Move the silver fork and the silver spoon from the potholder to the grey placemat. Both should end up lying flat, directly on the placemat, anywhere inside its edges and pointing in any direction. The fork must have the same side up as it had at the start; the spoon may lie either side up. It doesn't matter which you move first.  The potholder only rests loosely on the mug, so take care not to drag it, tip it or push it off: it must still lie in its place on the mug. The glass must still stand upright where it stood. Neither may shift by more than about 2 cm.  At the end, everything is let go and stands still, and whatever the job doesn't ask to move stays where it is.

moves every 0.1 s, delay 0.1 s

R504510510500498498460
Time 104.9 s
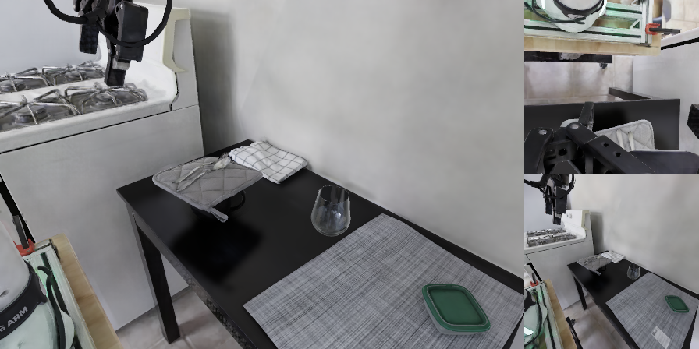C532 R446530358461592501437473573086e381470283

R508521519501497496460
R511531528501495493460
R512537532500494493460
R511538532500494493460
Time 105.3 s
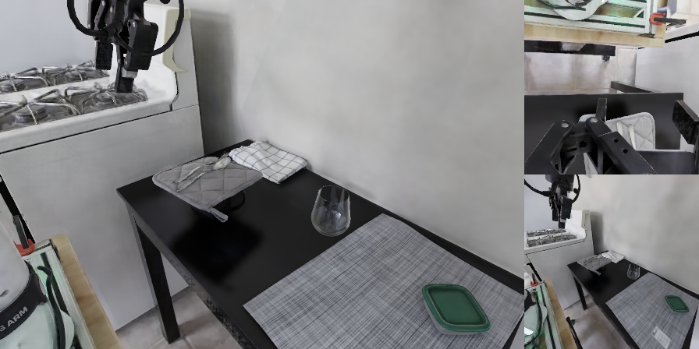C532 R448535363465594501435475572058e383469284

R512538532500494493469
R513538532501494492479
R513537531501493492488
R513537531501493492500
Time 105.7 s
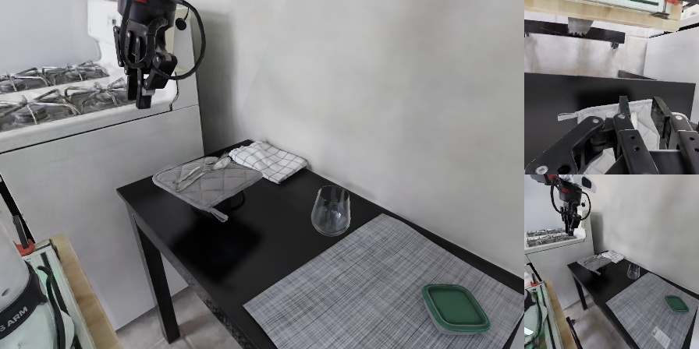C532 R453547374474596500429481568022e388465289

R513537531501493492500
R513536531501493492500
R514537530500493492500
R514537530500493492500
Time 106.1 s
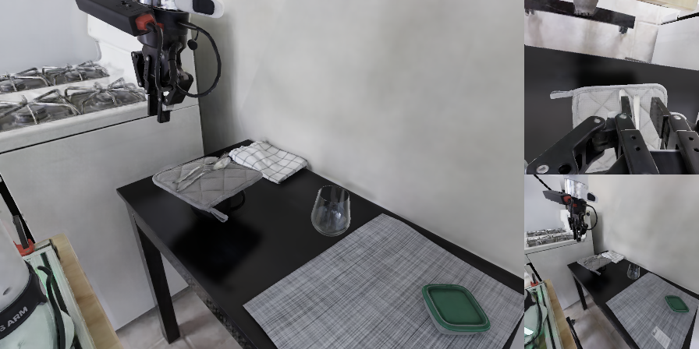C532 R456556383480598500425485564022e392462294

R515537530500493492500
R515537530500493492500
R515537530500493492500
R514535529500493492500
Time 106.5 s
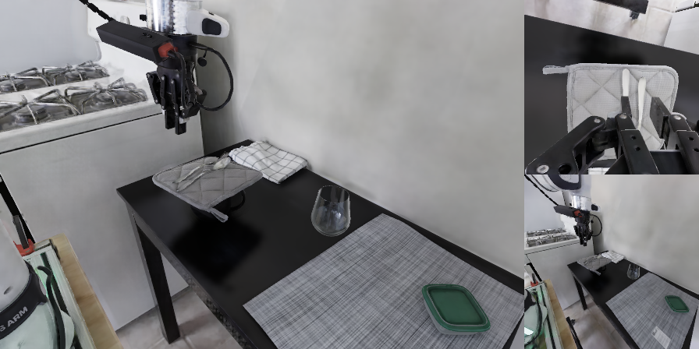C532 R460566392488599500420490559022e398459302

R510527521499495494500
R509522518499496495500
R509518516500497495500
R509514516500498495500
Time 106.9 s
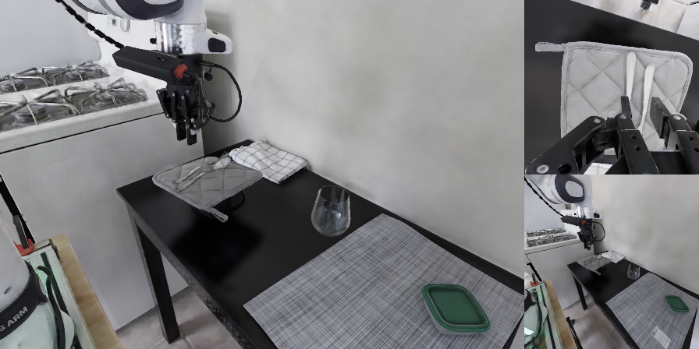C532 R462575399493600500417494555022e404458310

R508512515500498496500
R506510513500499496500
R506509512499499497500
R505508510499499497500
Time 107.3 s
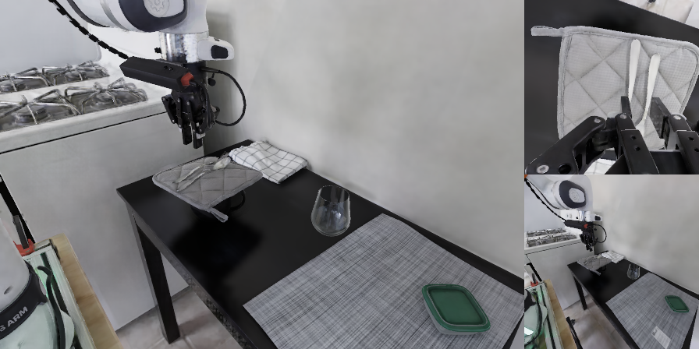C532 R464578402496600501415497553022e407457314

R505507510499499497500
R505507510500499497500
R505506509
R504504506
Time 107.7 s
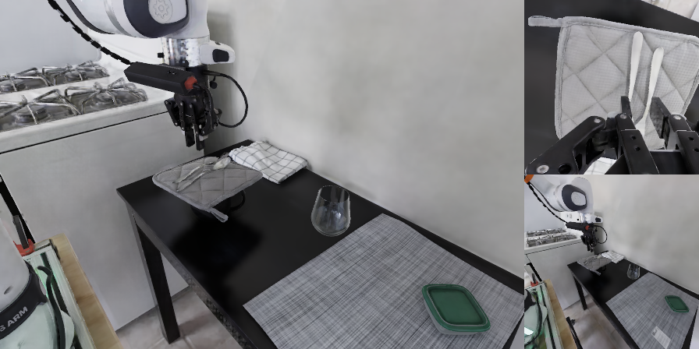C532 R465581405498600501414498551022e409457317

R503502504
R502500503
R502500503
R502499502
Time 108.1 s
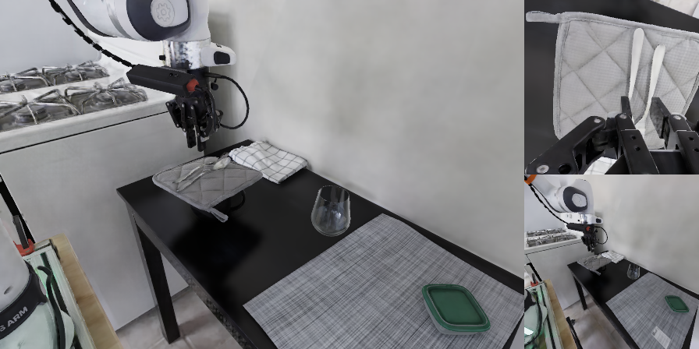C532 R465582405498600500414498551022e410457318

R502500502
hold
hold
hold
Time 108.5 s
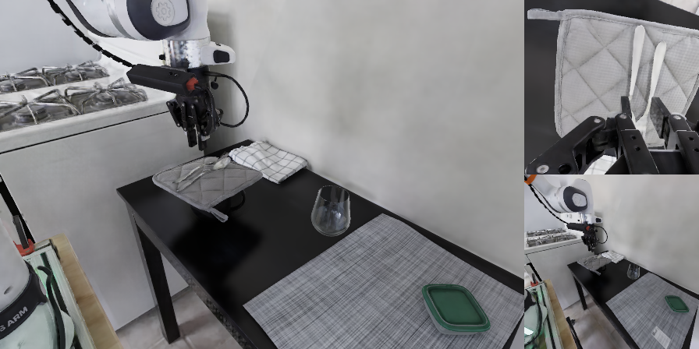C532 R466581406500600500414499552022e410457318

hold
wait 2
R501513504500502500500
R502523507500503500500
R502526507
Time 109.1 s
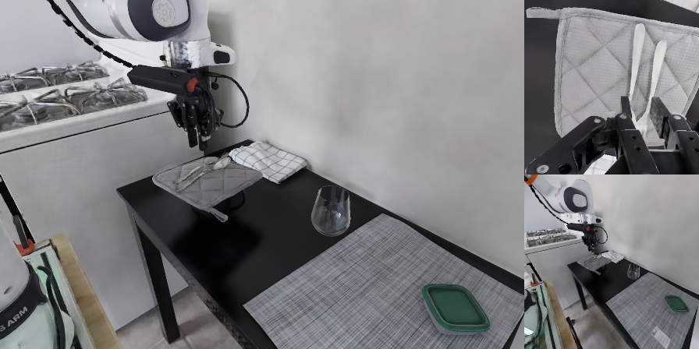C532 R466582407500600501415500552022e411457319

R501529505499503500500
R501526504
R502523503500503500500
R502519502
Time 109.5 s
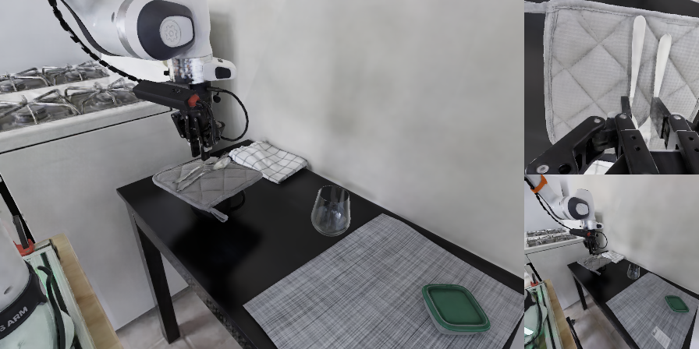C532 R466590409500600500416500555022e415458325

R502516500
R502511499
R501510498500502500500
R501509498
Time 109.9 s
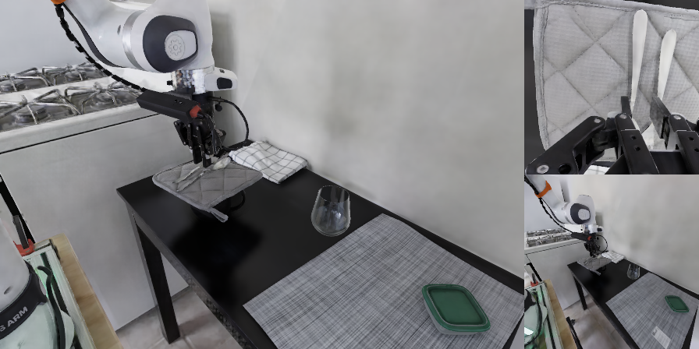C532 R467595410500600501417499556022e418459328

R501509498
R501510497
R500508497
R500505496
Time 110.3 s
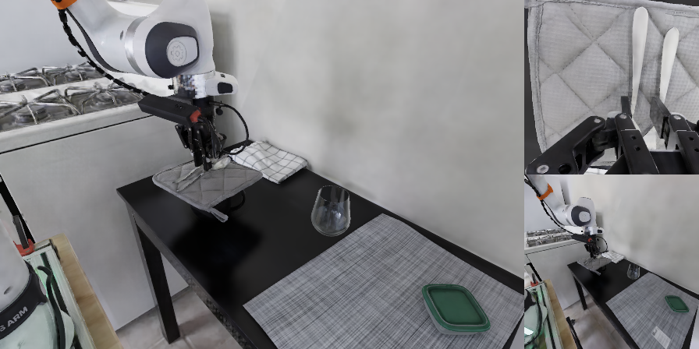C532 R467598410500600501418499557022e420459330

R500503496
R500501496
R501501496
R501501496
R500501496
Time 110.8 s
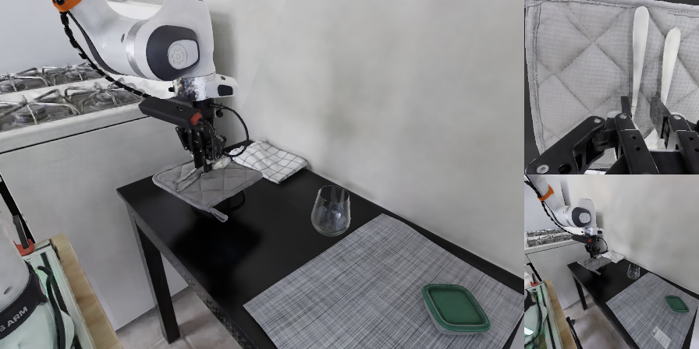C532 R467598410500600501418499557022e420459330

R500501497
R499500497
R499499498
hold
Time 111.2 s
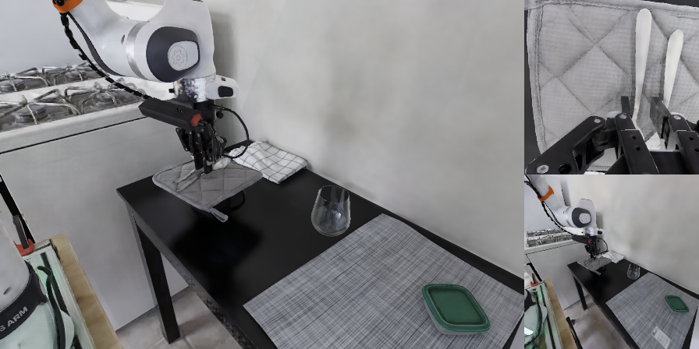C532 R467599409500600500418500557022e420459330

hold
hold
hold
hold
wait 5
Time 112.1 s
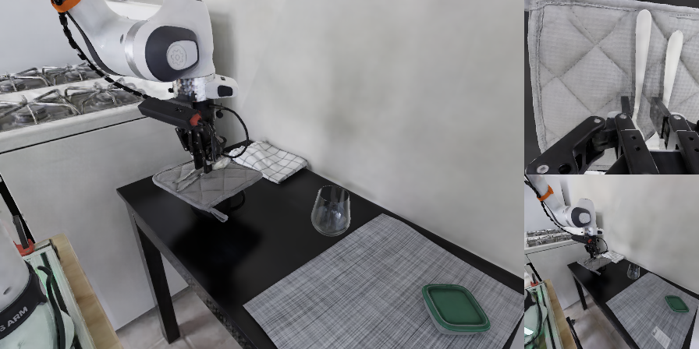C532 R467598409500600501418500557022e420459330

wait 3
R500506500
R500512500
R500512500
R501511501
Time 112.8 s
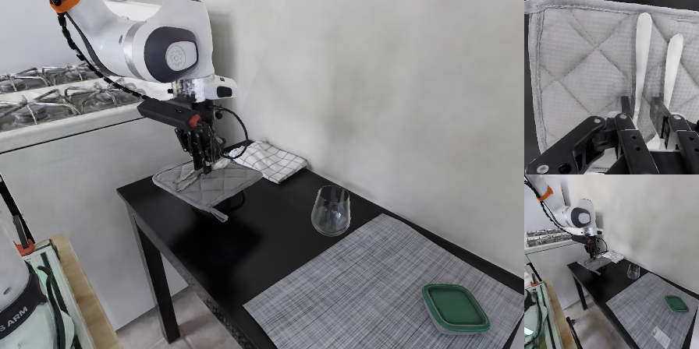C532 R466599408500600500418500557022e420459330

R502508502
R502507503
R503506504
R502506503
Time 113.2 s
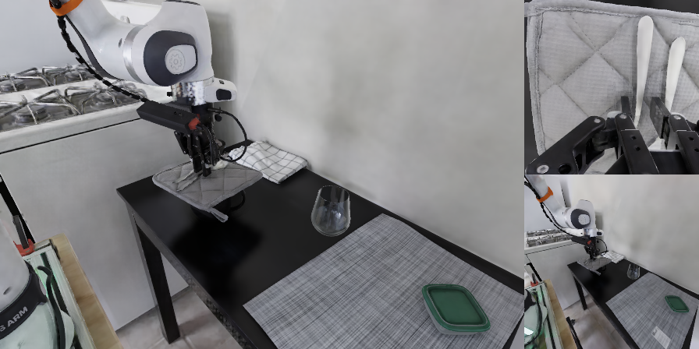C532 R466600408500600501418500557022e420459330

R502504503499501500478
R502502503499501500478
R502500503500500500481
R501498503500500500491
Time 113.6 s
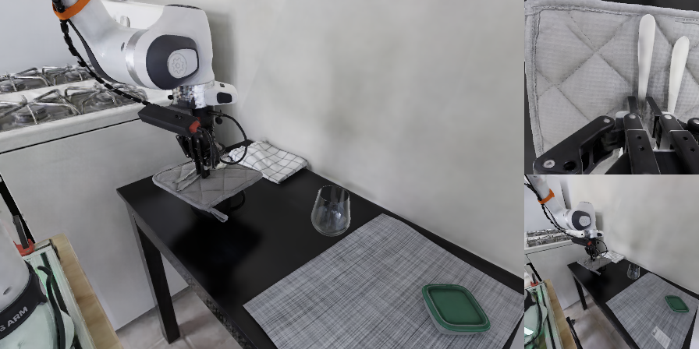C532 R467602408500600500418500557008e421460331

R501498501500500500494
R500498500500500500494
R500499499500500500494
hold
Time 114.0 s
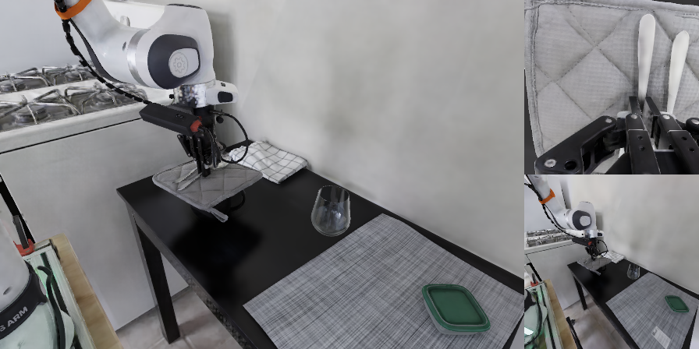C532 R467601409500600500418500557007e421460331

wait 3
R499493499
R499487499
R499466499
R499445498
R498450498
R496463497
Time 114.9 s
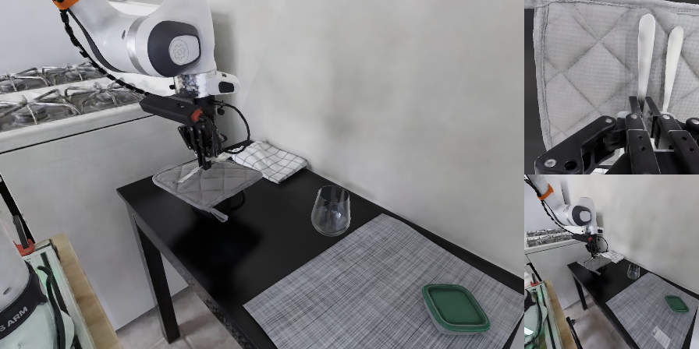C532 R469592410501600500419501558007e418459328

R493481496
R492493496
R492499497500498503494
R492499497500498503494
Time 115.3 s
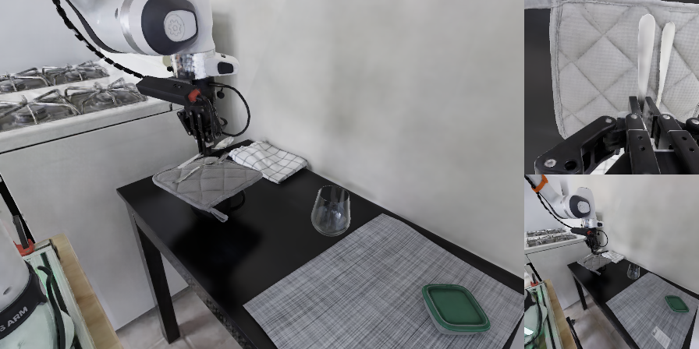C532 R469588410502600500419502558007e415458324

R493499498
R495498498
R497498498
R499498498
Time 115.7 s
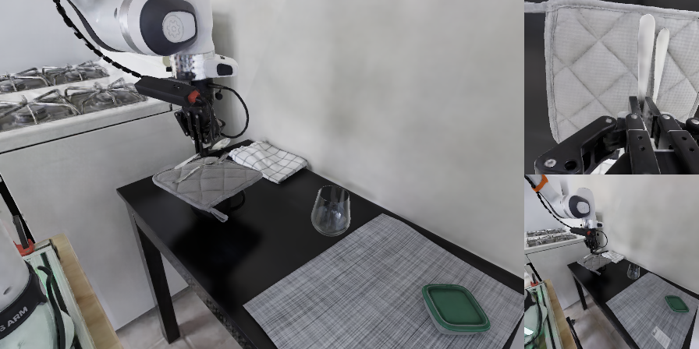C532 R467588409500600500418500557007e415458324

R500498499
hold
hold
hold
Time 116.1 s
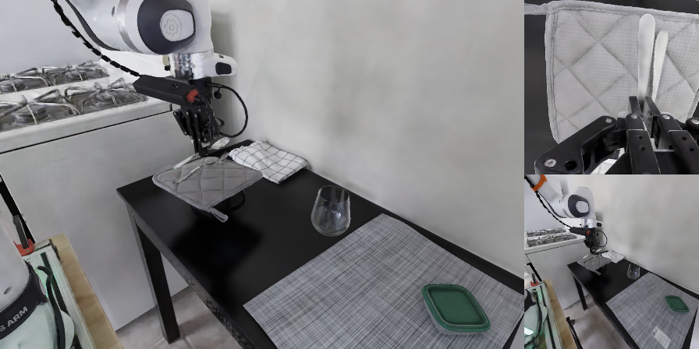C532 R467587409500600500418500557007e414458323

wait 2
R511500490
R521498480
R531498471
R536498466
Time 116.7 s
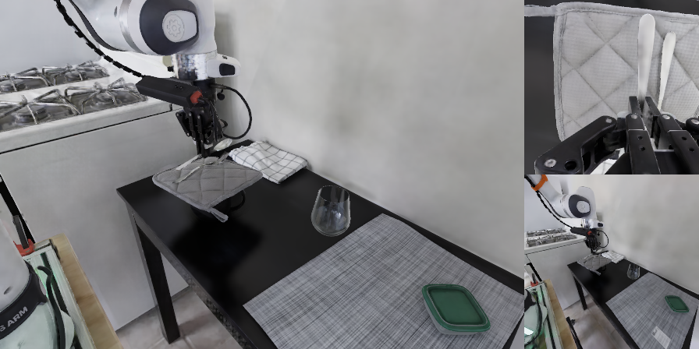C532 R470587406499600500418499557007e414458323

R536498465501500499494
R536499465
R536500465
R536501466501500497494
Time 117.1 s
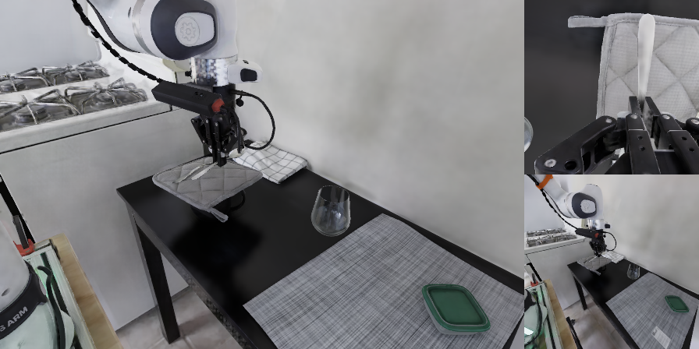C532 R481587395498600501418498558007e415457320

R537503466501500497494
R538504466501499496494
R539505467500499496494
R540507467500499496494
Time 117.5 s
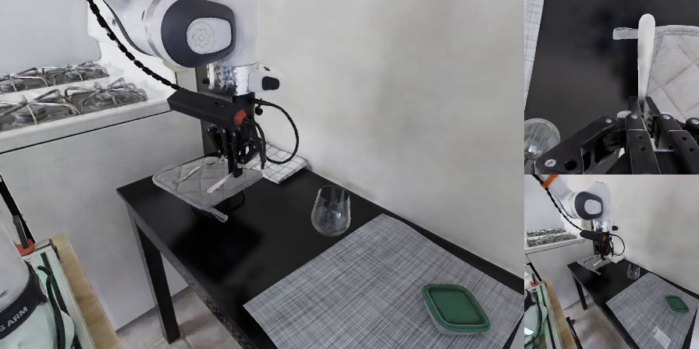C532 R489587386498600502419497558007e416457318

R541509467500499496494
R541511468500499496494
R542515468500499497494
R543518468500499497494
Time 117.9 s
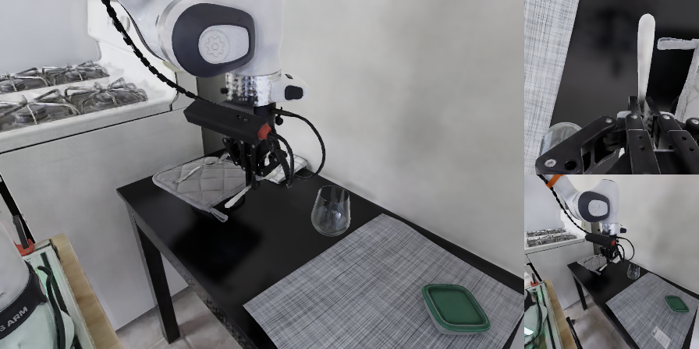C532 R498588376499600503419497558007e417458317

R543519469500499497494
R544521470499499497494
R545522471499499497494
R545523473
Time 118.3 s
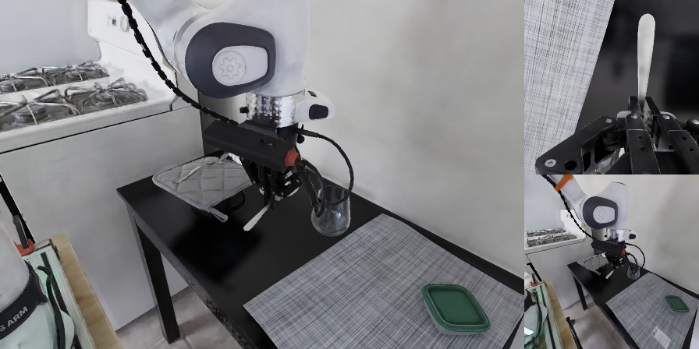C532 R507592365500600504418498558007e422458318

R545526474
R545529474500500498494
R544531475
R542536475
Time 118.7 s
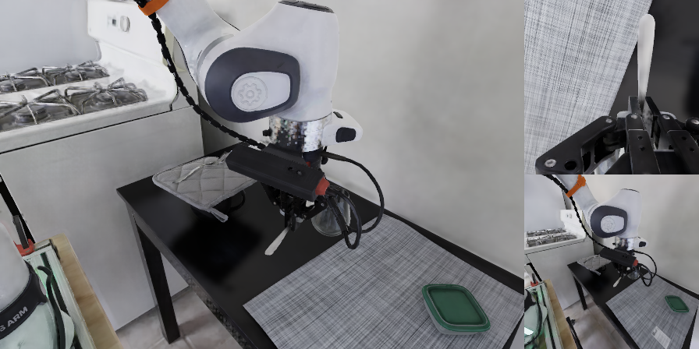C532 R517597357501600505418498557007e429460321

R541540476500500498494
R539541478
R536546481
R532547484
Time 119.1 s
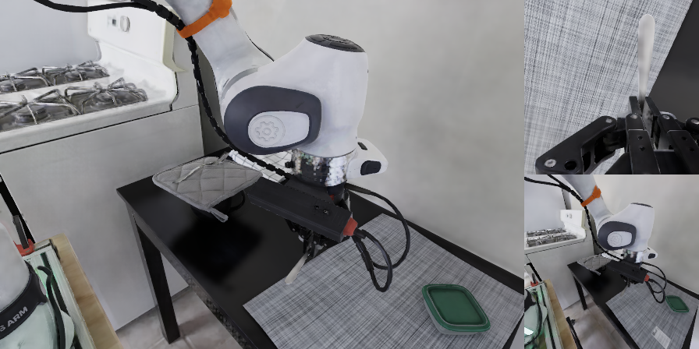C532 R525607349502600506418498558007e440464325

R528546487
R524540491
R520536495
R517531498
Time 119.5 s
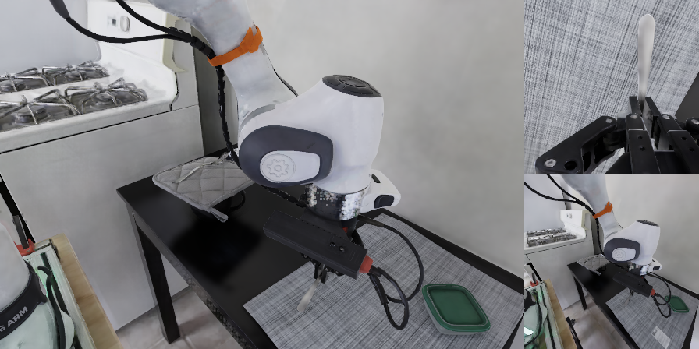C532 R529617345502600505418498558007e448468329

R515527500
R513524500
R512522500
R511519500
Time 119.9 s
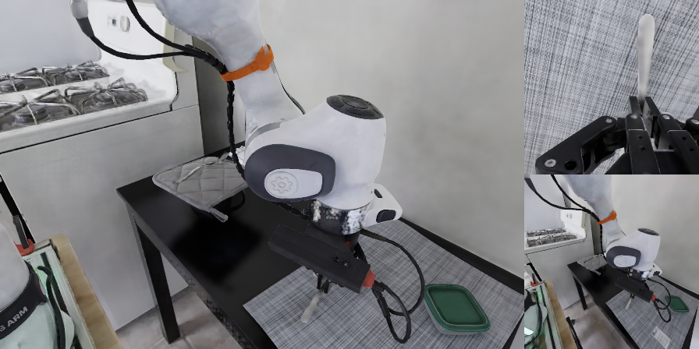C532 R531623344502600505418498558007e454471331

R511519500
R510518500
R510519501
R509517501
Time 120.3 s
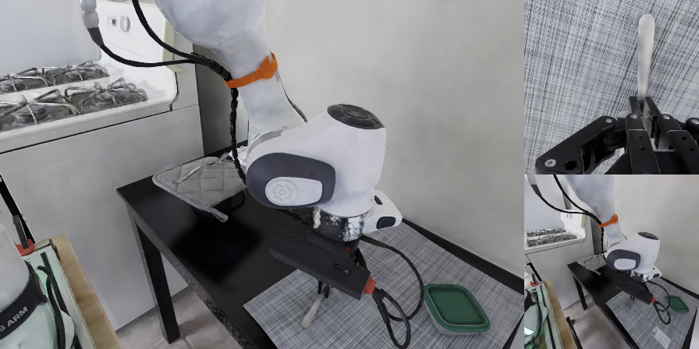C532 R531625344502600505418499558007e456473331

R509514501
R509512501
R509510501
R509509501
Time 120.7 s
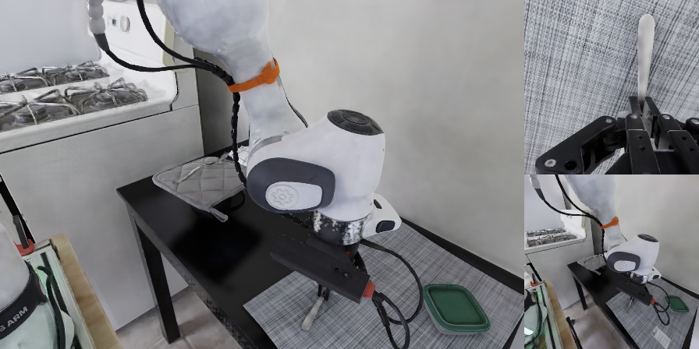C532 R532626344502600505418499558007e457474332

R508509501
R507509500
R505507500
R503504500
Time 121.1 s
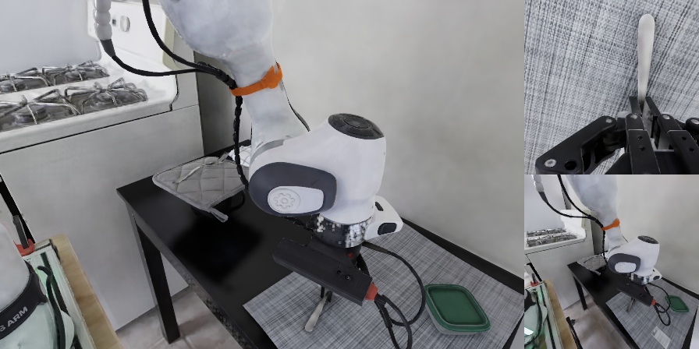C532 R533629344503600505418499558007e459475332

hold
hold
R498498500
R498498500
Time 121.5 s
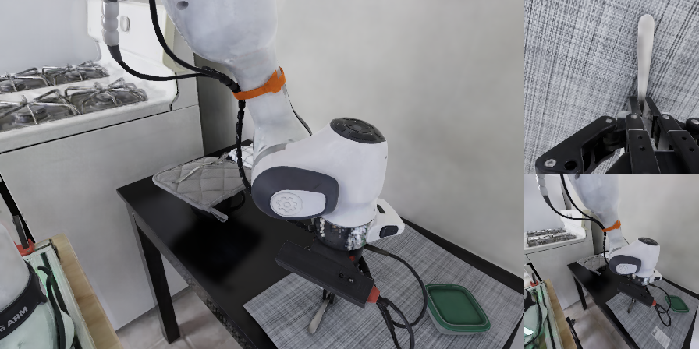C532 R534629344503600505418500557007e460476332

R498498500
R498498500
R498498500
R498498500
R498498500
R498498500
R498498500
R498498500
R498498500
R498498500
R498499500
R498499500
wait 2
R499500500500500500516
R500500500500500500516
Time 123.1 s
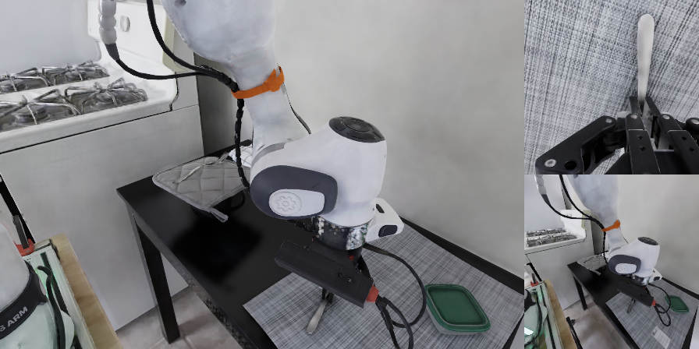C532 R534629344503600505418500557007e459475332

R500500500500500500515
R500500500500500500505
hold
hold
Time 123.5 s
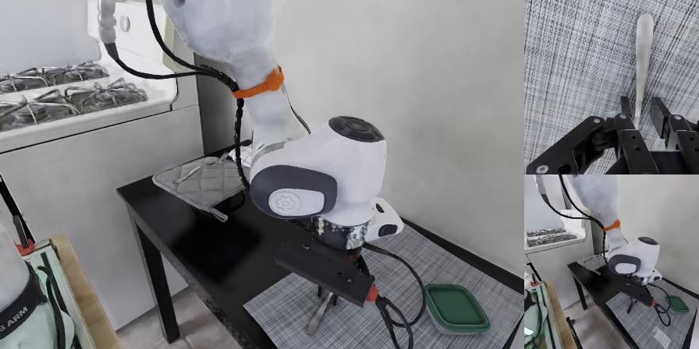C532 R534629344503600505418500557022e459475332

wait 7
R500493501
R499486501
R494470506
R488457510
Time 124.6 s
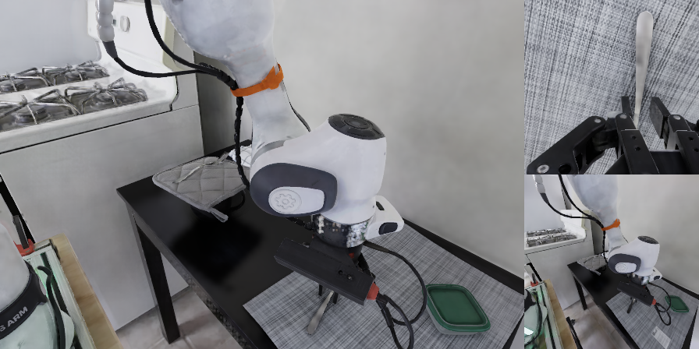C532 R534627345504600505418500557022e457474332

R477448520
R468444527
R458447533
R453452536498502501500
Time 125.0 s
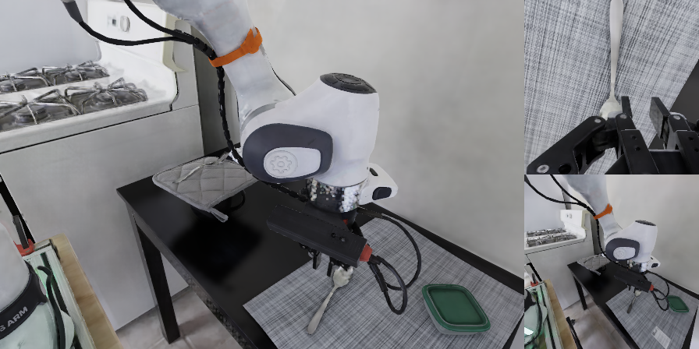C532 R529614352503600506417499557022e447467330

R455461533498502501500
R459469529497502501500
R465475524497502501500
R467479524497502500500
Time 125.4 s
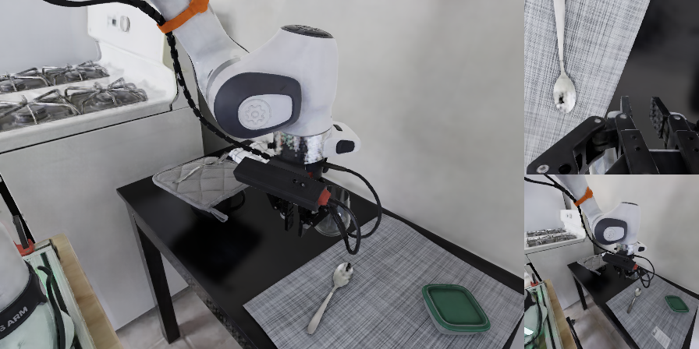C532 R515602365502600505418499557022e433461325

R468481526498502500500
R469482526498502500500
R469483527497502500500
R469483528497502500500
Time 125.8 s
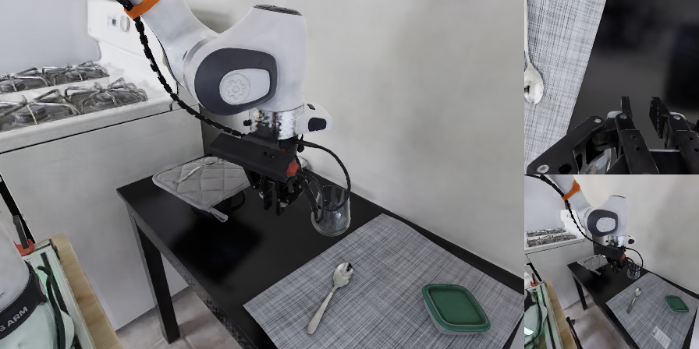C532 R505598374501600505418498557022e426459323

R470485528497503499500
R470486528497503499500
R470487528497502499500
R471488528497502500500
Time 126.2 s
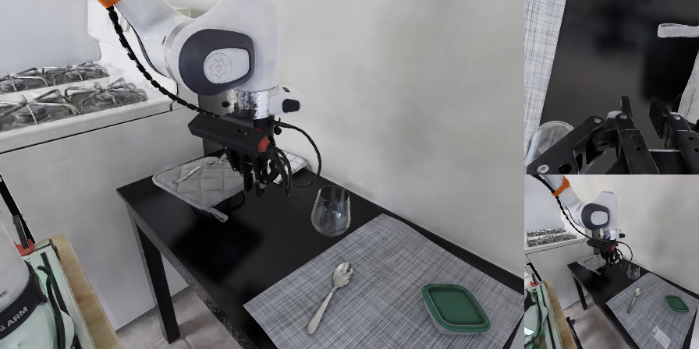C532 R496595383500600504418498558022e422458322

R471489529497502499500
R471491530497502499500
R472491530497502499500
R472493530497502499500
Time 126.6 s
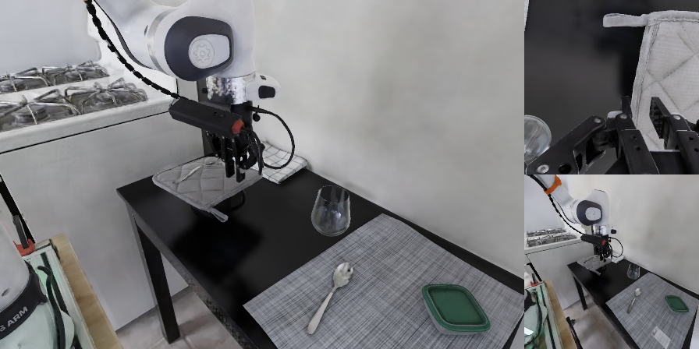C532 R485592394500600503418498558022e419458322

R473494532497503500500
R474494533497503500500
R474497535498503500500
R475500535498503500500
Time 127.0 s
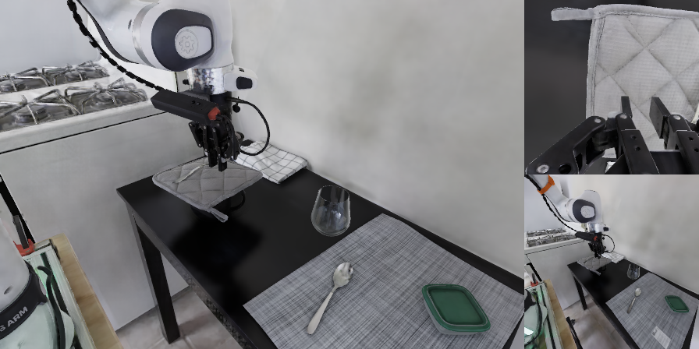C532 R476591402500600502418499558022e417458323

R478503533498502500500
R483505528498502500500
R488508525498502500500
R492510521498503500500
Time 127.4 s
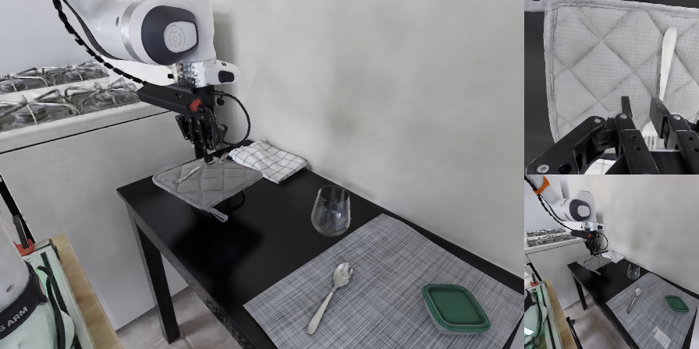C532 R467591409500600502418499558022e417458325

R495510520498503500500
R497510519
R499509518
R501508516
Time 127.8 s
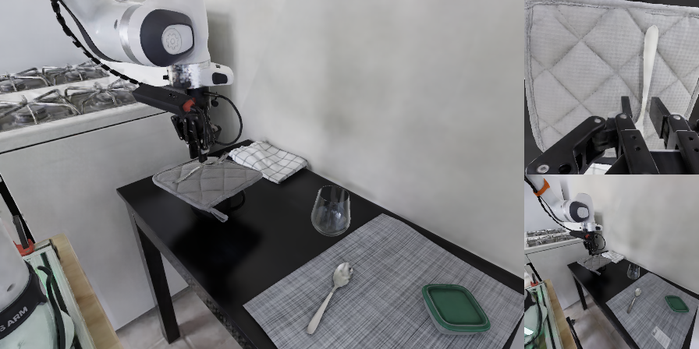C532 R464593412499600501419499559022e418459328

R503509514
R504510513
R504511513
R504510513
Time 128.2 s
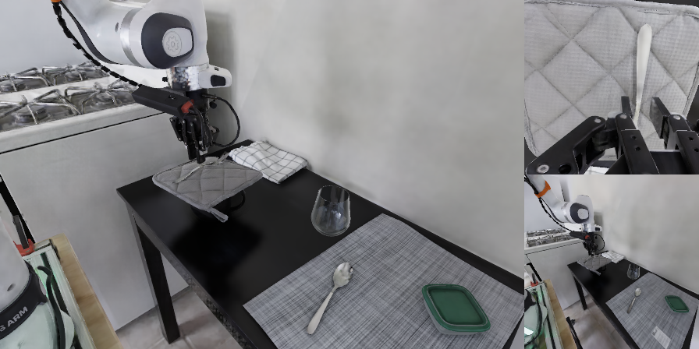C532 R463595414499600500419499559022e419459329

R505508512
R506506512
R507505511
R507504511
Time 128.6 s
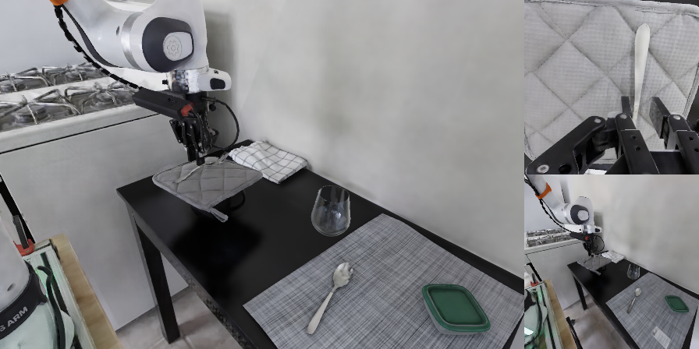C532 R462596415499600500419499559022e420459331

R505504509
R504503506
R502502503
hold
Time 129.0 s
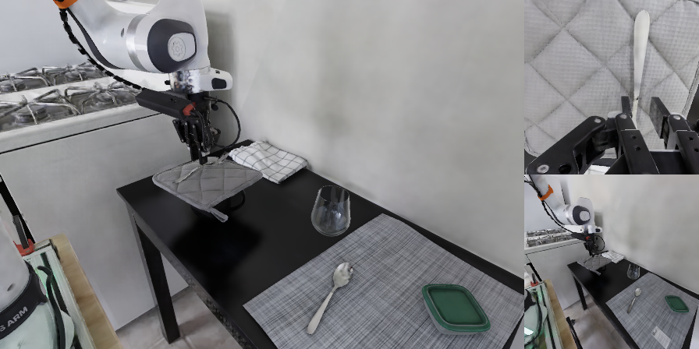C532 R463597417500600500420500560022e421460333

hold
R501499498
R500499498
R500499498
R500499498
R500499498
R500499498
R500499498
R499499498
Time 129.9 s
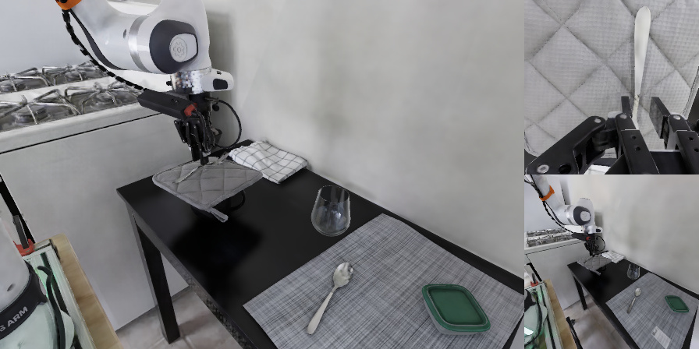C532 R464597417500600500420500560022e421460333

R499499499
R499499499
R500499498
R500499498
R500499498
R500499498
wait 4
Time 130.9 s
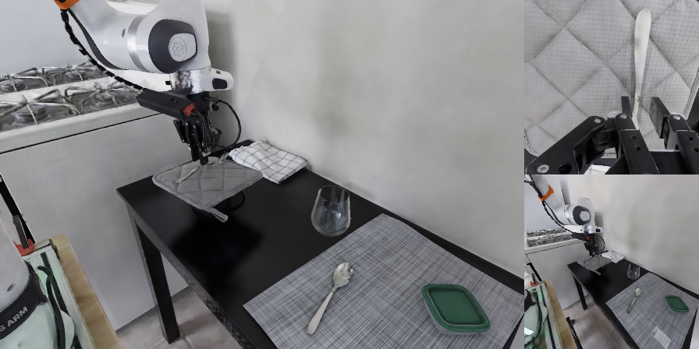C532 R464597417500600500420500560022e421460333

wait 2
R500510501
R500520500
R500519500
R500517501
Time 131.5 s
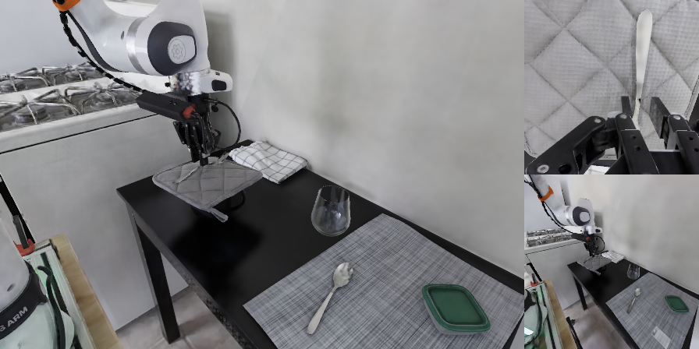C532 R463599416501600500420500560022e421460333

R501511503
R502507504
R502506504
R502505504
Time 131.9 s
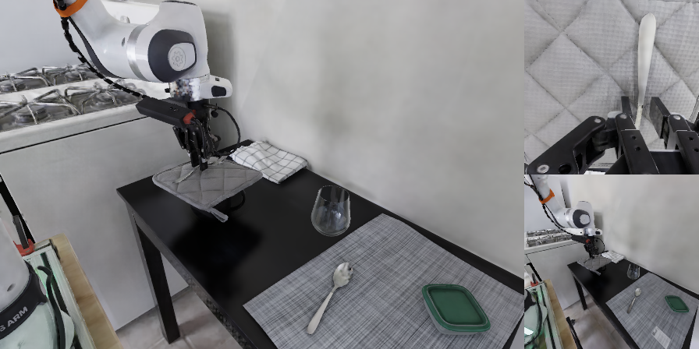C532 R463601416500600500420500559022e422460334

R502505504500501501478
R502504504500501501478
R502502504500501500482
R501501503500501500492
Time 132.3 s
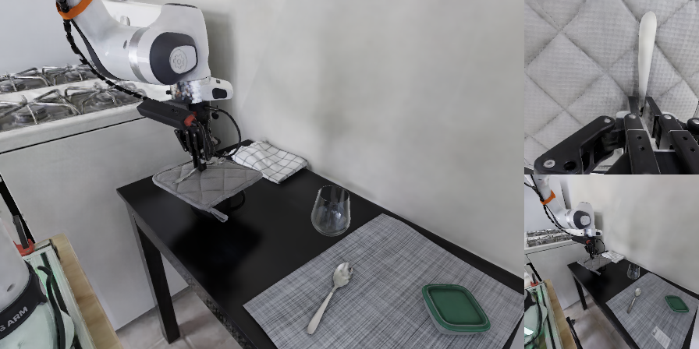C532 R464602416500600500420500560006e423461335

R500500502500501500494
R499500500500500500494
R499500500500500500494
hold
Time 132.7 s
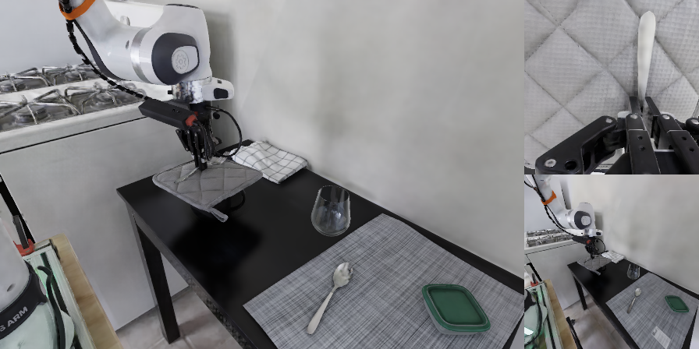C532 R464602417500600500420500560006e423461336

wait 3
R499494499
R499488499
R499466499
R499445499
R498448497
R495460496
R493477494
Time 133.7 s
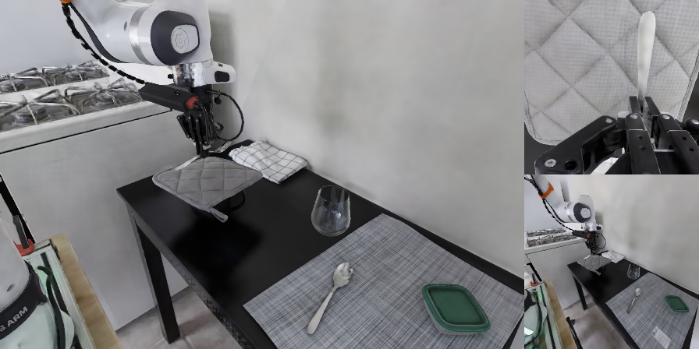C532 R466592418501600500420501560006e420460332

R492490493
R492496493
R493497493
R494496494
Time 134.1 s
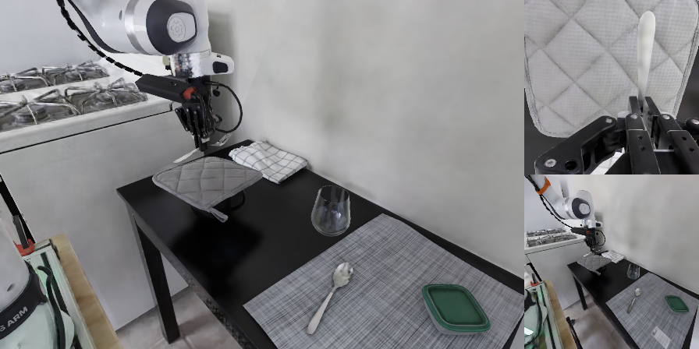C532 R465589418501600500421501561006e418459329

R496496495
R498496497
R499497498
hold
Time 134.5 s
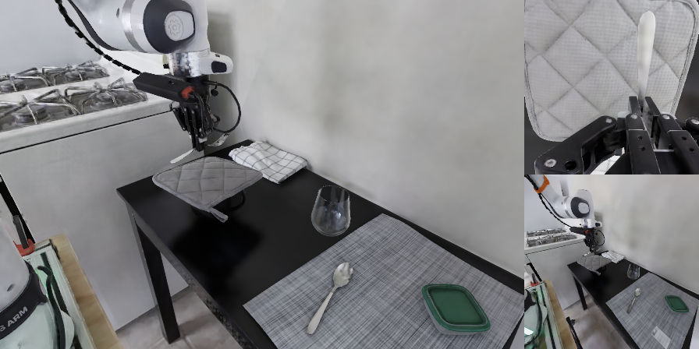C532 R464588417500600500420500560007e417459328

hold
hold
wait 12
R511498492
R521495482
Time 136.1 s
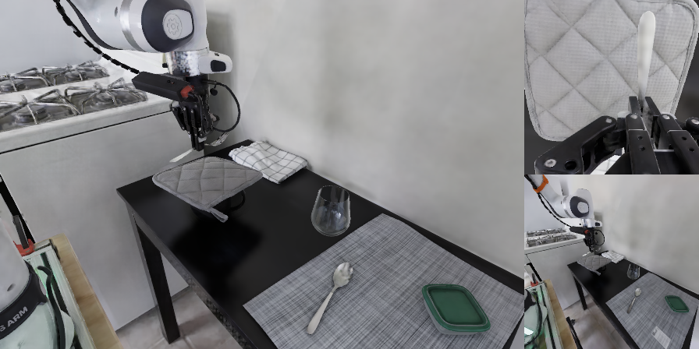C532 R464588416500600500420500560007e417458327

R531493472
R535492465
R534491463
R532491461501500499494
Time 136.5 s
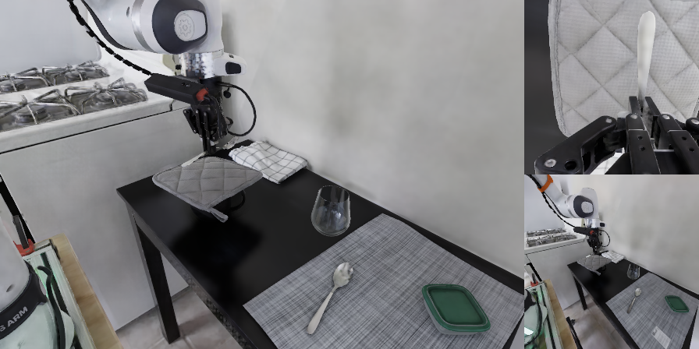C532 R474587409499600500420499560007e418458325

R531492461
R530493461
R531495461501500498494
R532497461
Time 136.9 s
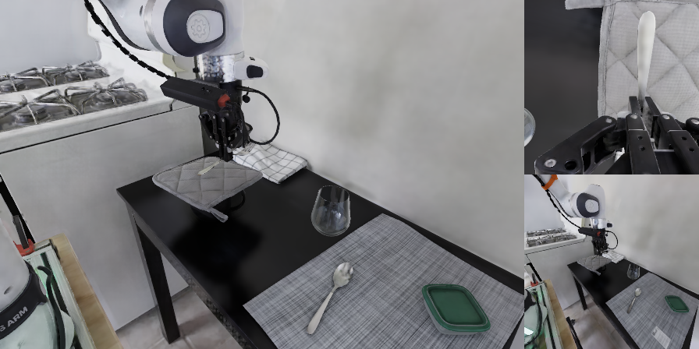C532 R484586399499600501420499561007e418458322

R531498463501499497494
R533499463501499497494
R534500464501499496494
R534501464501499496494
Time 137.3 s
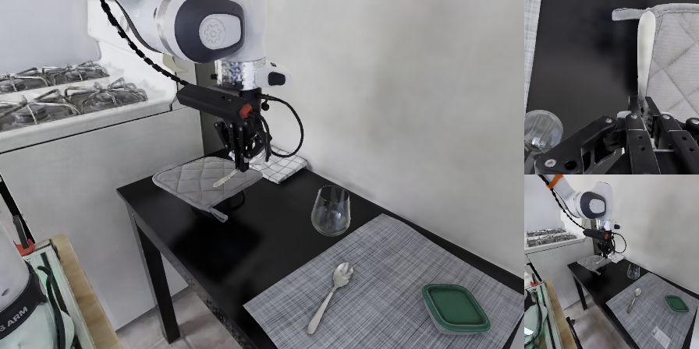C532 R492587390499600502421498561007e419458321

R535503464501499496494
R536505464501499496494
R536507466501499496494
R537509466501499497494
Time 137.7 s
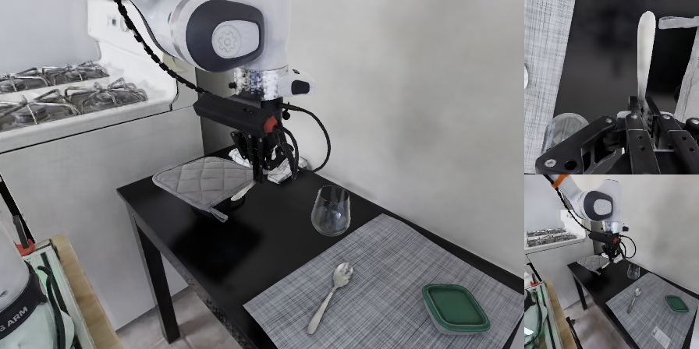C532 R503587379500600504421498561007e421458319

R537512466500499497494
R537512468
R539513470500499497494
R541514471
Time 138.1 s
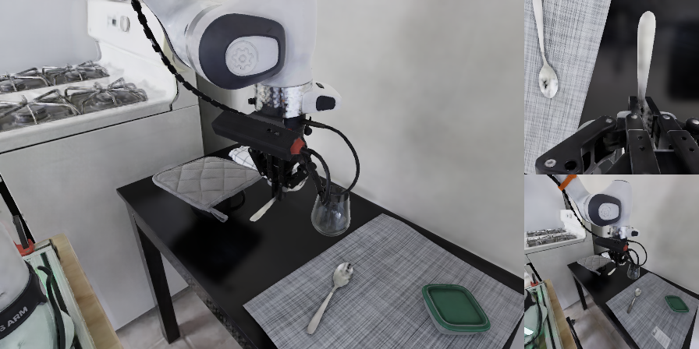C532 R511590369502600504421499561007e424458319

R540515472
R540517472501499498494
R541519472
R540520473501500498494
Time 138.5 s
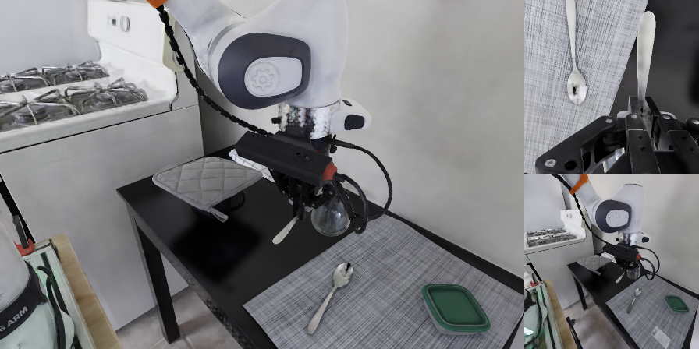C532 R521594360503600505420499560007e430460322

R540523473
R539525473501500498494
R538526474
R537530474
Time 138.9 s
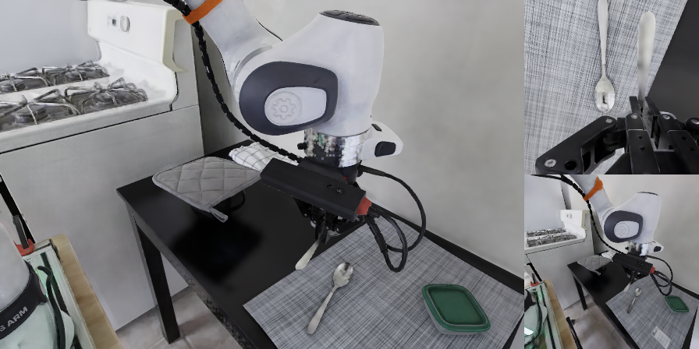C532 R530600351503600506420499560007e438462325

R537533475501499498494
R535534477
R532539480
R528541484
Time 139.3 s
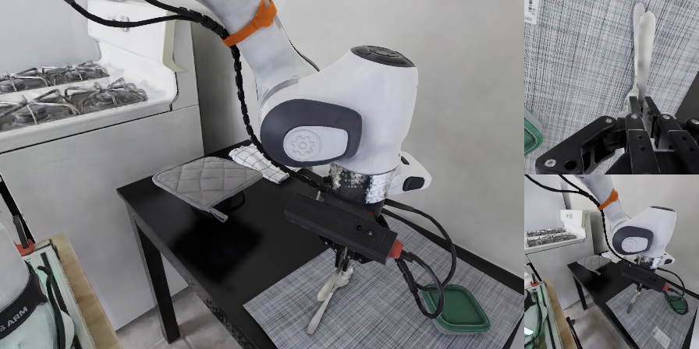C532 R538608343504600507420499560007e447467328

R524540489
R520533493
R516529496
R514524498
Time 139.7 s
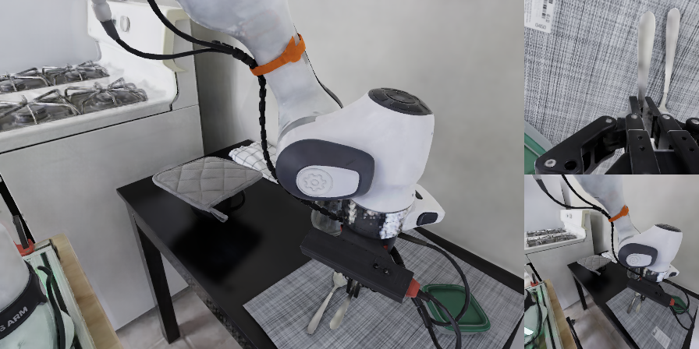C532 R543618339503600507420499560007e456473330

R511520499
R510517500
R509515500
R508512501
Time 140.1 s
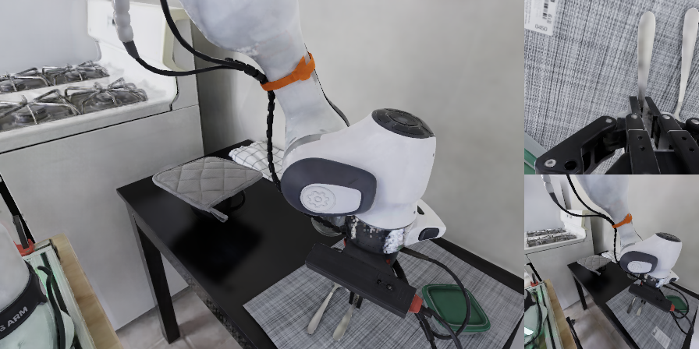C532 R544624338503600507420499560007e461476331

R507512501
R506512501
R506512501
R506510501
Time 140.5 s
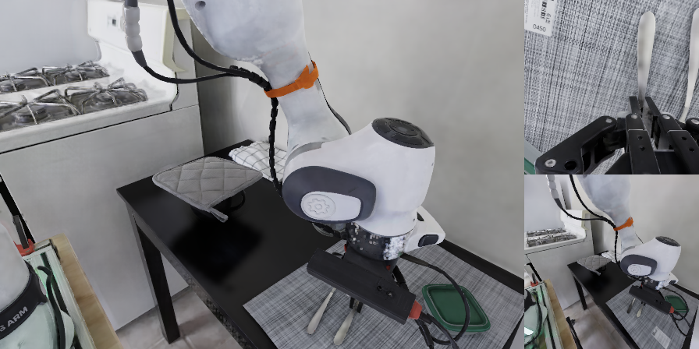C532 R545627338503600507420499560007e463478332

R506507501
R505505501
R505503501
R505502502
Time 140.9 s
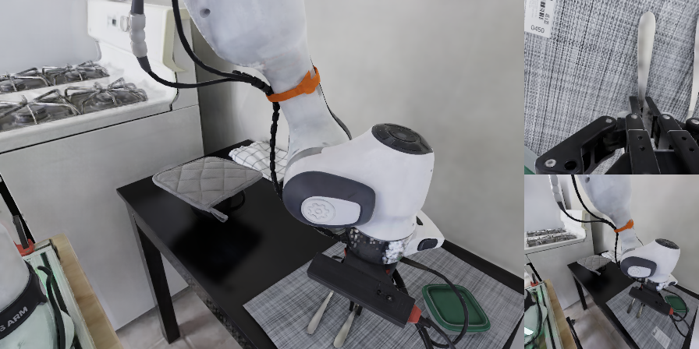C532 R545628338504600507420499560007e464479332

R504502501
R502502501
hold
hold
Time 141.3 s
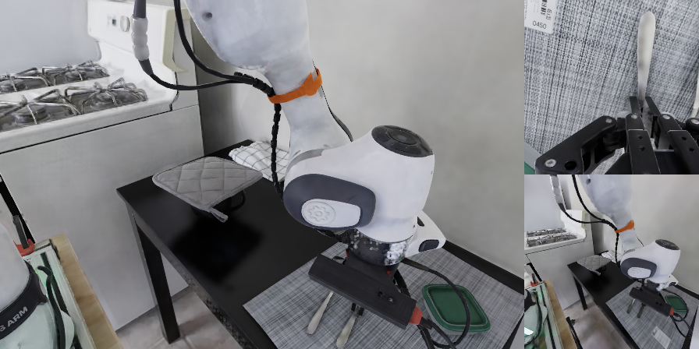C532 R546628338505600507420499560007e464479331

hold
R500500500500500500516
R500500500500500500516
R500500500500500500515
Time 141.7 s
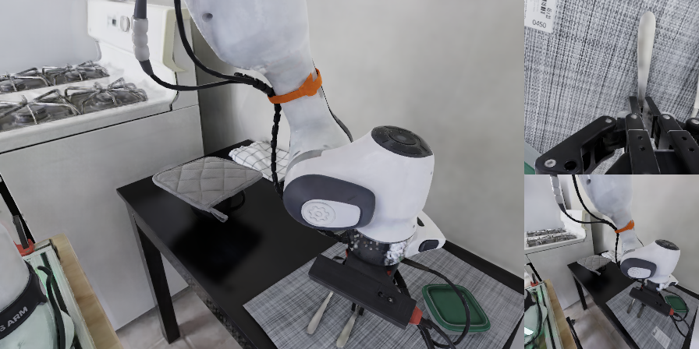C532 R546629338505600507420499560011e464479331

R500500500500500500506
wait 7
R500493499
R500485499
R499468499
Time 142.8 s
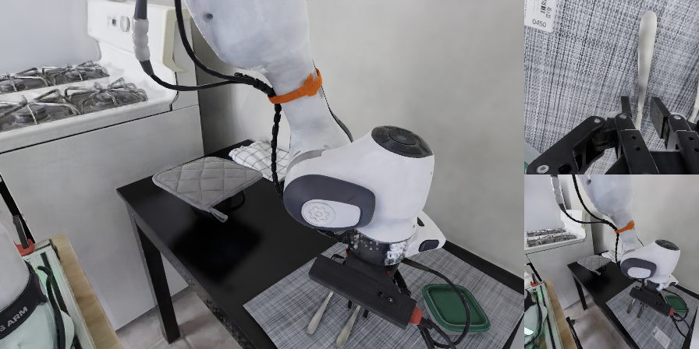C532 R547628338505600508420500560022e464479331

R497451499
R494434499499500501540
R491423500499501502540
R487426500499501502540
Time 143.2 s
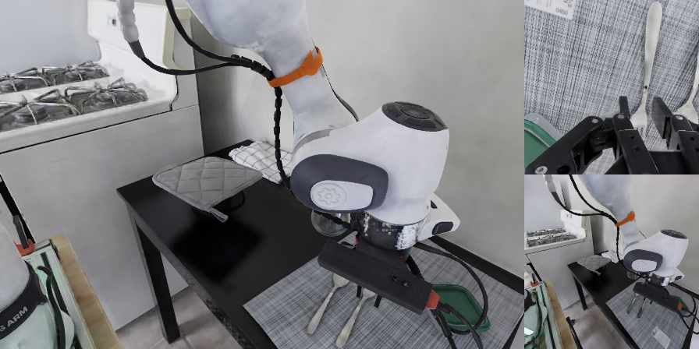C532 R550618338507599508419501559030e459475330

R484434499500502502540
R483451498499502502540
R482466497499502503533
R482481497498502503524
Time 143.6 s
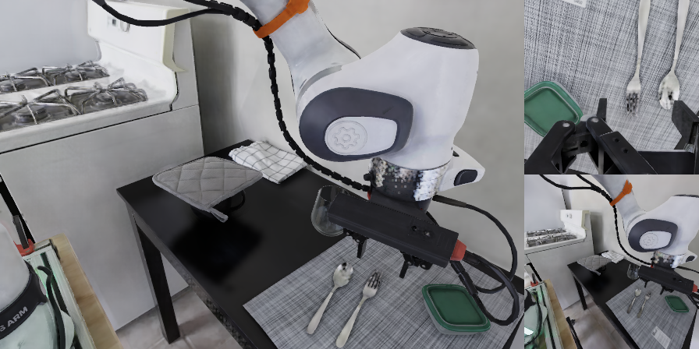C532 R550600339508599509419501559066e449468326

R484491497498502503515
R485496496498502503506
R486497496498502503500
R487496496498501502500
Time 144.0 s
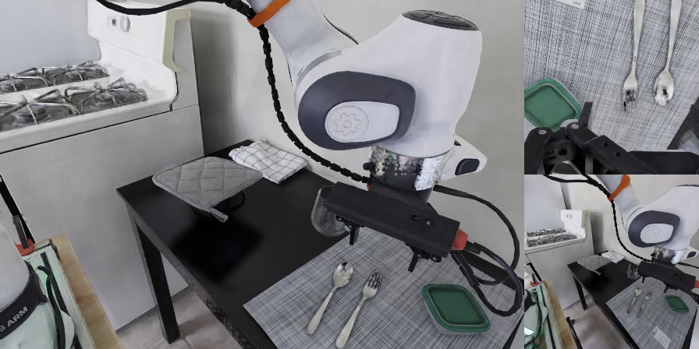C532 R549597339507599509419501559086e447466325

R487496497498501502500
R489495498
R491495499
R495496499
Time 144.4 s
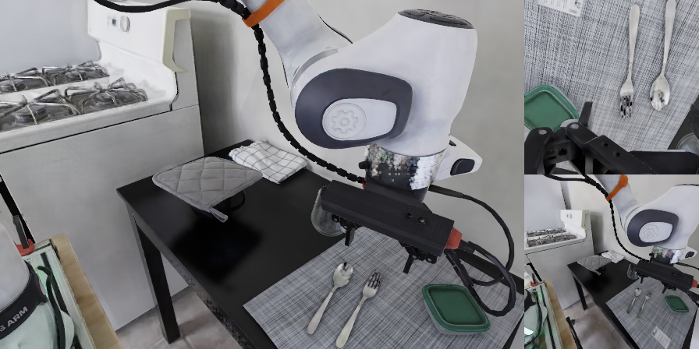C532 R547597338506600507420500560086e446466325

R498498499
hold
hold
R502502500
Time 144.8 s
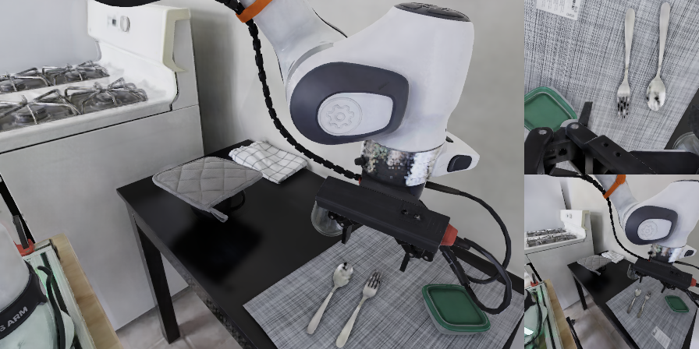C532 R546596338505600507420500560086e444465324

R502502500
R502502500
R502502500
R502502500
R502502500
R502502500
R502502500
R502502500
R502501500
R503501501
R503500501
R503500501
R503499501
R502500501
hold
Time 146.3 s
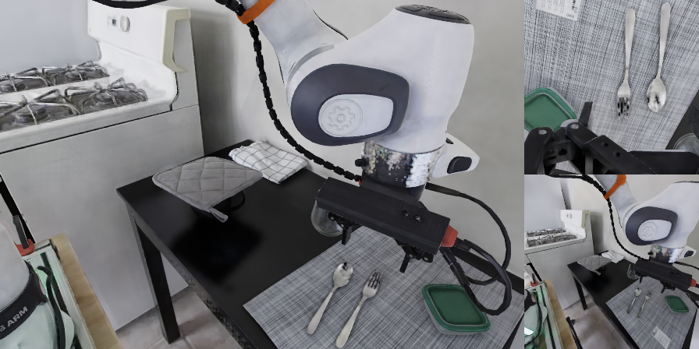C532 R546596338505600507420500560086e445465324

hold
hold
hold
hold
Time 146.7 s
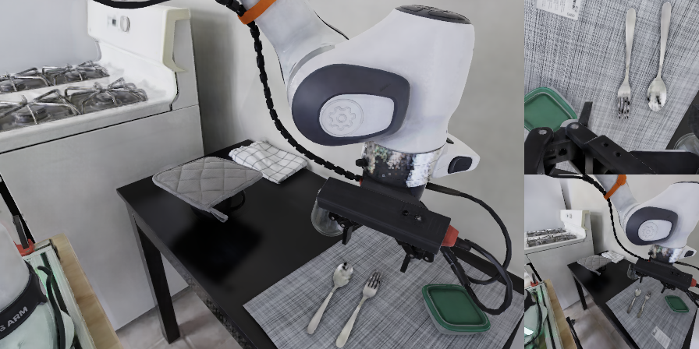C532 R546596338505600507420500560086e445465324

hold
hold
hold
hold
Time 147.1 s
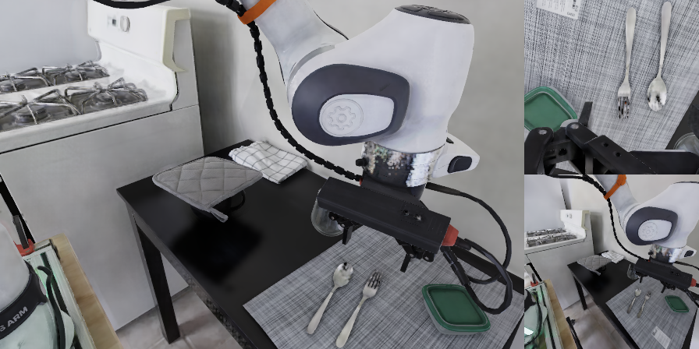C532 R546596338505600507420500560086e445465324

hold
hold
hold
hold
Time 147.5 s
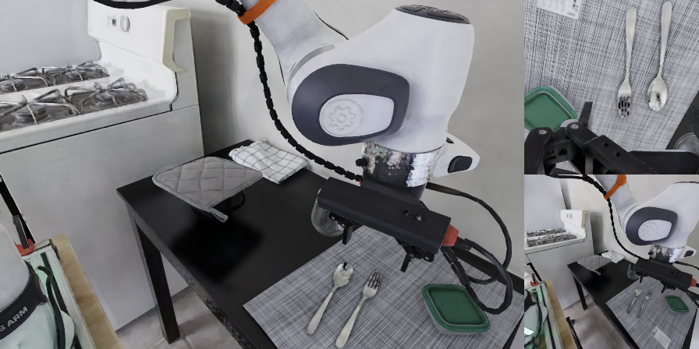C532 R546596338505600507420500560086e445465324

done
